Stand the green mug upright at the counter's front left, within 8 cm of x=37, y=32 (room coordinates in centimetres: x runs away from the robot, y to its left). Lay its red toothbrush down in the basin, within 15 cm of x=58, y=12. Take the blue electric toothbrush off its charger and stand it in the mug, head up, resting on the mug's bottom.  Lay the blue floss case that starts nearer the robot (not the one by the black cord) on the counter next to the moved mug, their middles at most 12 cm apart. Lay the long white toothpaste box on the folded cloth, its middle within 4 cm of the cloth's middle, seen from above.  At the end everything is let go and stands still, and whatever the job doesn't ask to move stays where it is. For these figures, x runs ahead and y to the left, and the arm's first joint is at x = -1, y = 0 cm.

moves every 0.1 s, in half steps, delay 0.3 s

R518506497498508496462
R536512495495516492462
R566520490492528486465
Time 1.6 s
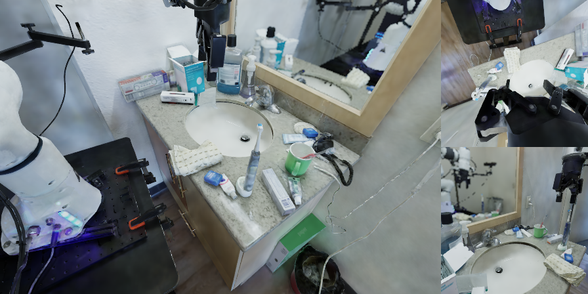C544 R490553371487599510472487595088e393463315

R587528482488536481475
R576524484488530485485
R581524485486532484495
R590522486486536481500
R580516489487530483500
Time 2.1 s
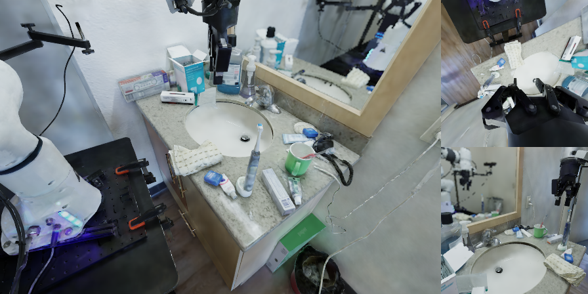C544 R499556369494599508485491598049e395463316

R586518488487532483500
R594520486487536480500
R583514489487532483500
R587518489487534483500
R595520489486536481500
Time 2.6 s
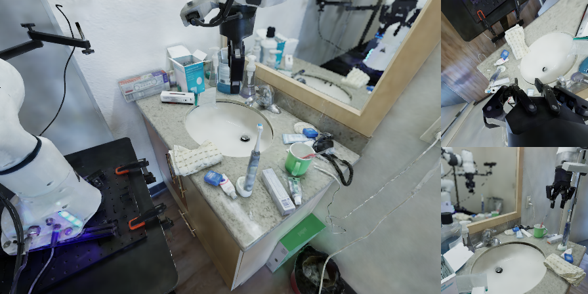C544 R510560367503600502502498600050e401463320

R585516490489530484500
R589518490489532484500
R597520488488536481500
R585514490490530482500
R589518490490530482500
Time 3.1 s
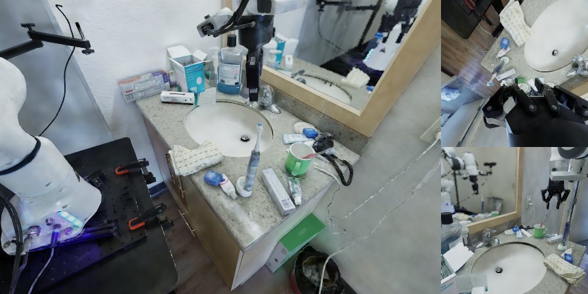C544 R523565365513599493522504597050e409464324

R596522490490532482500
R600522488490532482500
R606528486488534481500
R609532484488536481500
R600530485490532482500
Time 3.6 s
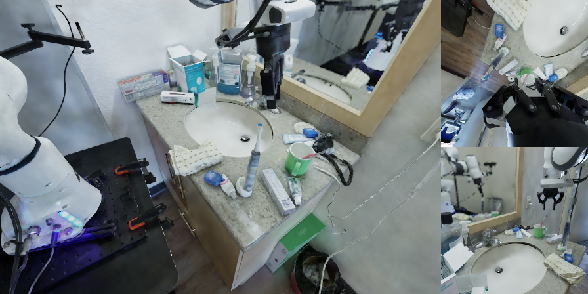C544 R537569362521596483543507590050e420467328

R600534480488534481500
R600536476488538478500
R582526483490530482500
R576530484488532481500
R570528483488532481500
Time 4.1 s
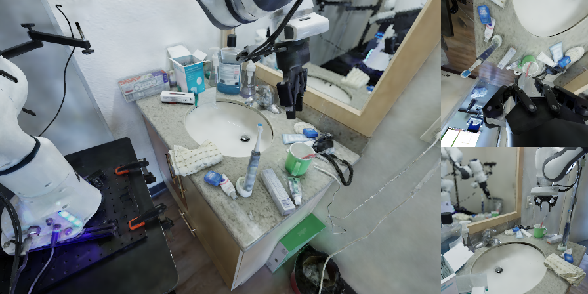C544 R550575359525593473560507580050e432472333

R557520484489528484500
R549520482489528484500
R543516480488528485500
R536514480487526487500
R531512482489522488500
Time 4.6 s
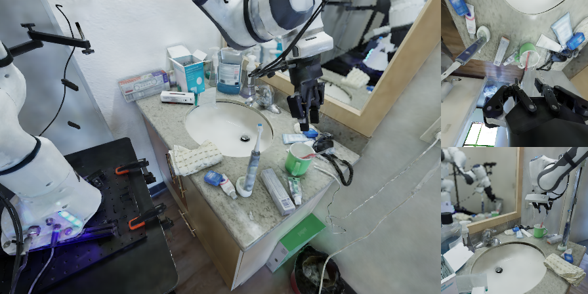C544 R561582356528589464574504567050e441478337

R527508484489520488500
R524506484490518489500
R520502487491514492500
R519500486491514492500
R517502485491512492500
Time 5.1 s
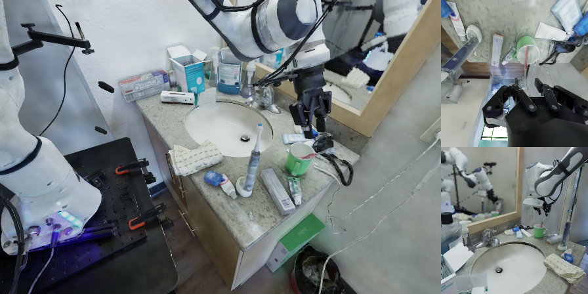C544 R565587353528586457583501556050e446482340

R517502485491512492500
R513498487492510495500
R514494490493506496500
R511490493493504496500
R511488493494504498500
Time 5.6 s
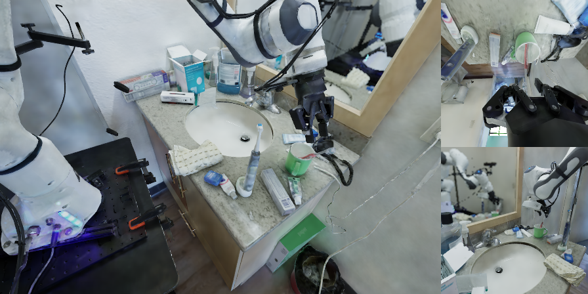C544 R566590352528584453587500550050e448484342

R509488494494504498500
R509490494494502498500
R508492495
R507496497
hold
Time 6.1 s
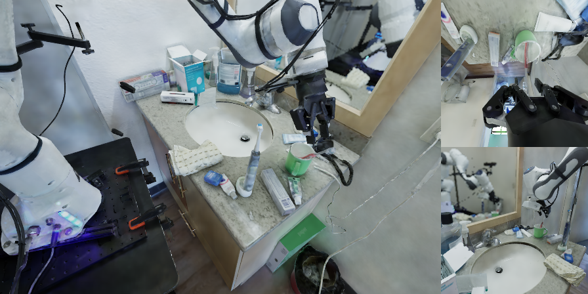C544 R567589351527583451587500549050e448485343

hold
hold
hold
hold
hold
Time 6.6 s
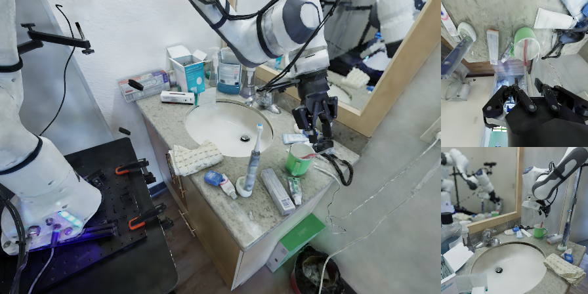C544 R568588351528582450587500548050e449485343

R503518492
R509532486
R509536486
R512540489
R517536492
R520532494505498496500
R519528496505498496500
R518522497505498496500
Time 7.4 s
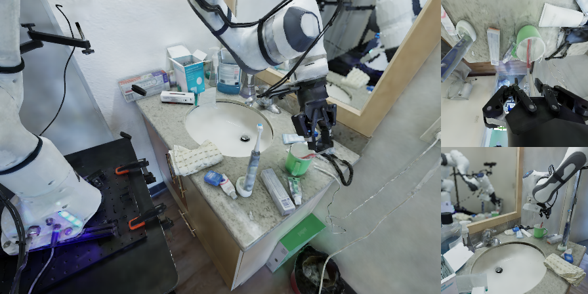C544 R568593348526581448588502547050e451487344

R517520499507498497500
R517520499507496497500
R517522496507496497500
R517524496507496497500
R514518500507498497500
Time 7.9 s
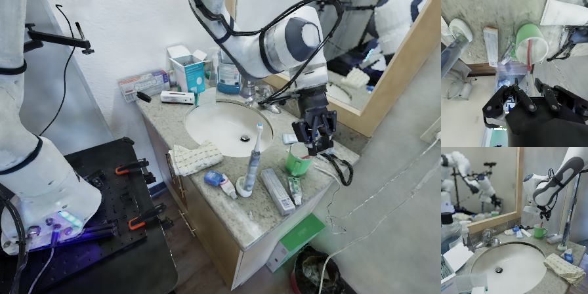C544 R569597347526581447588502547050e452489345

R513514501504498498500
R512508503504498498500
R511506505504496498500
R510506504506498499460
R508506503506498499460
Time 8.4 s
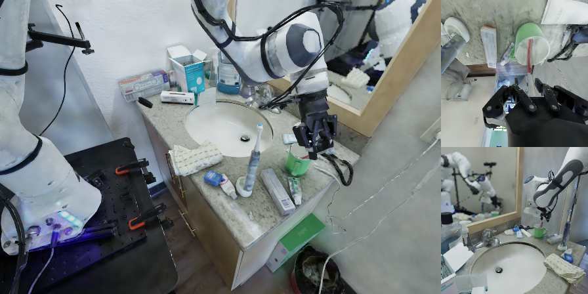C544 R570599346526581448588502547050e453490345

R508506503506498499460
R505506503504498498463
R501504503503498499472
R498502503502498501482
R496500502502500501491
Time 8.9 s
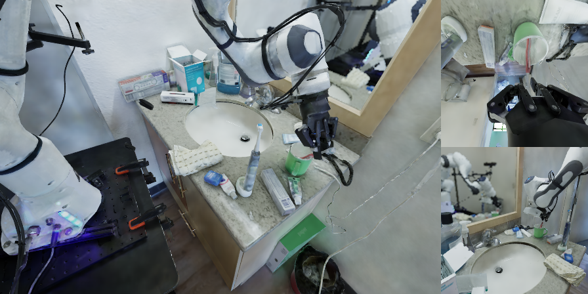C544 R571599346528581449588500548018e454490344

R496500502502500501492
R496500502502500501492
R496500502
R496500502
R496500502
R494500501
R494500501
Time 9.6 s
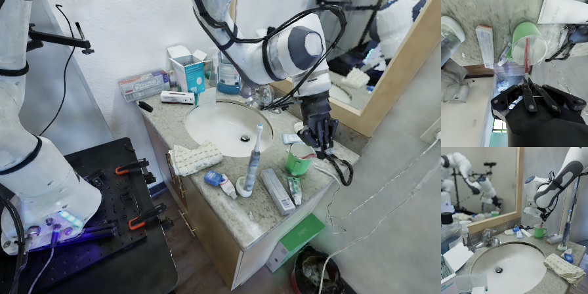C544 R572600346528582450588500548008e454491344

R494500501
R494500501
R496500500
R496500500
R496500500
R496500500
R496500500
R496500500
R496500500
R497500498
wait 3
R496474491
R494448484
R498402477
R504364472
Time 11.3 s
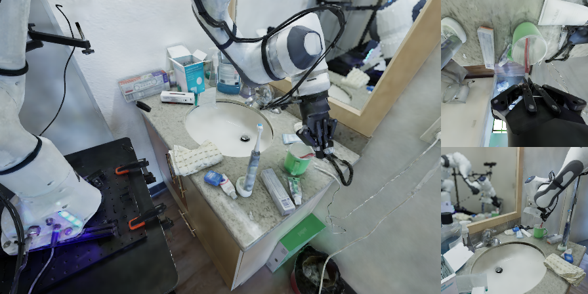C544 R571600346528582450588500548008e453490344

R491346487501500503492
R478344505502500504492
R459390535506500509492
R445434557510498511492
R436472571510498514492
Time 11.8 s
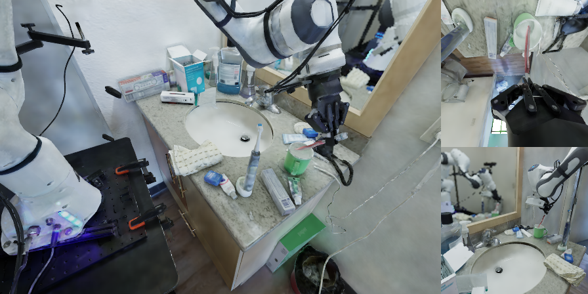C544 R571583344528583452587499549008e448484340

R448492552505500510492
R449500551505500510492
R448502552506500509492
R440502561508500510492
R451498547506500509492
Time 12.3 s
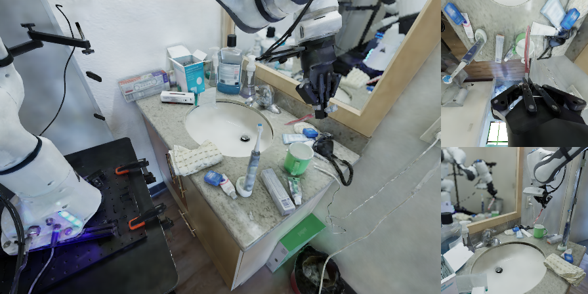C544 R562572356525589461586499552008e440477339

R447498550506500509492
R445500553508500510492
R440502561510500511492
R451498547506500509492
R451504547506500509492
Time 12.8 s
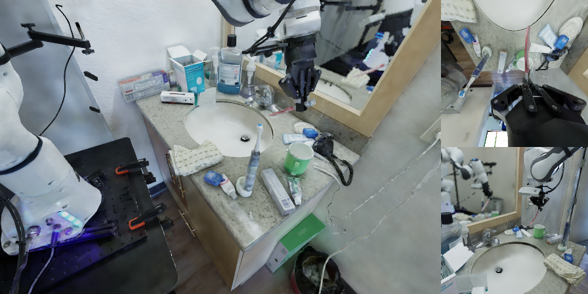C544 R554575367521592467585500553008e438476339

R449510551508500510492
R444518559510498511492
R457514546508498510492
R458522547509498508492
R459530550511498509492
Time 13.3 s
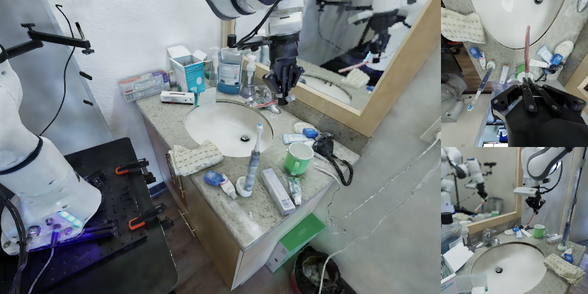C544 R544578378516595475584501555008e435475340

R456538558515498510492
R468530546512498507492
R472540544512498507492
R475552543512498507492
R473566549515496510492
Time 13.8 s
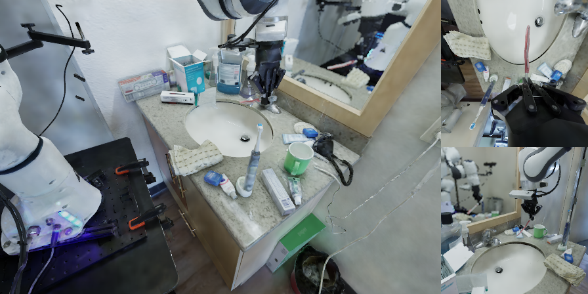C544 R534584388509598483582503557008e434475341

R483556541512498507492
R488566537512498507492
R491572537512498507492
R490584539515498510492
R495570530512498507492
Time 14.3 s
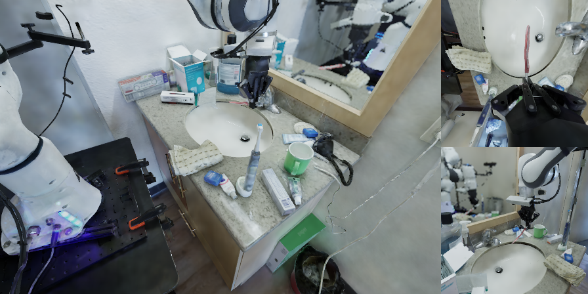C544 R527594397503600492581502559008e436476342

R498576525512498507492
R501582524512498507492
R500592526514498509492
R502576523510498506492
R502580523512498507492
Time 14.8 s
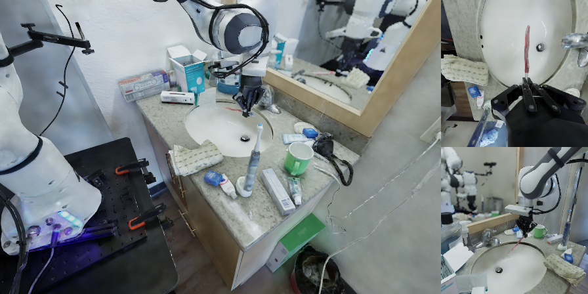C544 R523605401498600499579502561008e440479344

R501584524514498509492
R500594526515498510492
R503580521510498506492
R505584522509498508492
R503586525511498509492
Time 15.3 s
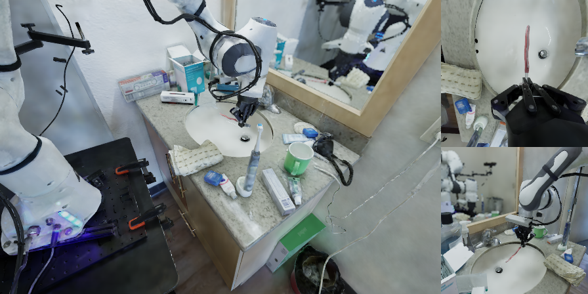C544 R520621404492599508578501563008e447485346

R504594531515496510492
R511576528512498507492
R514582526512498507492
R516582527510500506492
R516580527510500506492
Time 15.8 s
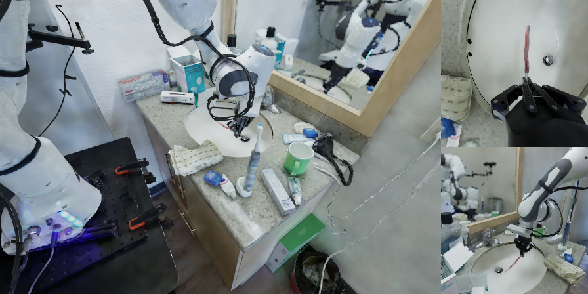C544 R517634406487598514576501564008e453491347

R516578524507500504492
R517570522
R518560521
R518552521
R519540519
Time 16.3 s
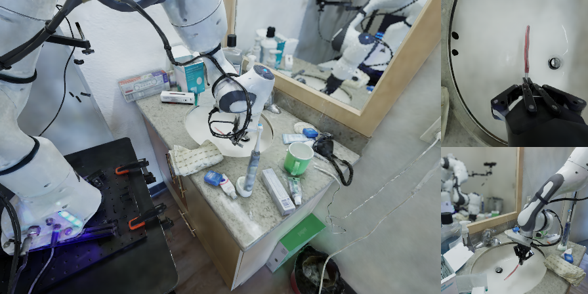C544 R516646407484597518576500565008e460499347

R517536518
R516534515
R516534515
R516534515
R515536514
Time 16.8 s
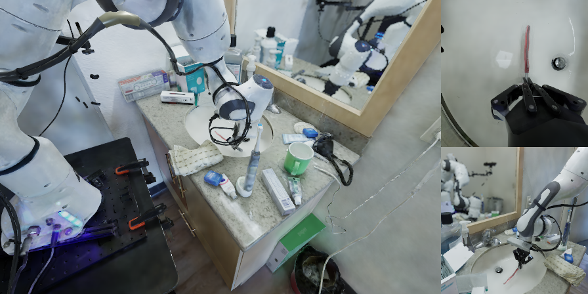C544 R516652408483597519576500565008e463504348

R515530514
R515524514
R515520514
R515516514
R513516513
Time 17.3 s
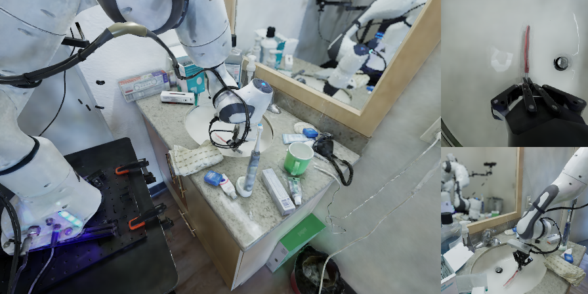C544 R516656408483597519576500565008e464506349

R508512510
R504508505
hold
R498498496
R496496495
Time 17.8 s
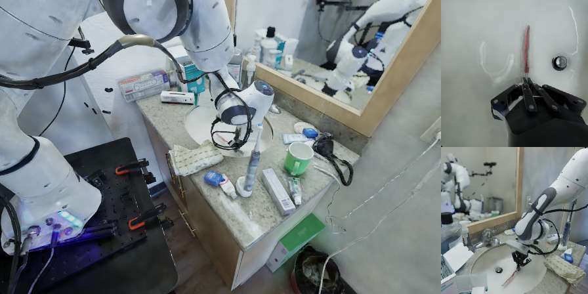C544 R518658410484597520576499565008e465509350

R496494495
R496494495
R496494495
R497494493
R496494495
R498494496
R498494496
R498494499
R498496499
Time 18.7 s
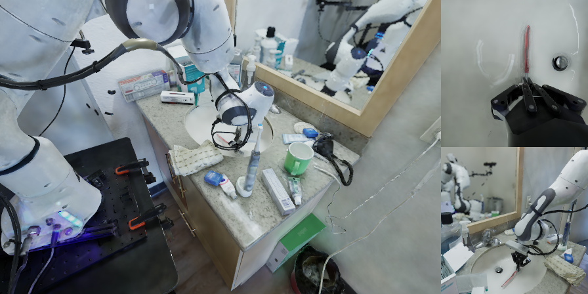C544 R518659410483597520576500565008e465510350

R497498498
R497500498
R497500498
R497500498
hold
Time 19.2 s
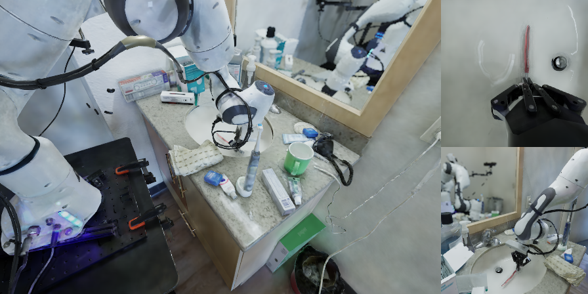C544 R518658410483597520576500565008e465509350

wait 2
R500500500500500500528
R500500500500500500528
R500500500500500500527
R500500500500500500518
R500500500500500500508
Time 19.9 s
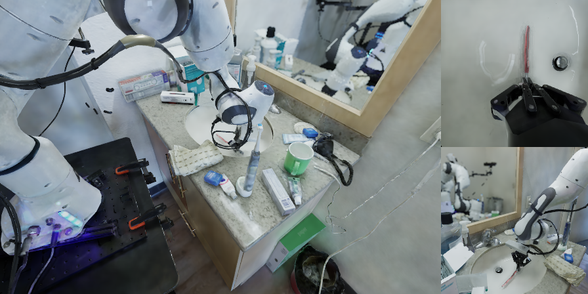C544 R518658410483597519576500565013e465509350

hold
hold
hold
hold
hold
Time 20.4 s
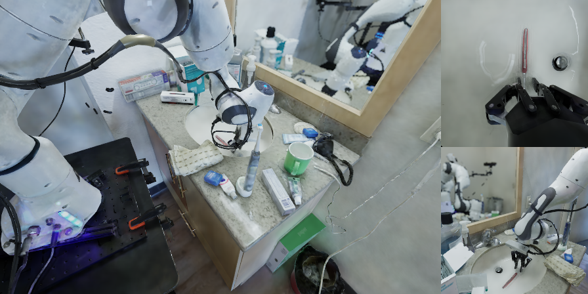C544 R518658410483597519576500565036e465509350

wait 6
R501472498
R501444498
R504398493500498500500
R506364487500494500500
R513344475499480497500
R517338461500464493500
R524342447499452490500
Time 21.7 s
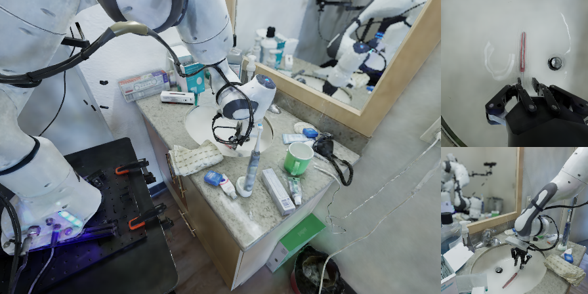C544 R519650410483597519575500566036e463504349

R531350437496444488500
R537360431496442488500
R539366430494440487500
R548378428496440488500
R558388428497438486500
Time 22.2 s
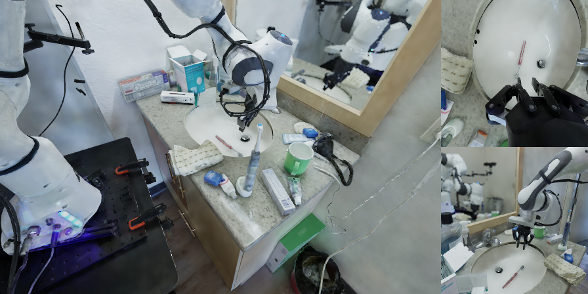C544 R524620405484597516560497580036e452488343

R571406422497438486500
R580422415497438486500
R580446415496444488500
R580464418495448490500
R575478427495454490500
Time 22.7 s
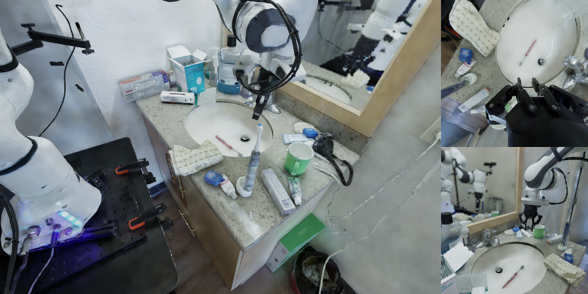C544 R532597392487599509528495596036e445480336

R575490429495456492500
R578498429495458492500
R585504426495458492500
R570510445497468493500
R573518444497470493500
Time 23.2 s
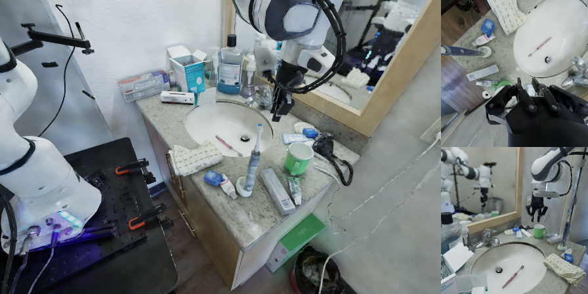C544 R543589377492600505501495600036e445479332

R577522442497470493500
R586524431497466493500
R577524445497472493500
R576530447497470493500
R573534452497468493500
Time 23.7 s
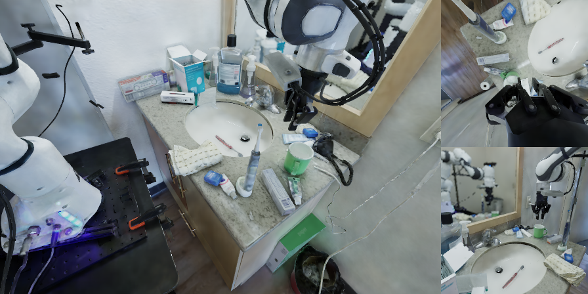C544 R551589366494600503483496599036e448481330

R571534455496468491500
R567538462496472491500
R562540469498476492500
R558540475498480492500
R553536479498482492500
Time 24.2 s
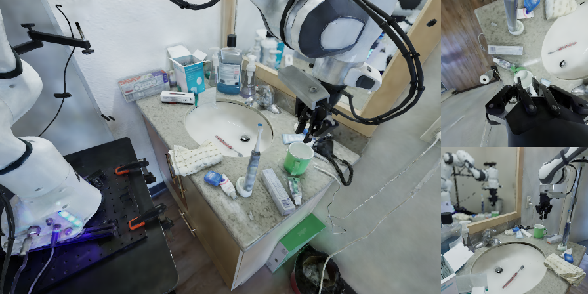C544 R559592357496600502469497595036e452484327

R548534483498486492500
R545532488498490492500
R542532489498492492500
R541532491500492493500
R541532491500492493500
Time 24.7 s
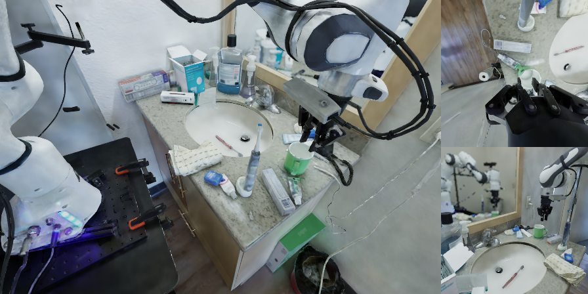C544 R562596353496600501462498592036e455487326

R541528491500492493500
R539522491500492493500
R539518491498492492500
R538516493498494492500
R538516493498494492500
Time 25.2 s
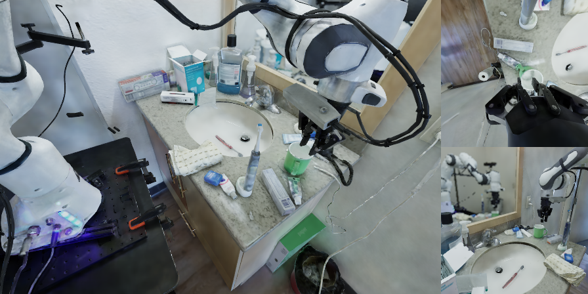C544 R563599353497600501461498592036e456488326

R535516494499494494500
R529514495499494494500
R523512498
R514506500
R505500503
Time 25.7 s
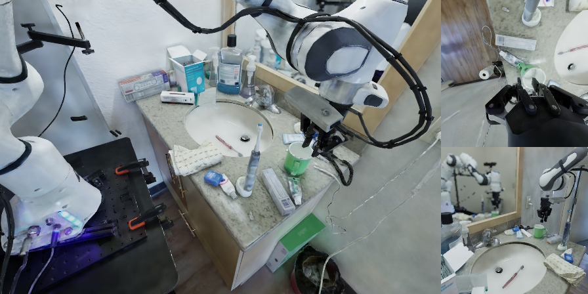C544 R565600352499600500460499591036e457489326

R500496504
R496494502
R494496501
R494498498
R494498498
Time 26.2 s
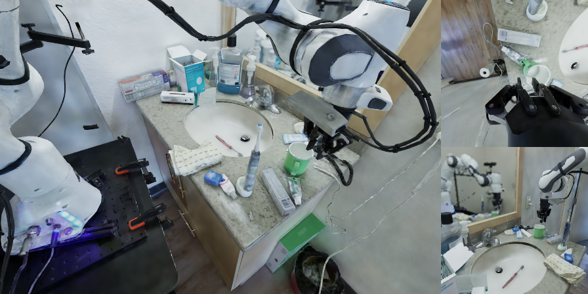C544 R568602352500600500458500591036e459491326

R494498498
R494498498
R494498498
R494498498
R494498498
R494498498
R494498498
R494498498
R494498498
R494498498
R496498500
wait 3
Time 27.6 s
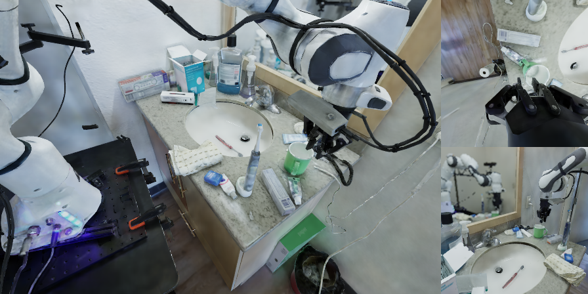C544 R568602352500600500458500591036e459491326

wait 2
R500520500
R499536502
R501538503
R506542502
R514544504
R517544503
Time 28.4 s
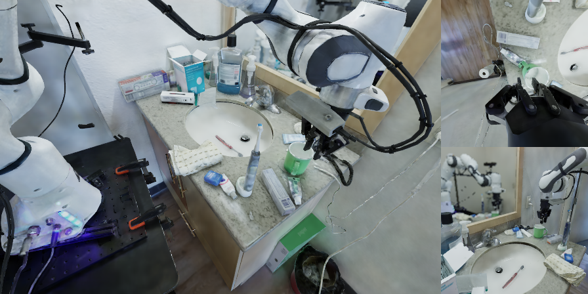C544 R565603352498600500458499591036e459491326

R518542505
R519534503
R519532503
R519530503
R519532503
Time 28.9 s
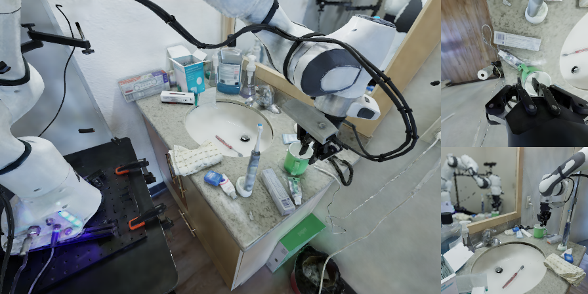C544 R565608352498600500457499590036e460492326

R519532503
R519528503
R519522503
R519518500
R519516500
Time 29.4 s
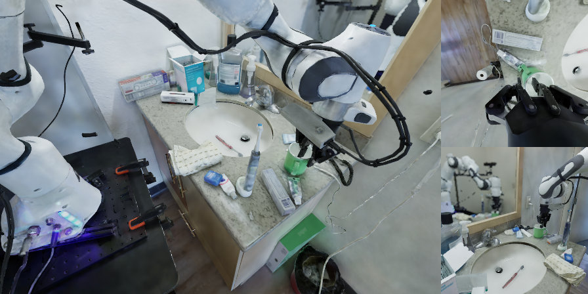C544 R565611352498600500457499590036e461493326

R516514501499502497464
R513510501499502497464
R510504504498502499467
R510500504500500500477
R508498503500500500487
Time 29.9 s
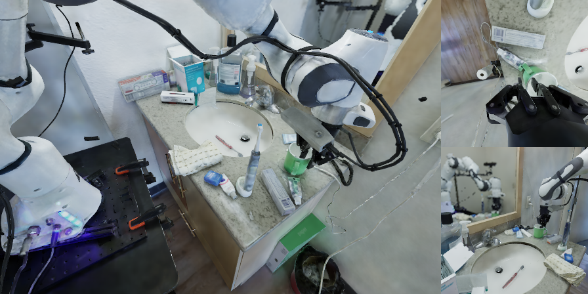C544 R566613352499600501458499591028e462494326

R503500499499500502494
R499502497501500503494
R498500499501500503494
R497500498
R496502500
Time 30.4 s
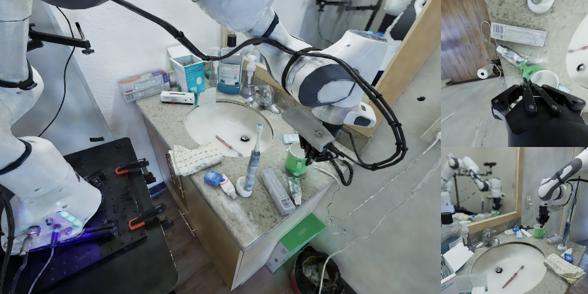C544 R567613352501600500458500591006e462495327

R494502498
R494500498
R494500498
R496500500
R496502500
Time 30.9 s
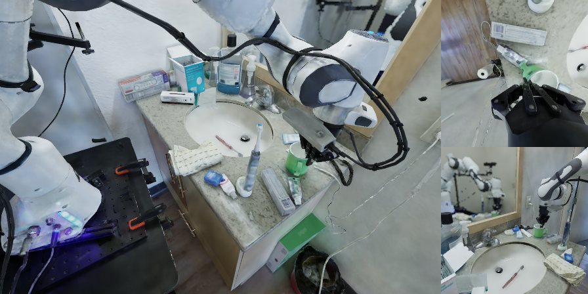C544 R568613352500600500458500591006e463495327

hold
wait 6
R490474501
R484448499
R480402502
R481356504
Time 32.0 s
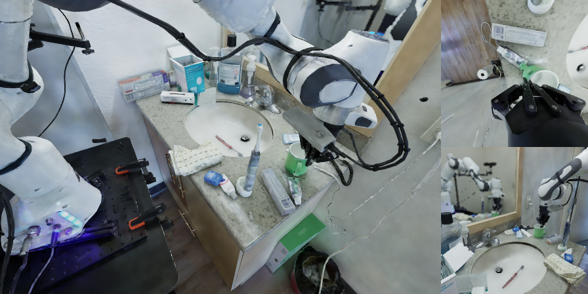C544 R567614352500600500459500591006e462495327

R453342525
R426344546
R405388556
R393430558
R390458554
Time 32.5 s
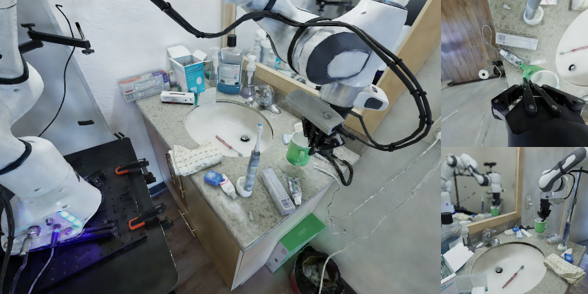C544 R564596354498600501458498591006e456488327

R413474537498504496494
R418480536499506494494
R422482538501506491494
R416482546501506491494
R430482539502506489494
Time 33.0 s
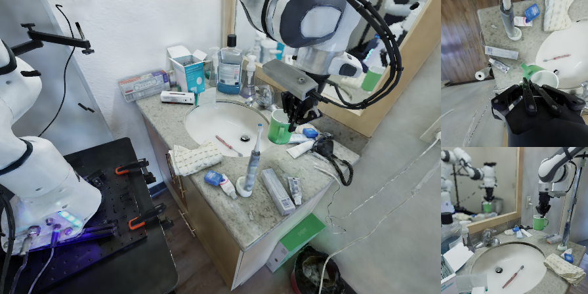C544 R549589363496600500456498590006e445479328

R428480542500506488494
R426480543502506489494
R416482546502506489494
R432480537502506489494
R430480539502504489494
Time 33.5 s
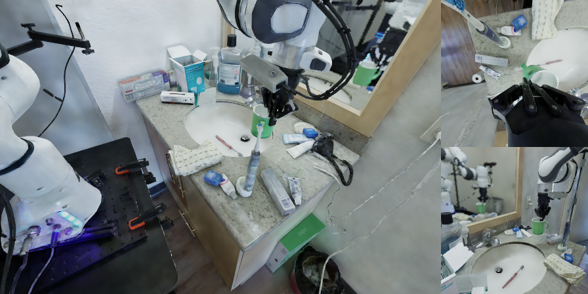C544 R535590371495600500456498590006e437474330

R427480541502506489494
R418482547502506489494
R433482538502506489494
R430482539502506489494
R429482541502506489494
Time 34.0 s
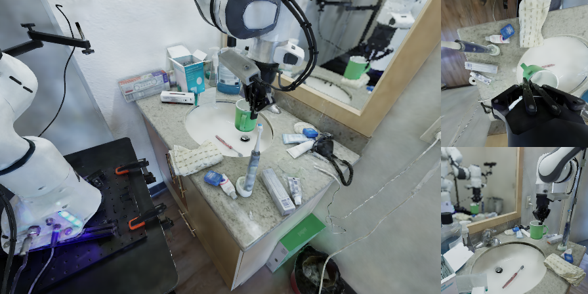C544 R523590378495600500456498590006e430471331

R422484545502506489494
R436484538502504489494
R433484538502504489494
R430484539502506489494
R423486546502506489494
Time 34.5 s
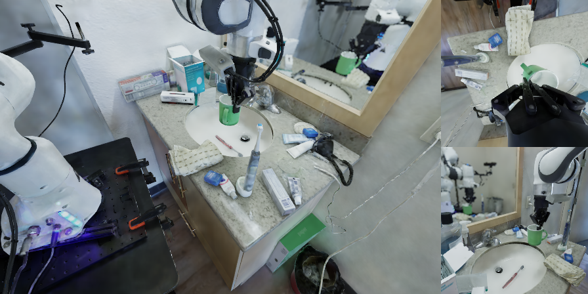C544 R510590387495600499456499590006e423468332

R438484539505506489494
R435484539505506489494
R433484538505506489494
R425486545502506489494
R438486534502506489494
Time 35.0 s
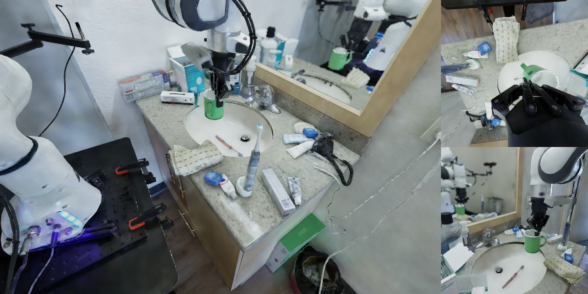C544 R497590395495600499456499590006e417466333

R436486538504506490494
R435486539505506489494
R426488546505506489494
R440488535505506489494
R437486536505506489494
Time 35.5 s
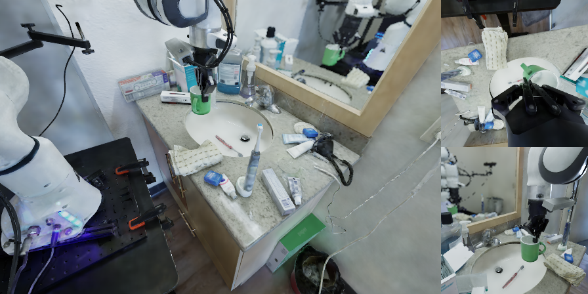C544 R485590402495600498456499590006e412465333

R436486538504506490494
R427488544504506490494
R442488536504506490494
R440492538505506489494
R438496539505506489494
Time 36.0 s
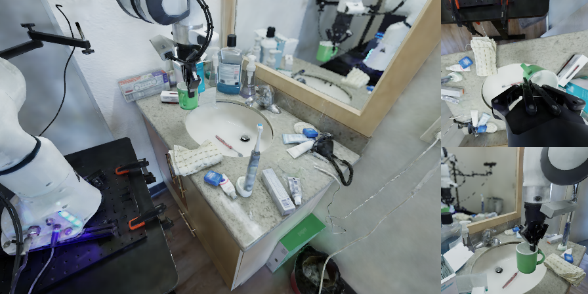C544 R472590410495600498456500590006e407465333

R429500545505506492494
R443498537505506492494
R445508539505506492494
R445520539505506492494
R437532543505504492494
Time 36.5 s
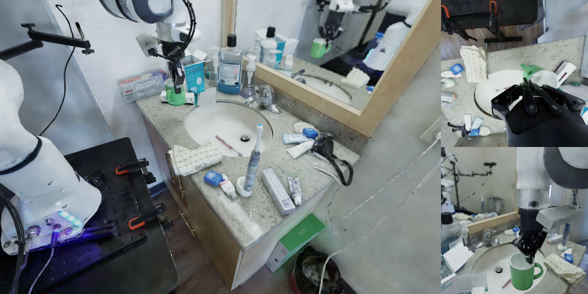C544 R459591418496600498456500590006e405465334

R454528535505504492494
R464544531505504492494
R477554528505504492494
R481558526504504490494
R485560524504502493494
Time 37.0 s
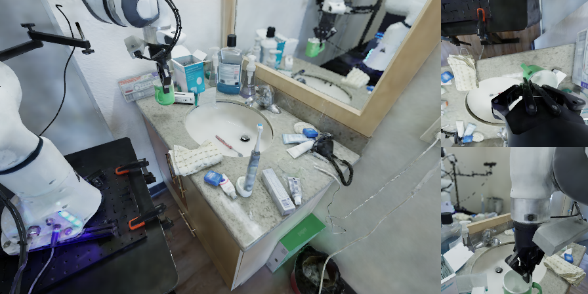C544 R446596425496600499457500590006e405465337

R490552520504502493494
R495544518504502493494
R499536516504502493494
R500524514504502493494
R503518514505502492494
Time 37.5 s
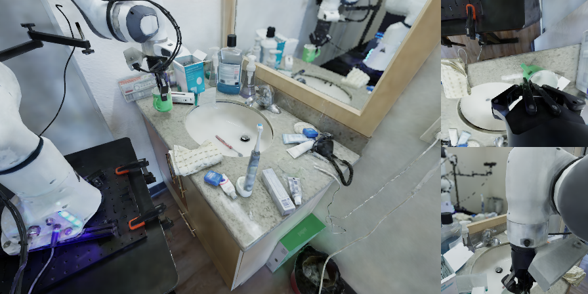C544 R443606426497600498457500590006e411467341

R506514513505502492494
R506514513507502493494
R507516511507502493494
R507518511505502492494
R505512510505502492494
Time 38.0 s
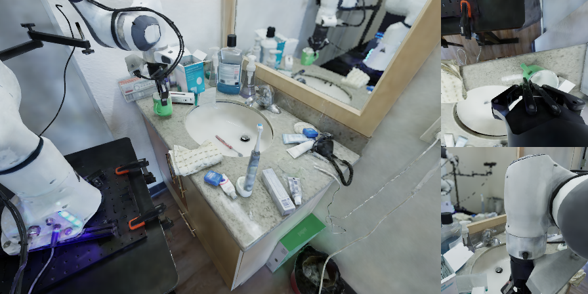C544 R442611427497600498457501591006e416469344

R505506510504502493494
R504500512506502494494
R505500510504502493494
R505500510504502493494
R505500510504502493494
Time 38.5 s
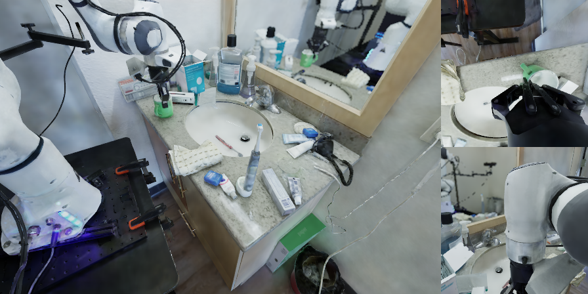C544 R442613427497600498458501591006e418470345

R504500509506500494494
R501500506
hold
hold
R500498496
R500498496
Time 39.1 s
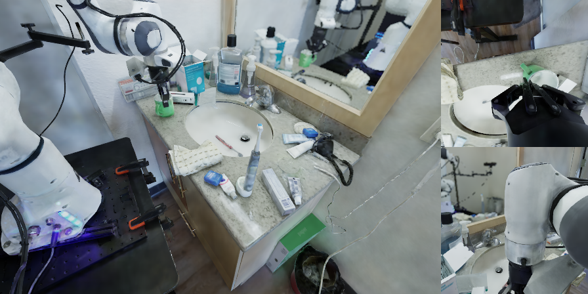C544 R443613429499600500458499591006e418470346

R500498496
R500498496
R500498496
R500498496
R500498496
R500498496
R500498496
hold
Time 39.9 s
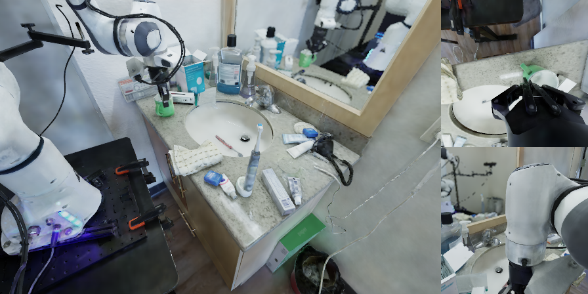C544 R443614429500600501458499591006e418470345

hold
R500498500497500501526
R502498501499500502526
R502498501499500502525
R500498500499500502515
R500498500499500502506
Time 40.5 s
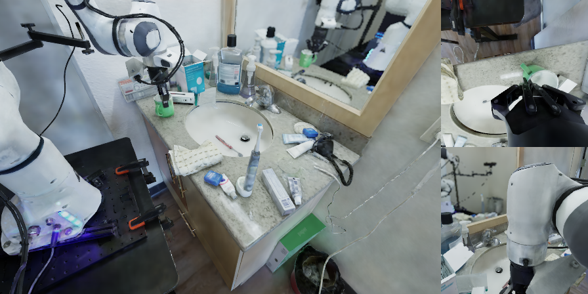C544 R443613428500600501458499591016e417469345

hold
hold
hold
hold
hold
R500498504
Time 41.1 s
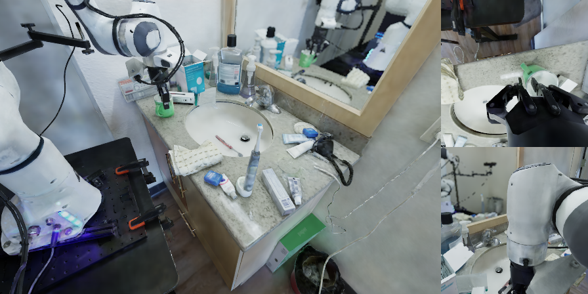C544 R443614428500600501458499591032e417469345

hold
hold
hold
hold
hold
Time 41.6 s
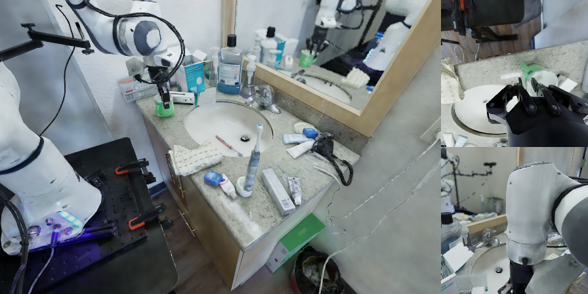C544 R443613428500600500458500591032e417469345

R498474496
R495448492
R505404484
R517370477
R549370453494494501532
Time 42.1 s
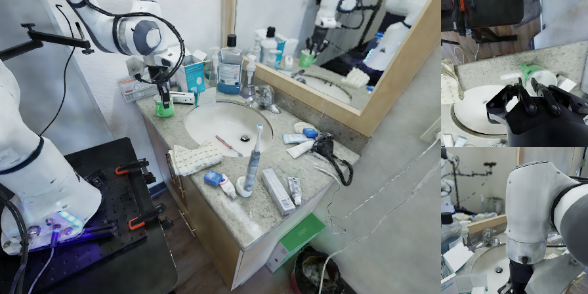C544 R443612428498600500458499591032e416469344

R575382429489488507532
R588420421486486510529
R590454425488488511520
R584478435490490512511
R559492455494492510500
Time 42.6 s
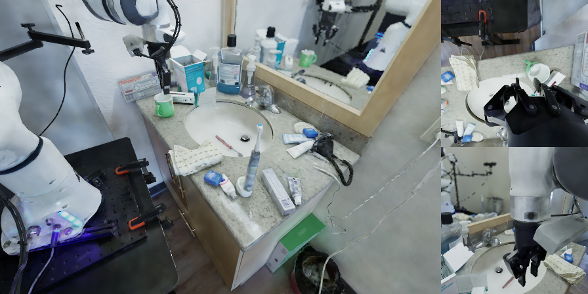C544 R449592422495600496455501589049e403465335

R560494457492492509500
R564496455491492511500
R577496449488490511500
R571500459490492508500
R577502457489492507500
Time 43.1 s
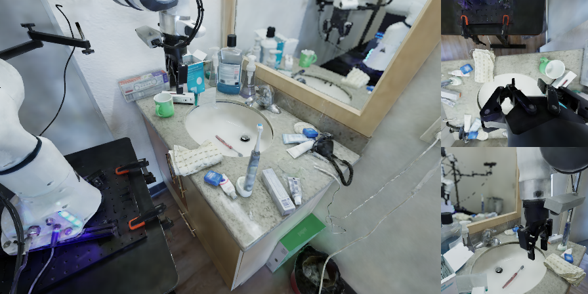C544 R461586410488599490449502586064e404464333

R579502453487490509500
R587500444485488509500
R575502455489490507500
R579502453489490507500
R581502450486490508500
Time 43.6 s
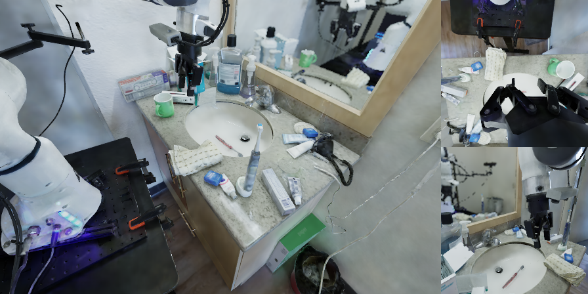C544 R473583400481597484444502583064e410465333

R589498442485488509500
R578502455487492506500
R582504453486492508500
R585504447486490508500
R592502440485488509500
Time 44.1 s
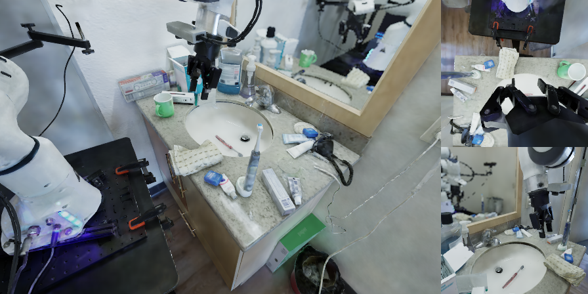C544 R483581392476595479439502579064e417467334

R580504451487492506500
R583504451487492506500
R585504447486490508500
R594500441483488508500
R582504453485490505500
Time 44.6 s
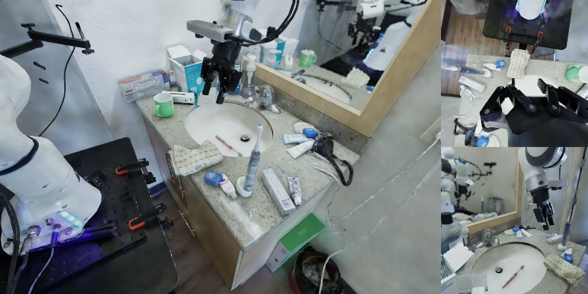C544 R494579382471592472435502576064e425469335

R586506450487492506500
R586506446486492508500
R594504437484490506500
R584506449486492503500
R584510446485492505500
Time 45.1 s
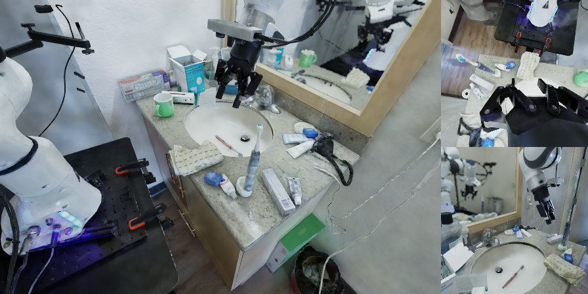C544 R505576374467588466430501571064e434473336

R585510440484490506500
R590510432484490506500
R576514447486492503500
R572520442484492506500
R567524438483488508500
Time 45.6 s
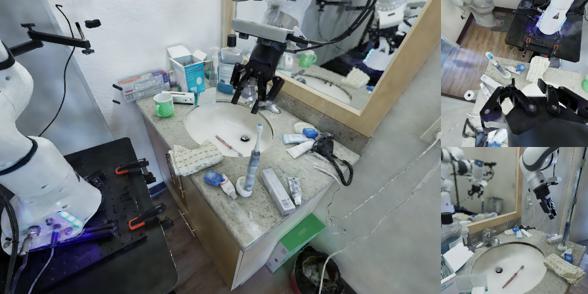C544 R517574362463583459426500567064e443479337

R566526437481488507500
R555524454485492505500
R543528458485492505500
R535528460486490503500
R530530460485490502500
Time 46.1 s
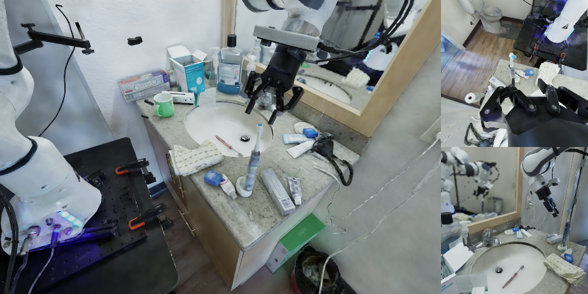C544 R524576353460579453422499563064e449484337

R529530462485492502500
R528524468486494500500
R524524473488494500500
R520522475489494498500
R519524474489494498500
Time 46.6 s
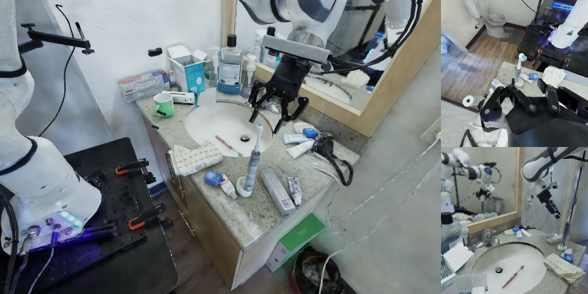C544 R526579348458575448420497560064e453487338

R517524473488494497500
R513526473487494499500
R513524475488494497500
R514520478490496496500
R515516481490496496500
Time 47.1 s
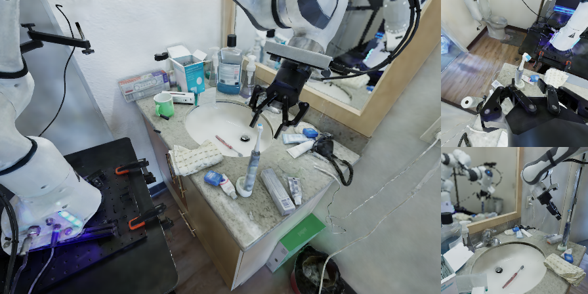C544 R526581346458573446419496558064e454488338

R516514482492496495500
R516514482492496495500
R516514482492496495500
R513514487492498495500
R511514493494498494500
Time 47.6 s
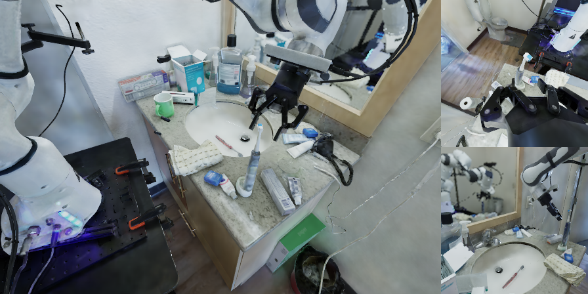C544 R526581345457572445418496558064e455489338

R507510500
R505506503
R502502504
hold
hold
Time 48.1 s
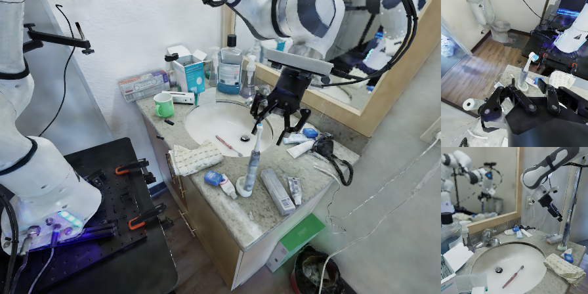C544 R528583343459570442417499556064e455490339

hold
hold
hold
hold
R498496499
R498496499
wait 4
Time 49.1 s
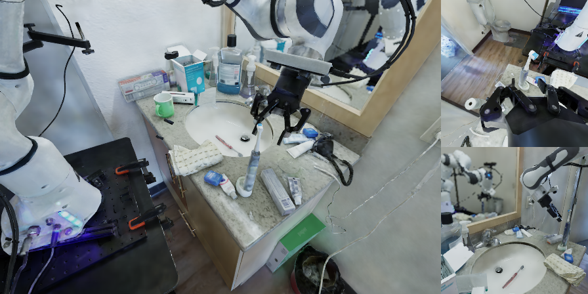C544 R528583343460571441417500556064e455490339

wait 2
R490520486
R481536474
R479536473
R476536471
R478530474
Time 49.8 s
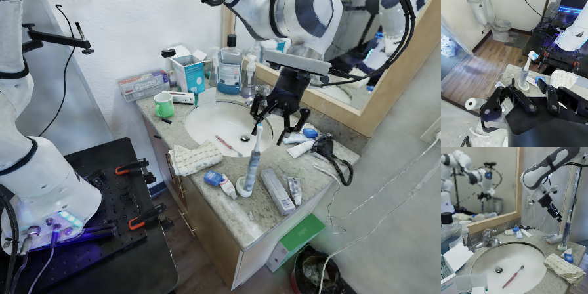C544 R528584343461571441417501556064e455489339

R480524476
R482520479
R486514484
R490512486
R491510487
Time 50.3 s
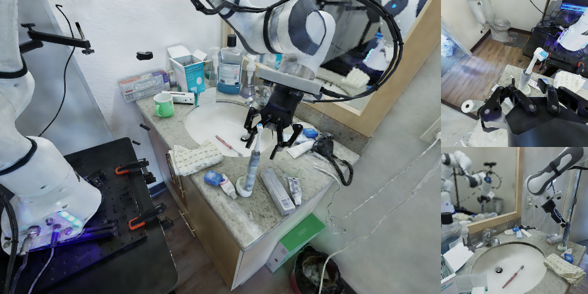C544 R524591338460571442417500556064e454488337

R492510486
R492510486
R494512487
R496508491
R499504494
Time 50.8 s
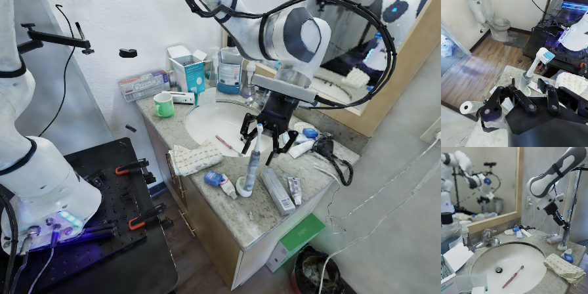C544 R522594336460571442417500556064e453487336

R502500497
R504498498
R504496498500500500460
R501498498500500500460
R500500500500500500460
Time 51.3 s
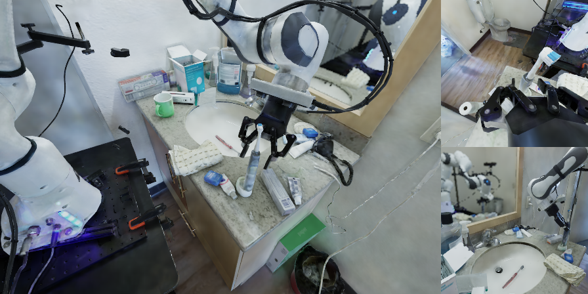C544 R521596334460571442417500556064e453486336

R499500502500500500460
R501500503500500500460
R501500503500500500469
R499500502500500500473
R499500502500500500473
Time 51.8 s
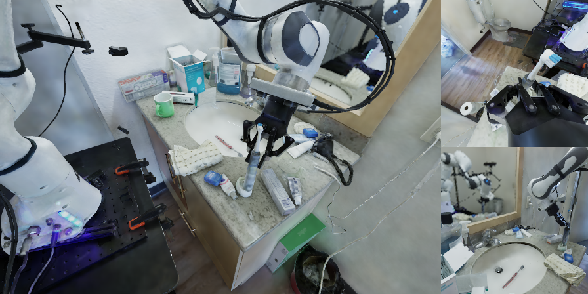C544 R521595334460571442417500556029e453486335

R499500502502500501473
hold
hold
hold
hold
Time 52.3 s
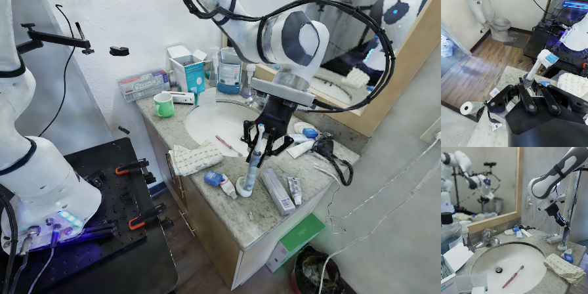C544 R521595334460571442417500556027e452486335

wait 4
R496482500
R491462499
R491428499
R489398498
R476372516500504504490
R463358533500508504490
R449386558500512504490
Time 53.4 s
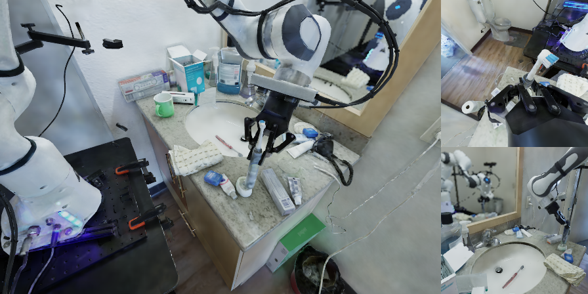C544 R522591334461571442417501556027e451484335

R441418571501514503490
R435448580500518504490
R449470562498516503490
R447482561498518503490
R445488565498518503490
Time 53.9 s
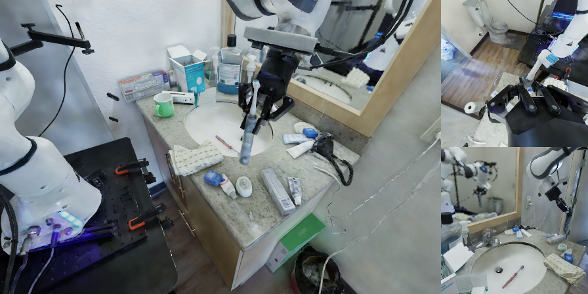C544 R515571341459572444419501559027e443478335

R437488574498520503490
R445486560498516503490
R444486562498516503490
R438486565498516503490
R431488572498518503490
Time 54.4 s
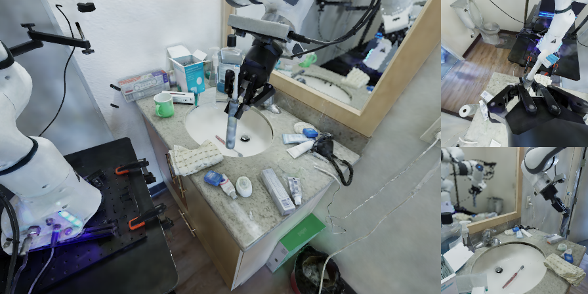C544 R506570353454572448424500566027e440477337

R442488558496516502490
R439488559496516502490
R435488561496518502490
R430488569498520503490
R440486557496516502490
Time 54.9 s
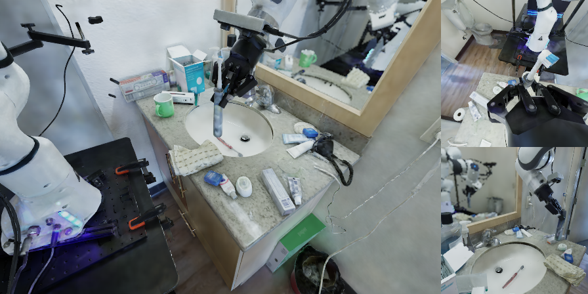C544 R496570366450572452430500571027e439477339

R439486559496516502490
R435486561496516502490
R430486569498518503490
R441486555498516503490
R442488558498516503490
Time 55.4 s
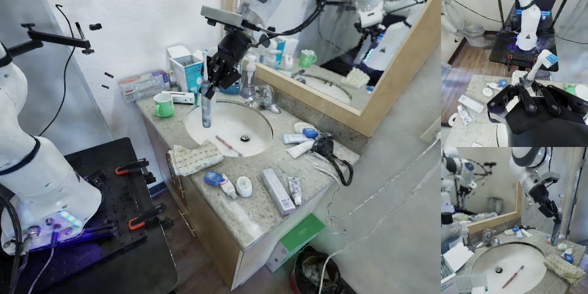C544 R487570377447572456436500577027e437476341

R440490561496518502490
R433490572496518502490
R444492559496514502490
R444492562499514502490
R443494568499518502490
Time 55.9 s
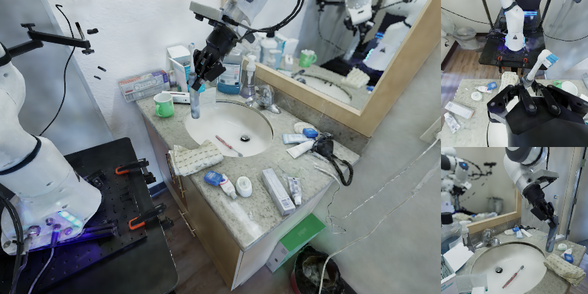C544 R477570388443572460443500582027e435476343

R439496575499520502490
R449496562500516500490
R448498564500516500490
R445498569500518500490
R439498577500520500490
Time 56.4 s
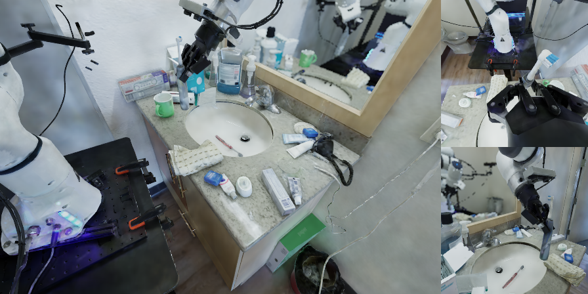C544 R466569401439571465450500586027e434476345

R450498563500516500490
R448498564499514502490
R445498569499516502490
R438498579499518502490
R453498563499514502490
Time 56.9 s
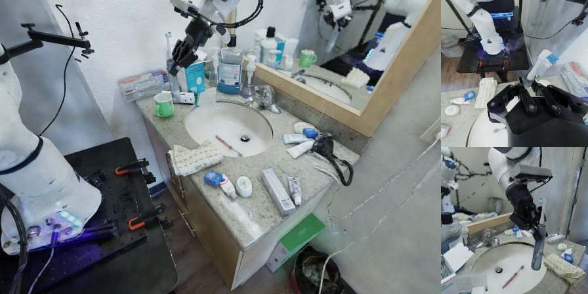C544 R457570411437571469456500590027e432476347

R451500566499514502490
R453504567499514502490
R453506567498514503490
R456508562498514503490
R462510556498514503490
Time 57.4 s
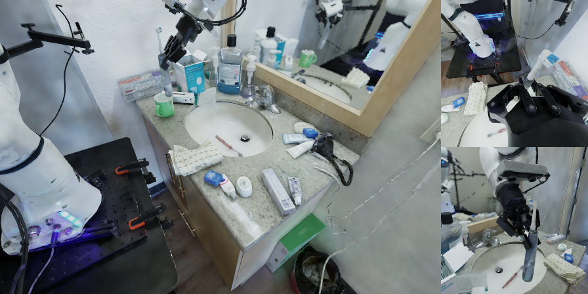C544 R448569422436572474462500593027e430476349

R469512549500512504490
R473510542500512504490
R480508535500510504490
R484510530500510504490
R485512528500508504490
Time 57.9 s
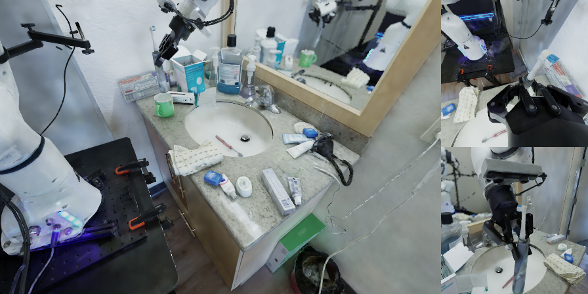C544 R441571430435572477467500595027e430476351

R483514527497508505490
R483516527497508505490
R486514526498508506490
R488510523500506504490
R490506520500506504490
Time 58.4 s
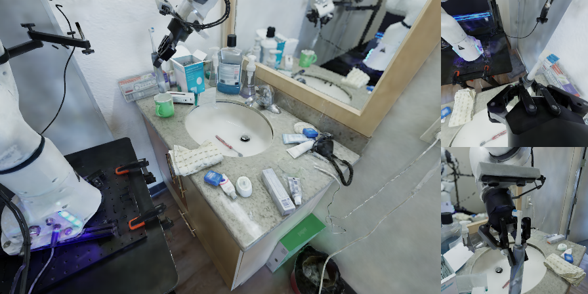C544 R439572433434572479470500595027e430477352

R491502518500506504490
R491502518500506504490
R492500516498506503490
R492500516498504503490
R493500515
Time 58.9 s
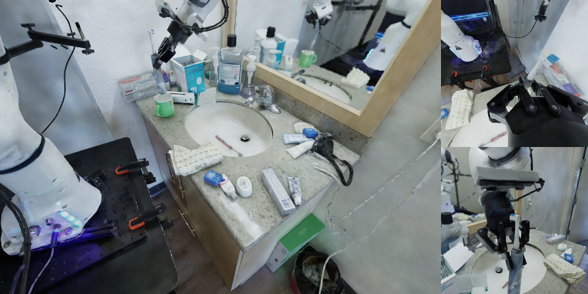C544 R439574434433572480471500596027e430477353

R497502512
R504500509
R506498506
R507498504
R504496500
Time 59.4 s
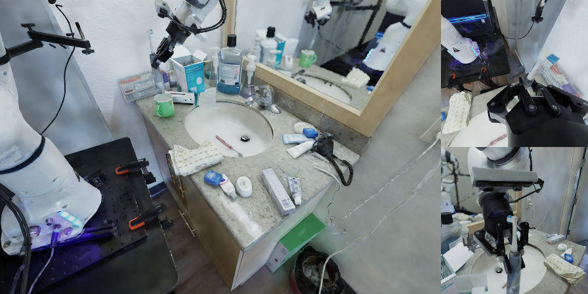C544 R437574435432571481473500596027e430477353

hold
R499496497
R498498496
R499498494
R499498494
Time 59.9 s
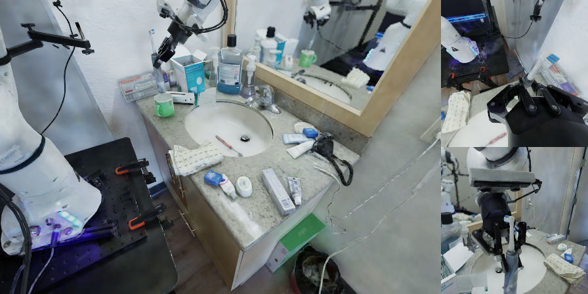C544 R438574436432571481473500596027e431478354

R499498494
R499498494
hold
hold
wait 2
R500528500
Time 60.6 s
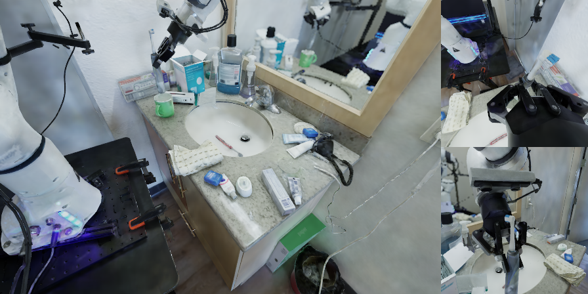C544 R438574436432571481473500596027e431478354

R500556500
R500584500
R502600501
R503598499
R504588498505498496490
R505572496504496493490
R505560496504496493490
R505550496504496493490
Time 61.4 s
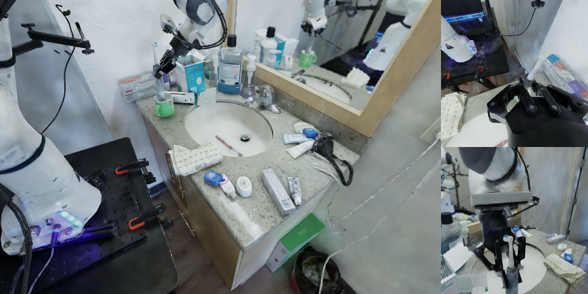C544 R437586436430568481475501597027e434482357

R508540495504496493490
R508538495505496492490
R507536493505494492490
R506536494505494492490
R505538492503494492490
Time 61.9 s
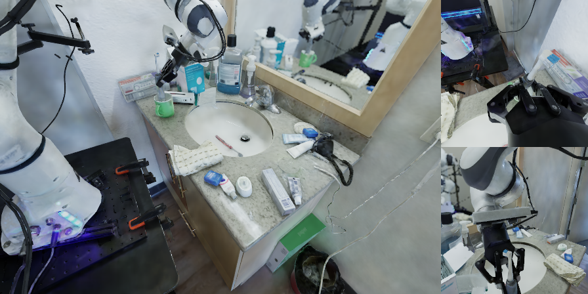C544 R437593437429568481475501597027e437485360

R507538493503494492490
R507534493503494492490
R506528494504496493490
R508522495505496492490
R508518495505496492490
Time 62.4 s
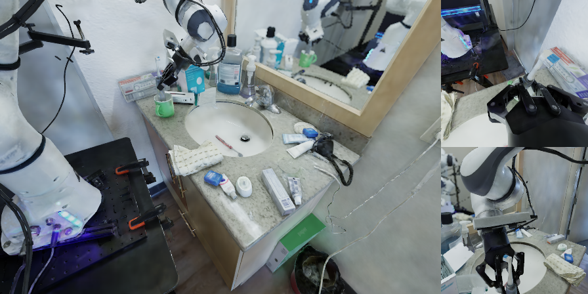C544 R437597436429568481475501597027e438486360

R506516494505494492490
R504516493504494493490
R503512492504496493490
R502508494
R502502494
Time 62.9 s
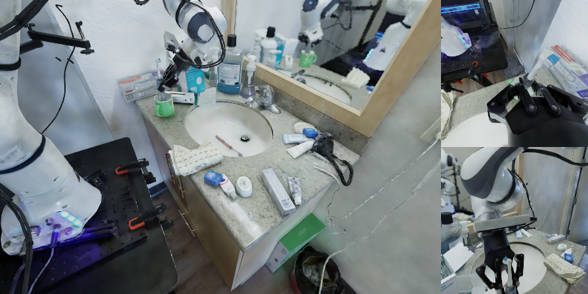C544 R437599437430569481475500597027e438486361

R502502494
R502502497
R502502497
hold
hold
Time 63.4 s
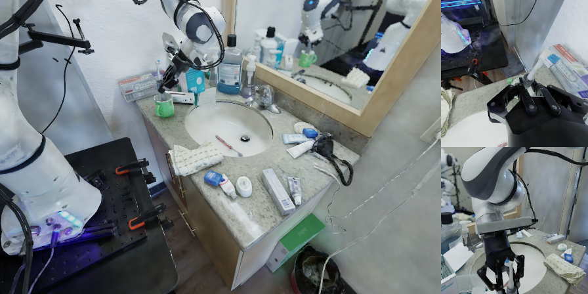C544 R437600436431570482473499596027e437486360

R501502498497500501539
R501502498497500501539
R501502498497500501539
R498500503499502502531
R498498506499502502521
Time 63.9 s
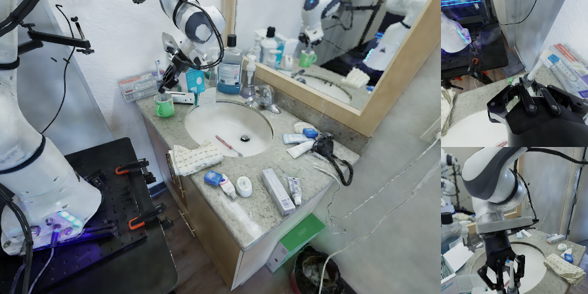C544 R438600436432571481473500596031e437485360

R498498506499502502512
R498498506
R498498506
R498498506
R498498506
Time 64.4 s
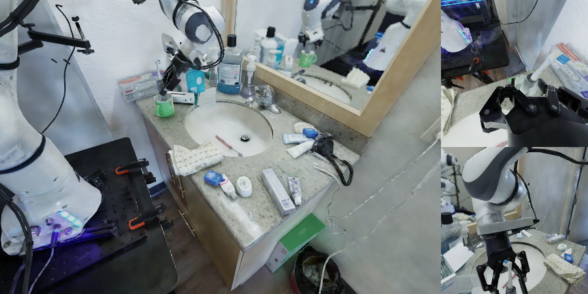C544 R438600435433571481472500596066e437485360

R498498506
R498498506
R498498506
R497498505
R498498503
R496496502
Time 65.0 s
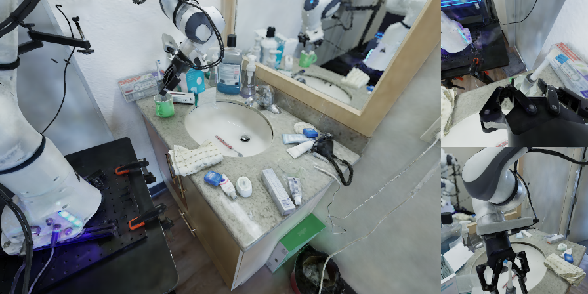C544 R438600435433571481473501596066e437485360

R497496501
R496496500
R497496498
R497496498
hold
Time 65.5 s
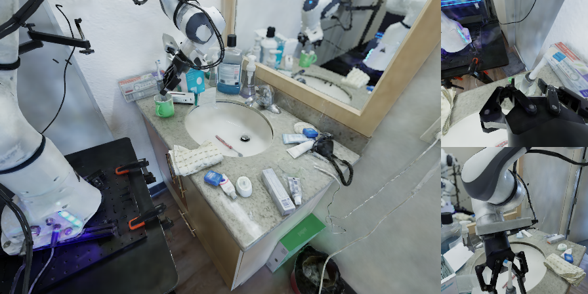C544 R438600436432571481473500596066e437486361

hold
hold
hold
R518480505
R537462509
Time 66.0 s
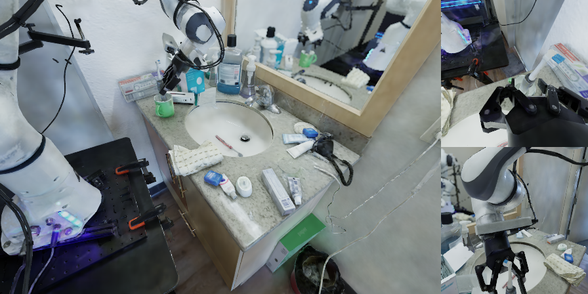C544 R438600436432571481473500596066e437486360

R568432517
R593412521
R602420503500504496500
R602438484498506492500
R590462470496506488500
R575484445494508484500
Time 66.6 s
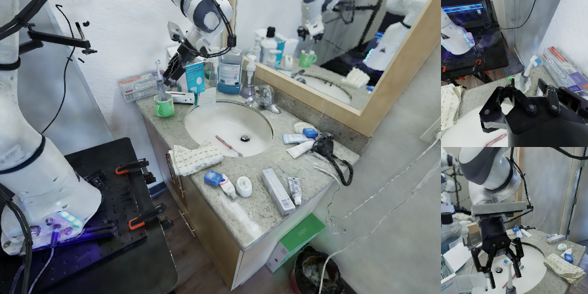C544 R447587439431570483475499597066e438486359

R563498426494510480500
R554504407493514477500
R537506419495510478500
R532512412496512476500
R531518406497512475500
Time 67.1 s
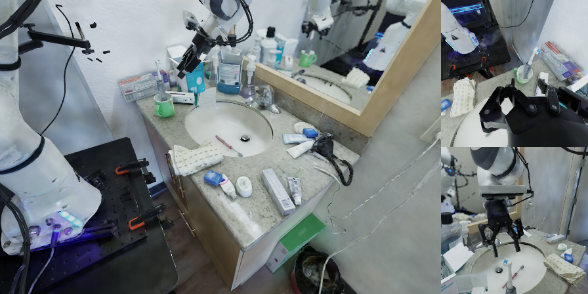C544 R460582434433573486481501598066e440485356

R533524395497514472500
R526520410499510476500
R526520407499510476500
R529520402498512473500
R534524394498512470500
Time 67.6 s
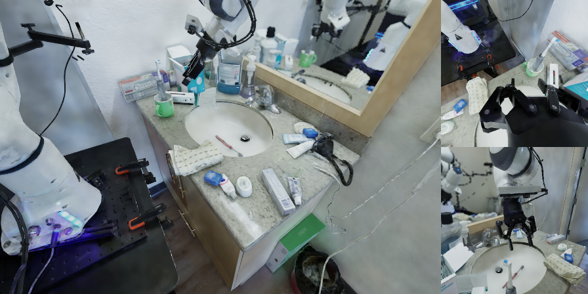C544 R466583421438578490491505599066e435478349

R526520410499510476500
R526518407499510476500
R528520404498510473500
R532522393497512472500
R524518409497508475500
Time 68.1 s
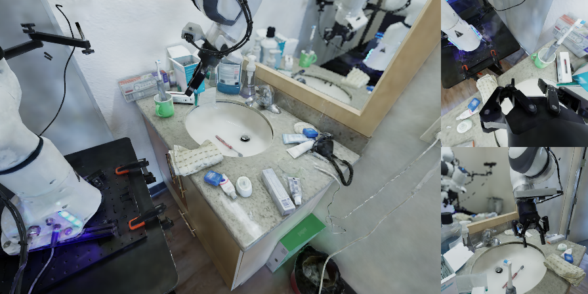C544 R471586408445583494501507600066e429473342

R526516407497510475500
R527518406497510475500
R531520394497512472500
R524516413496510476500
R523516411496510476500
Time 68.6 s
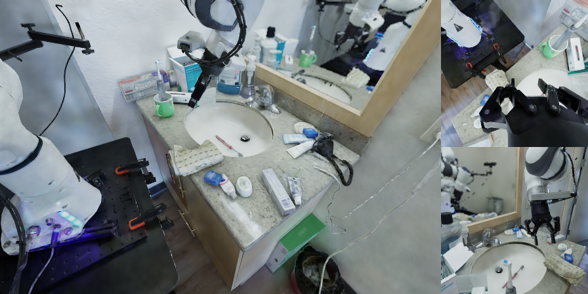C544 R477589393454589498512508599066e423469336

R526516407497510475500
R532518397497512472500
R524514413496510476500
R522516412496510476500
R524520409496510476500
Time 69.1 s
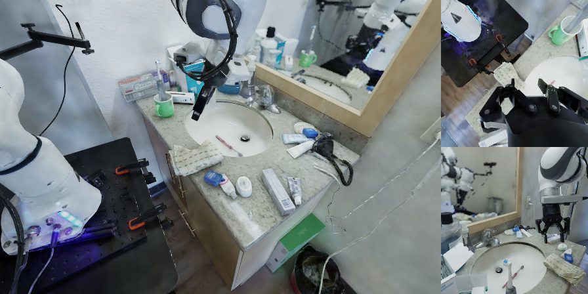C544 R482592381462592500521508597066e419467331

R528524399494510475500
R520520416497508479500
R521526418495508478500
R522534417494510475500
R525540412494512472500
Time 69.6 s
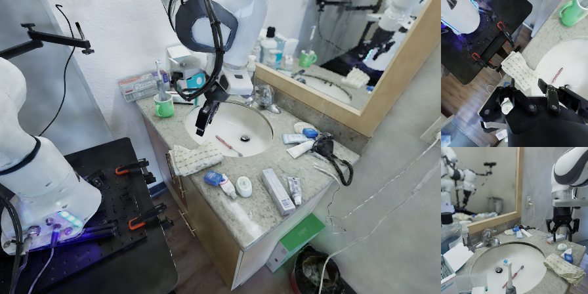C544 R487595367471596502531507595066e415465327

R521550414495516471492
R518552424495516471492
R511548438495514473495
R506544454493510477500
R503540466494508480500
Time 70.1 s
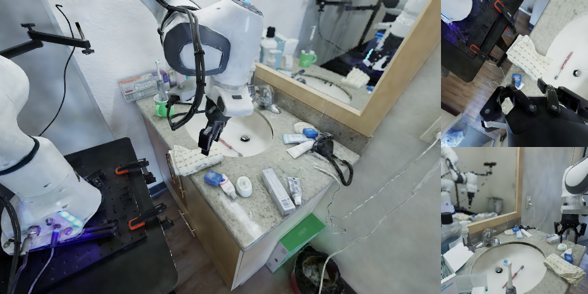C544 R493603354482598503542505591060e414465325

R503538473495506482500
R502534478496504483500
R503526481497500486500
R503524483496498488500
R503524483498498489500
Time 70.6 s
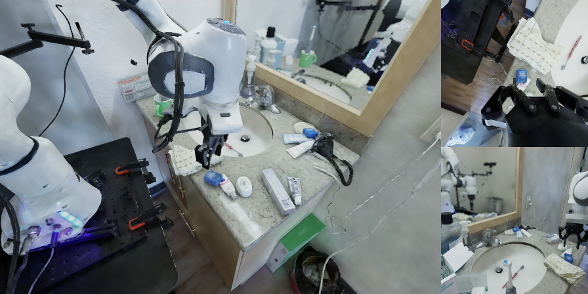C544 R494610348492600502551502586058e415465324

R502526485498500489500
R502526485498500489500
R502524485496498491500
R501516487496496491500
R501512487497496493500
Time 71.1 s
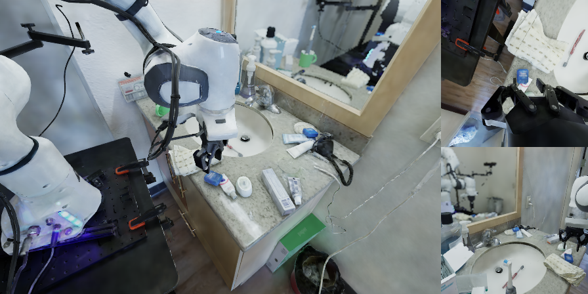C544 R494613348496600502554500584058e417465325

R501508487497496493500
R500506488497494493500
R500506488497494493500
R500506488497494493500
R499504490499496494500
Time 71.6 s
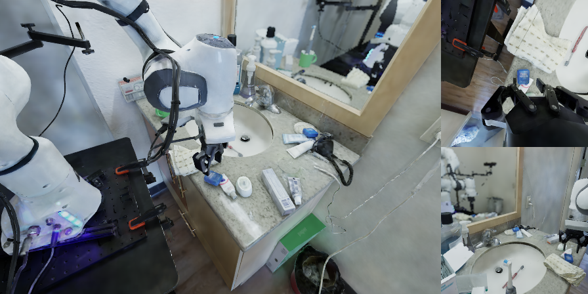C544 R494615347497600501555501584058e418466325

R500504493
R500500496
hold
hold
hold
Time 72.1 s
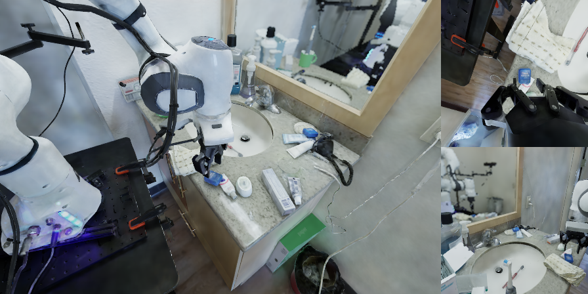C544 R494616346500600500553500585058e418466325

hold
R499516502500498500500
R498532503
R495536504500496500500
R495542504
R496540507
R497538508499494502500
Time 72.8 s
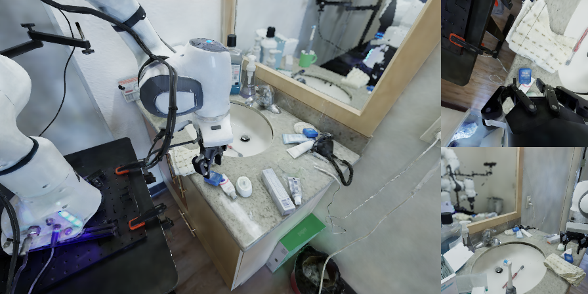C544 R494617346501600500553499585058e419466325

R497534508499494502500
R499526509
R501524510
R501522510
R500524512
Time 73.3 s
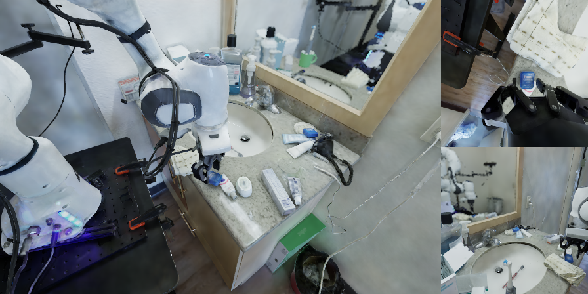C544 R493623346501600500552500585058e424468327

R500524512502494501500
R501520513
R502514511
R502510511
R502506511
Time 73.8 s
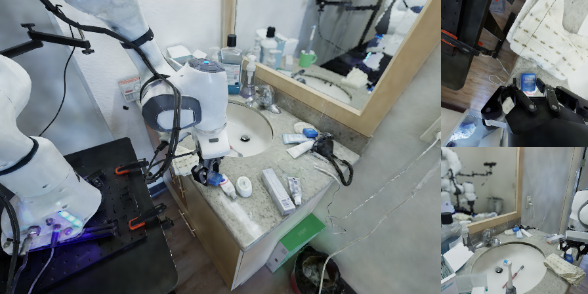C544 R493626346501600500551500586058e427469328

R502506511502498501460
R502506511502498501460
R504506509502500501460
R503506507501500503460
R504504505501500503460
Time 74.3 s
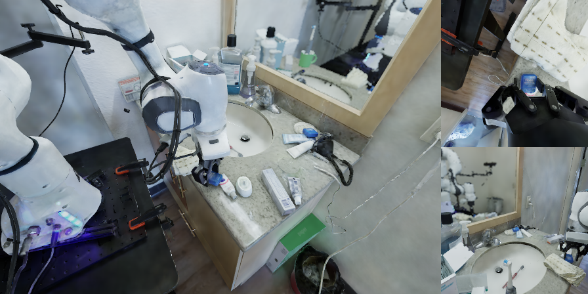C544 R493627346501600500550500587045e428469328

R501504503499500502460
R497504501499500502460
R496504500
R496504500
R496504500
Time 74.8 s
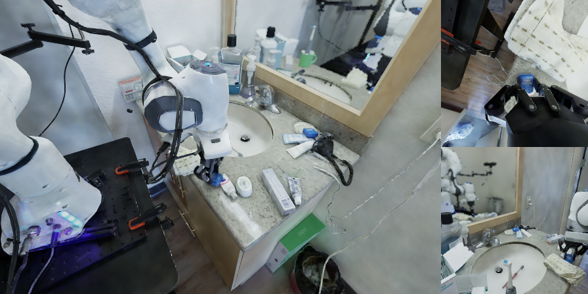C544 R494627347501600501549499587040e428469328

R496504500
R496504500
R496504500
R496504500
R496504500
R496504500
R496504500
R496504500
R496504500
R488480497
R482454495499496502490
R481418497499480502490
R482382498499466502490
R477370507500454500490
R472372515501450498490
R460396526501448498490
R448420533500448500490
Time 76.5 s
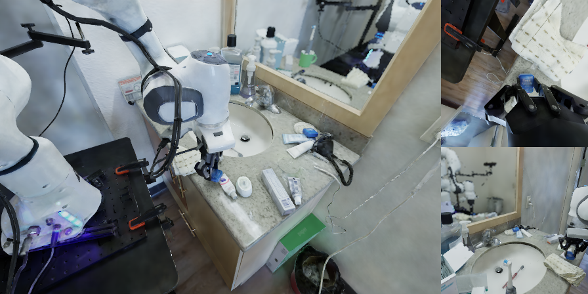C544 R494618348500600500537500593040e421467326

R437442543500446500490
R432454552500446500490
R428464558500448500490
R424470563500452500490
R435476547500464500490
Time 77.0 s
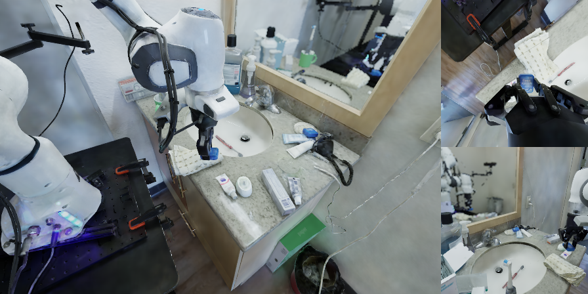C544 R490606355500600501507499600040e407464323

R437480548500462500490
R436482549500458500490
R430484558500452500490
R427484563500450500490
R429484564498448499490
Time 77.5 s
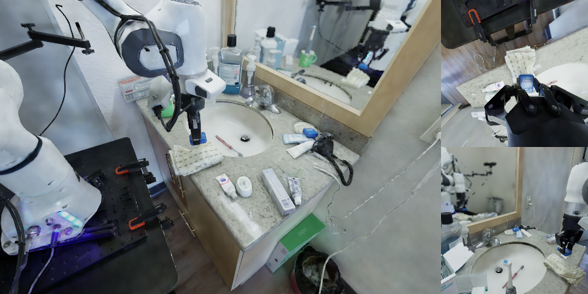C544 R480604368500600501478499598040e402463322

R430484562498448499490
R433486562498448499490
R434486563500448500490
R437486562500448500490
R441488564500448500490
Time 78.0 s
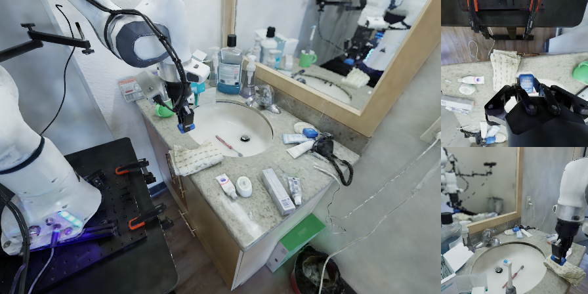C544 R469604383500600500447500585040e400463323

R447492566500448500490
R449498565499448502490
R456510562499448502490
R461518558497448501490
R466532554500450500490
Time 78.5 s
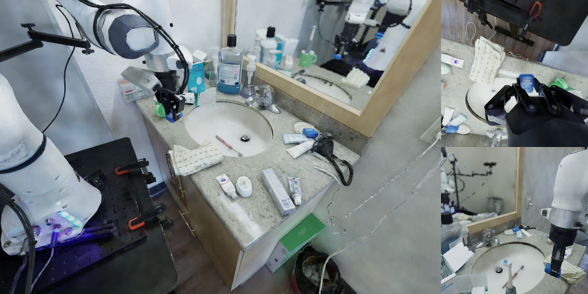C544 R457603396500600501421500562040e400463325

R471544553501450498490
R478562545501456498490
R485570538499462497490
R493566529499470497490
R501560522499476497490
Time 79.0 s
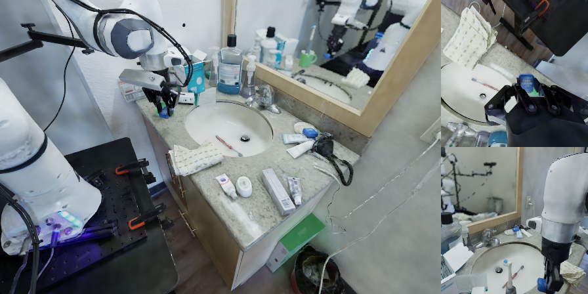C544 R448608406498600501406498533040e404464332

R505548515500482496490
R509538513500484496490
R509530508500486496490
R510518506500490496490
R514514504502492494490
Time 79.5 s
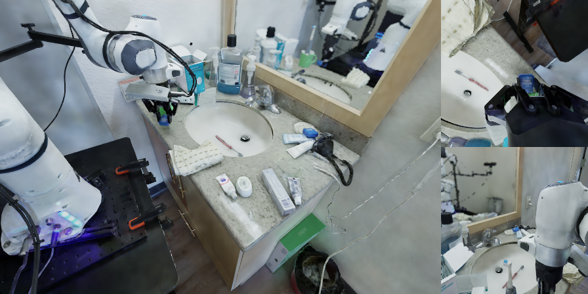C544 R445621411497600500402498517040e413468343

R515510502502492494490
R516512501502494494490
R516512501502494494490
R516512501502494494490
R514506500500496496490
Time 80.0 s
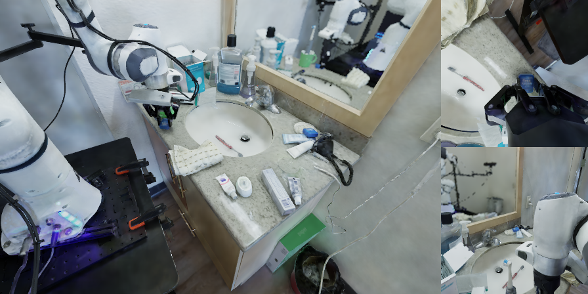C544 R444626412497600500401497512040e416470347

R511506498
R512506496
R512504496
R512504496
R510504495
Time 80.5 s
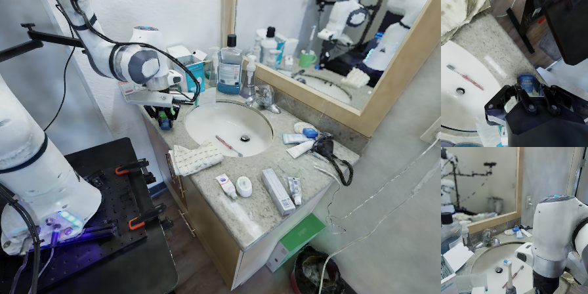C544 R444627412498600500401498510040e418471348

R510504495
R510504495
R510504495500498496517
R510504495500498496517
R506504494499500497517
R503504495499502497517
R500500500501502498508
R501494503
R500490504
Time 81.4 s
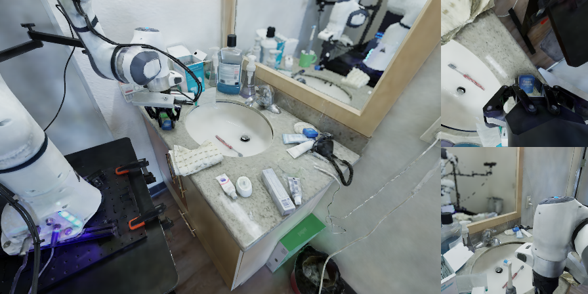C544 R446628411499600499400499509057e418471349

R501490503
R500490500
R501490498
R501490498
R501492498
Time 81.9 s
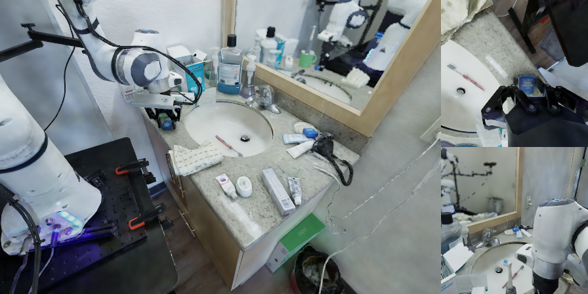C544 R446629412499600500400499509057e419471349

R499496497
R499498494
R497500493
R497500493
R497500493
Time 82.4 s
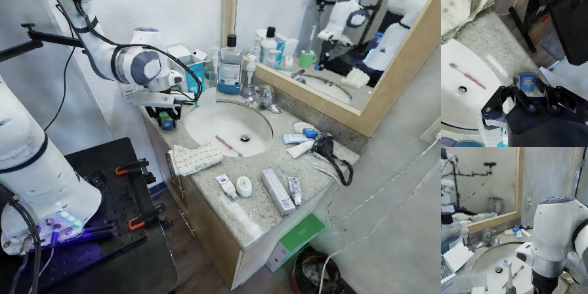C544 R446627412500600501400500509057e418471349

R498500496
hold
hold
hold
R495472492
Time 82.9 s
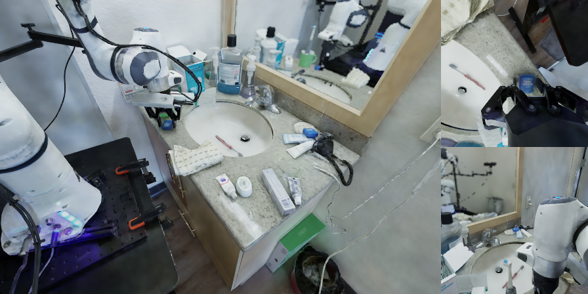C544 R446628412500600500400500509057e417470347

R492444486
R498400485
R505364484
R539360465503496499500
R565370446503492499500
R579414434503492502500
R583454432503492502500
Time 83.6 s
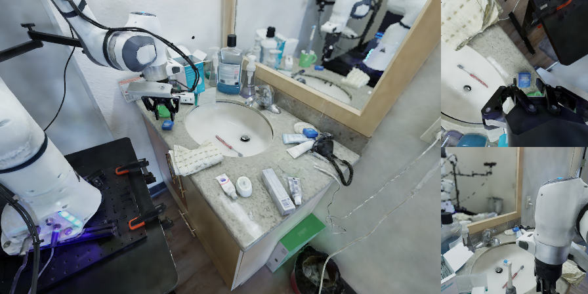C544 R447615410500600499400500510057e410467340

R579484439504492505500
R557500458502494504500
R558506461502492504500
R563506460502492504500
R575506453502490504500
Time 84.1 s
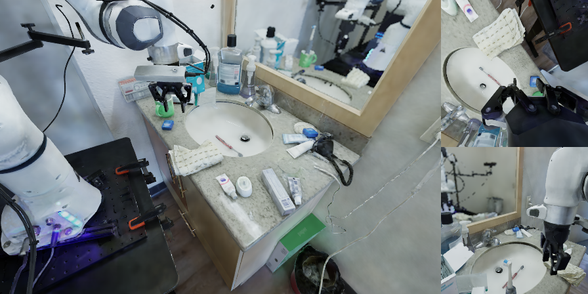C544 R461600399501600499400501506057e401463326

R566504463501492503500
R571504462501492503500
R576504463501490503500
R587506456501488503500
R577508464499488502500
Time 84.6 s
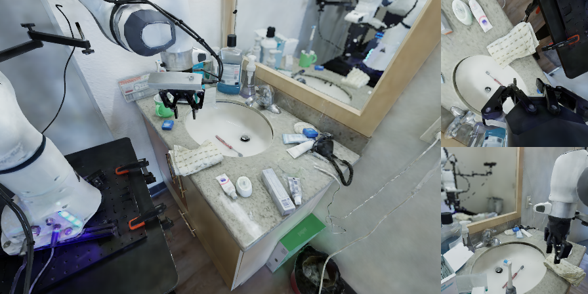C544 R471600389500600500400500504057e403463325

R580512463499488502500
R584512461499488502500
R591512453499486502500
R580512460497488501500
R583512458497488501500
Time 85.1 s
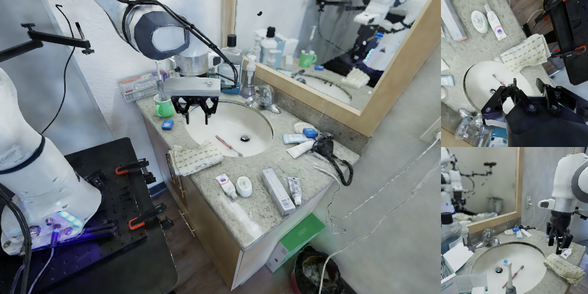C544 R482599381500600501400500499057e405464324

R586514457497488501500
R593512450499486502500
R582514457498488503500
R584514456498488503500
R586514457499488502500
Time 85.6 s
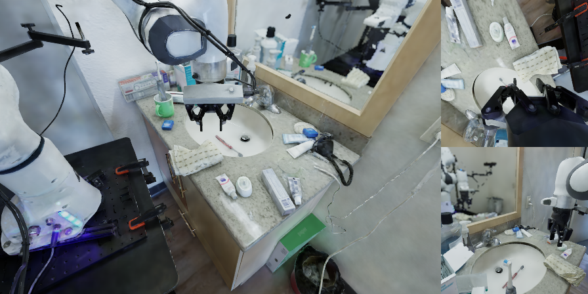C544 R496599371501600501400501493057e411464325

R594514453499488502500
R581516461499490502500
R582516460499490502500
R586516457501490503500
R594516453501490503500
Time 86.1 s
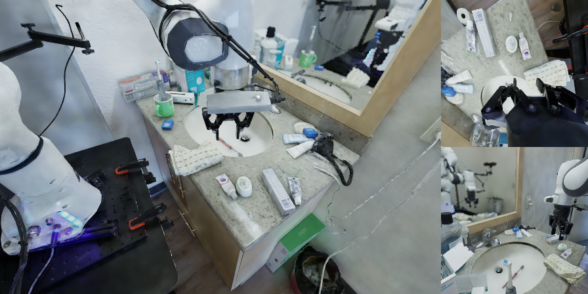C544 R507599362501600500401501489057e416465326

R581516461502492504500
R584520461502492504500
R587522460502492504500
R595524454502490504500
R579524465501492503500
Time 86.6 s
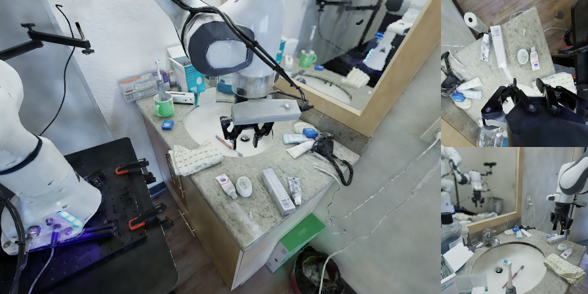C544 R518599353501600499401501484057e422467327

R582534464501492503500
R580540468503490502500
R578542466503490502500
R571550469503490502500
R560552476503490502500
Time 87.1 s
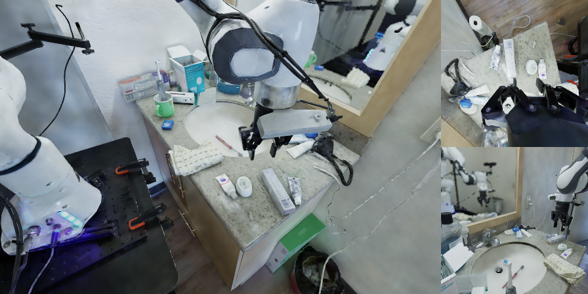C544 R531600344500600499402500480057e431471329

R551554487503490502500
R545550493502492501500
R539542499503494499500
R536538504503494499500
R533536504504494498500
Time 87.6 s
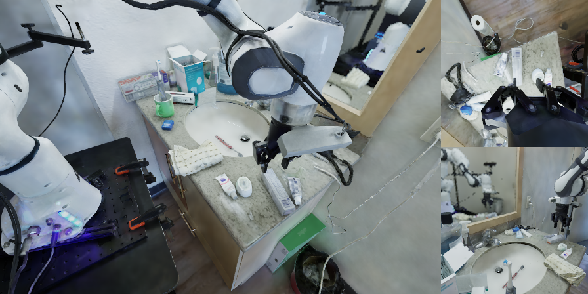C544 R537605338499600499403499476057e438474330

R530538505504496498500
R528540504504496498500
R530542505505496496500
R530536505505496496500
R529532507505496496500
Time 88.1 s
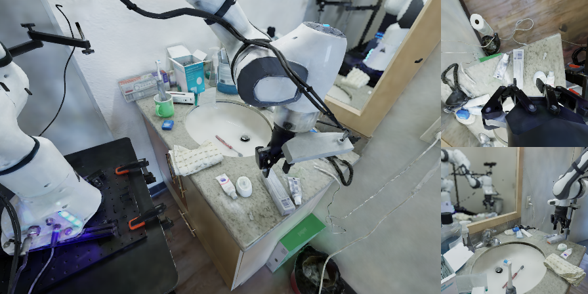C544 R538608337498600498404497474057e441476331

R529526507505496496500
R530522509506498494500
R530522509506498494500
R528522508505498496500
R523522505
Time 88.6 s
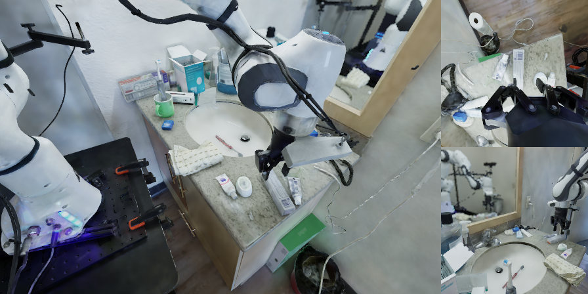C544 R538611337497600498404497473057e443478331

R518516502
R511510502
R504502500
R500496500
R497494501
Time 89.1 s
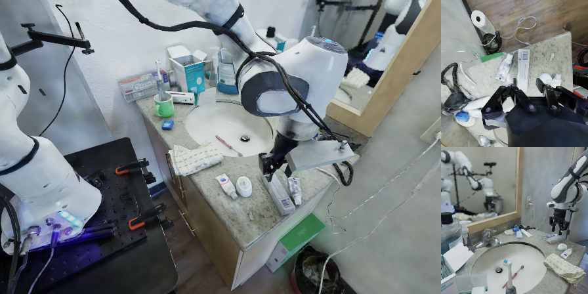C544 R542614338499600500404499472057e445479331

R496494500
R494496501
R494496501
R494496501
R494496498
R494496498
R494496498
R494496498
R494496498
R494496498
R494498498
R494500498
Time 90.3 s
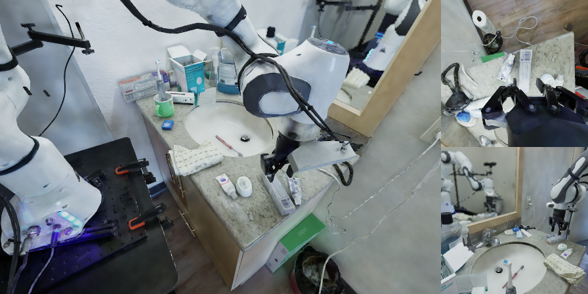C544 R543614338499600500404499472057e446480332

R496500500
hold
hold
hold
hold
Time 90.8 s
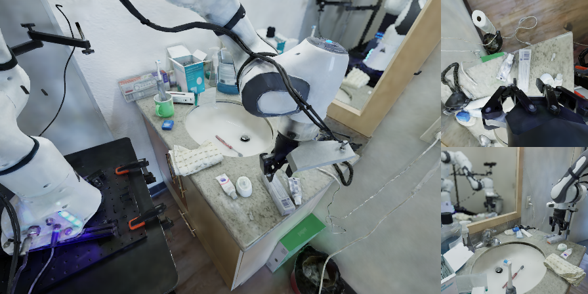C544 R542613338499600500404499472057e446480332

R500520500
R499536502
R502540501
R508548503
R514550504
R517550503
R518546505
R519538503
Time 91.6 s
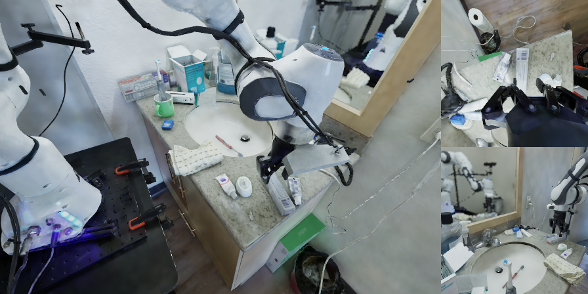C544 R540617338497600500404497472057e446480332

R519534503
R519532503
R521534504
R521536504
R521532504
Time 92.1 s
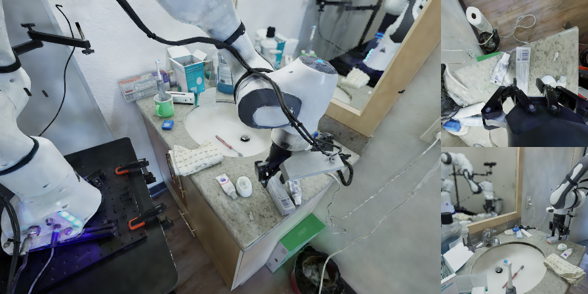C544 R539622338497600499404497472057e449482333

R522526502
R522520502
R522516502
R519514503500498496460
R515512502499500497460
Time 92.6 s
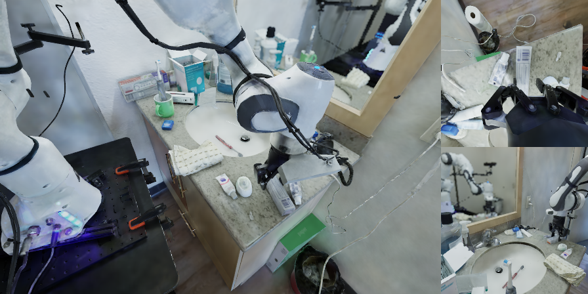C544 R539624338497600499404497472057e450484333

R509508501501500498460
R504502500500500500460
R502498501500500500465
R500500500500500500465
R497500501500500500465
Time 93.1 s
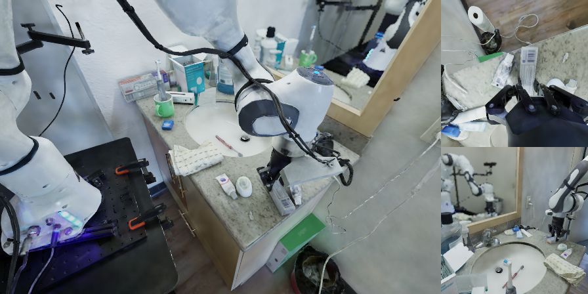C544 R542626339499600500404499472035e452485333

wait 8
R489472498
R482444498
R478398501
R474356500
R451356507498514503490
R430374513498528503490
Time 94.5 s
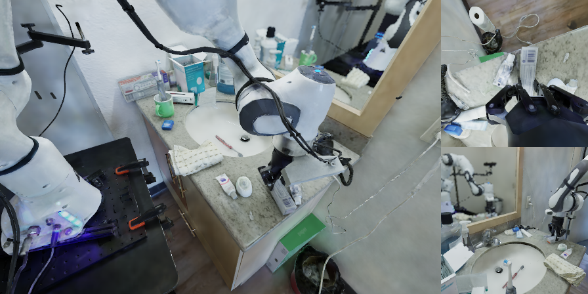C544 R543624339500600500404500472035e451484333

R404412520495540504490
R390442525494548506490
R408466515494538506490
R408476515495538504490
R407480517493540503490
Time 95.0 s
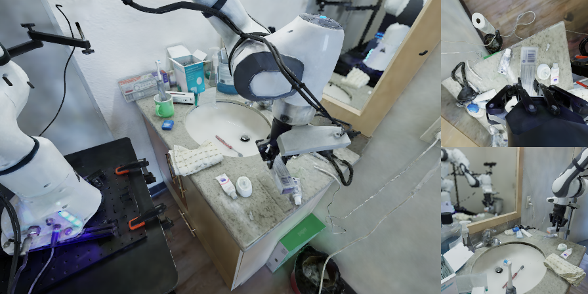C544 R538605344501600503401502484035e438475330

R413480514494536501490
R409480521496540500490
R407480524497546498490
R424482516495538497490
R419482520495540497490
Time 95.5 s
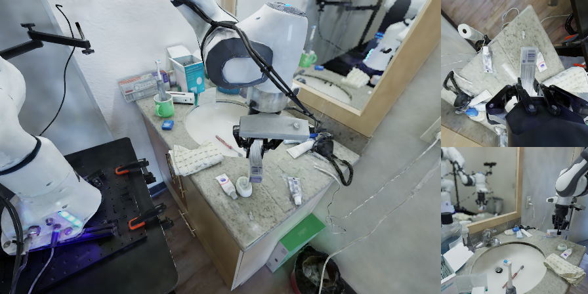C544 R523603350498600502400498508035e429470329

R416484525495544497490
R429484519497536498490
R422484522498536496490
R418484524498538496490
R418486524496536495490
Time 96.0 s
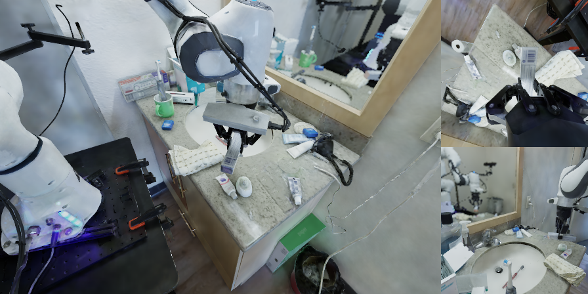C544 R509603357498600501406497535035e419466327

R412490527496540495490
R408494529496544495490
R422494522498538496490
R433502517498540496490
R441508515498546496490
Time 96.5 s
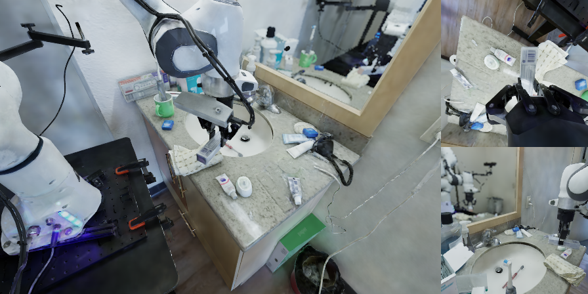C544 R495603363498600501417497556035e412465325

R454518509498548496490
R466526505498548496490
R479532499497540498490
R489534495497532498490
R496534495497524498490
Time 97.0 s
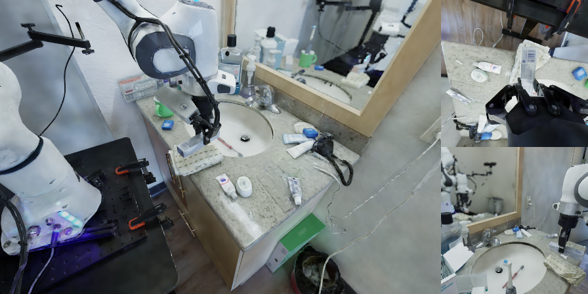C544 R486605367499600502433498574035e408464324

R499532494497518498490
R499524494496512500490
R499522494496510500490
R502520494496508500490
R503520495497506498490
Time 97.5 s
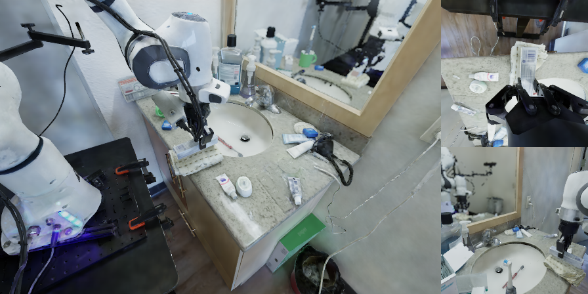C544 R484611368500600502446498584035e411464326

R502522494497506498490
R502518494
R500514493
R500508493
R502504494
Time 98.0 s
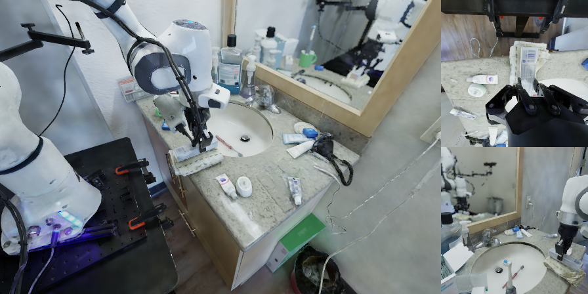C544 R484614368500600502449498586035e413465328

R502502494
R502502494
R502502494
R500502496
hold
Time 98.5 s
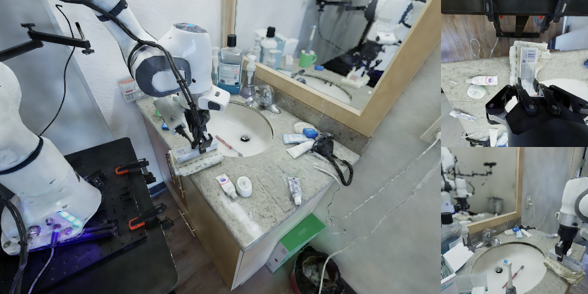C544 R484615368500600501450499587035e415465328

hold
R499500497500500500525
R498500499500500500525
R500500500500500500525
R500500500500500500517
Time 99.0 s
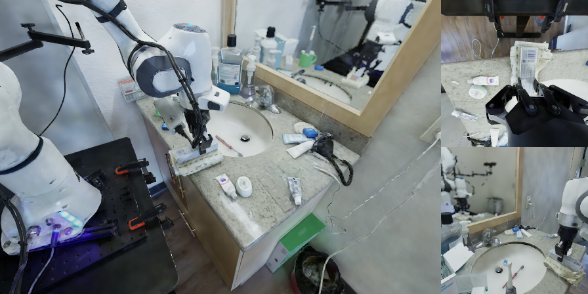C544 R484615367500600500451500587035e415465328

R500500500502500501508
hold
hold
hold
hold
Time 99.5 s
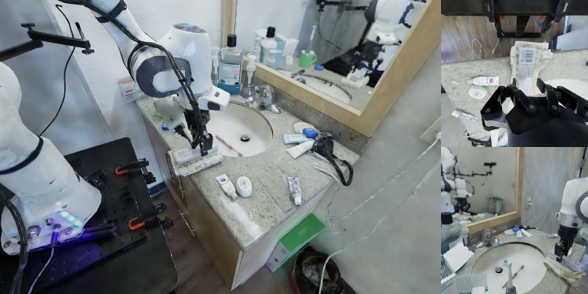C544 R484615367500600500451500587060e415465328

hold
hold
hold
R500472500500498500528
R500446500500498500528
R500412500500498500525
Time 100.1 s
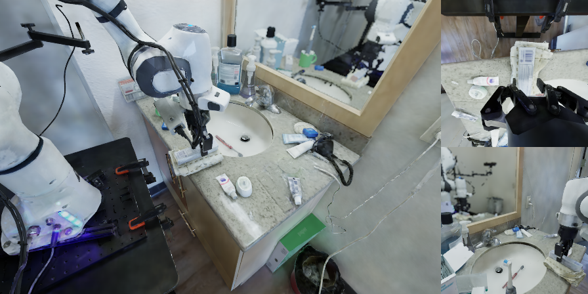C544 R484615367500600500451500587060e414465328

R497384498499500502516
R495376497499500502507
R492380497
R489400495
R489418495
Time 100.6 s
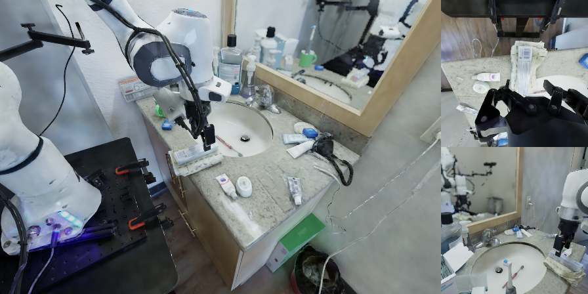C544 R485607368500600501451499587088e408464324

R489446495
R489466498
R489480498
R489486498
R491486499
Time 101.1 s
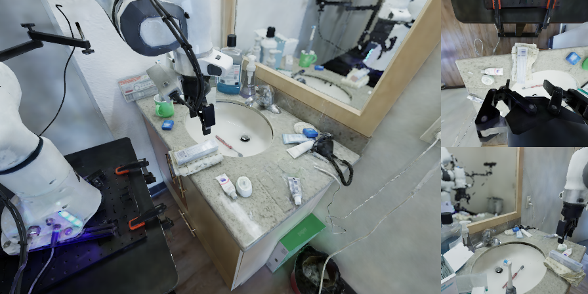C544 R485593367502600502451499587088e397463318

R491486499
R493486500
R496488502
R497492501
R499498502
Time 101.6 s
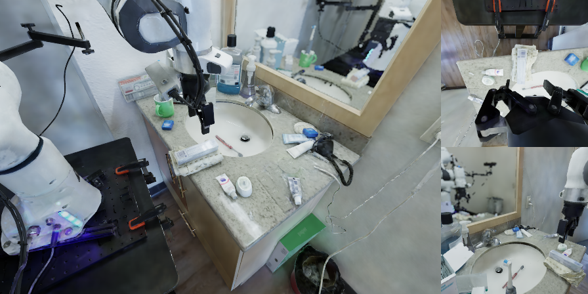C544 R484592367500600501451499587088e396463317

hold
hold
hold
hold
hold
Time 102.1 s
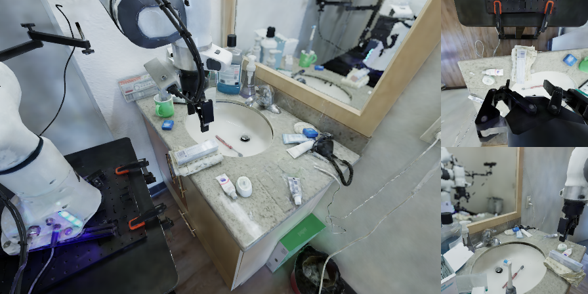C544 R484590367500600501450499587088e395463316

hold
hold
hold
hold
hold
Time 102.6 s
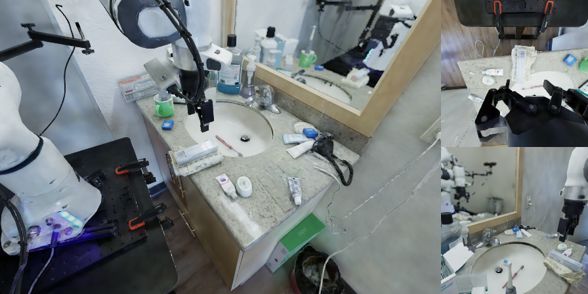C544 R484590367500600501450499587088e395463316

hold
hold
hold
hold
hold
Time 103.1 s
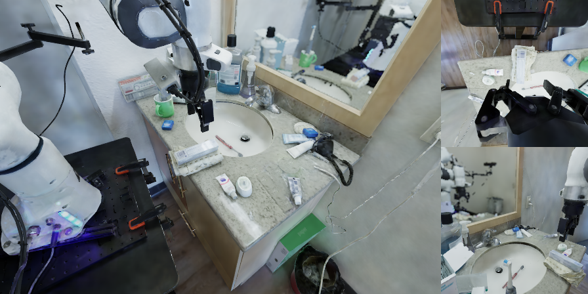C544 R484590367500600500450499587088e395463316

done
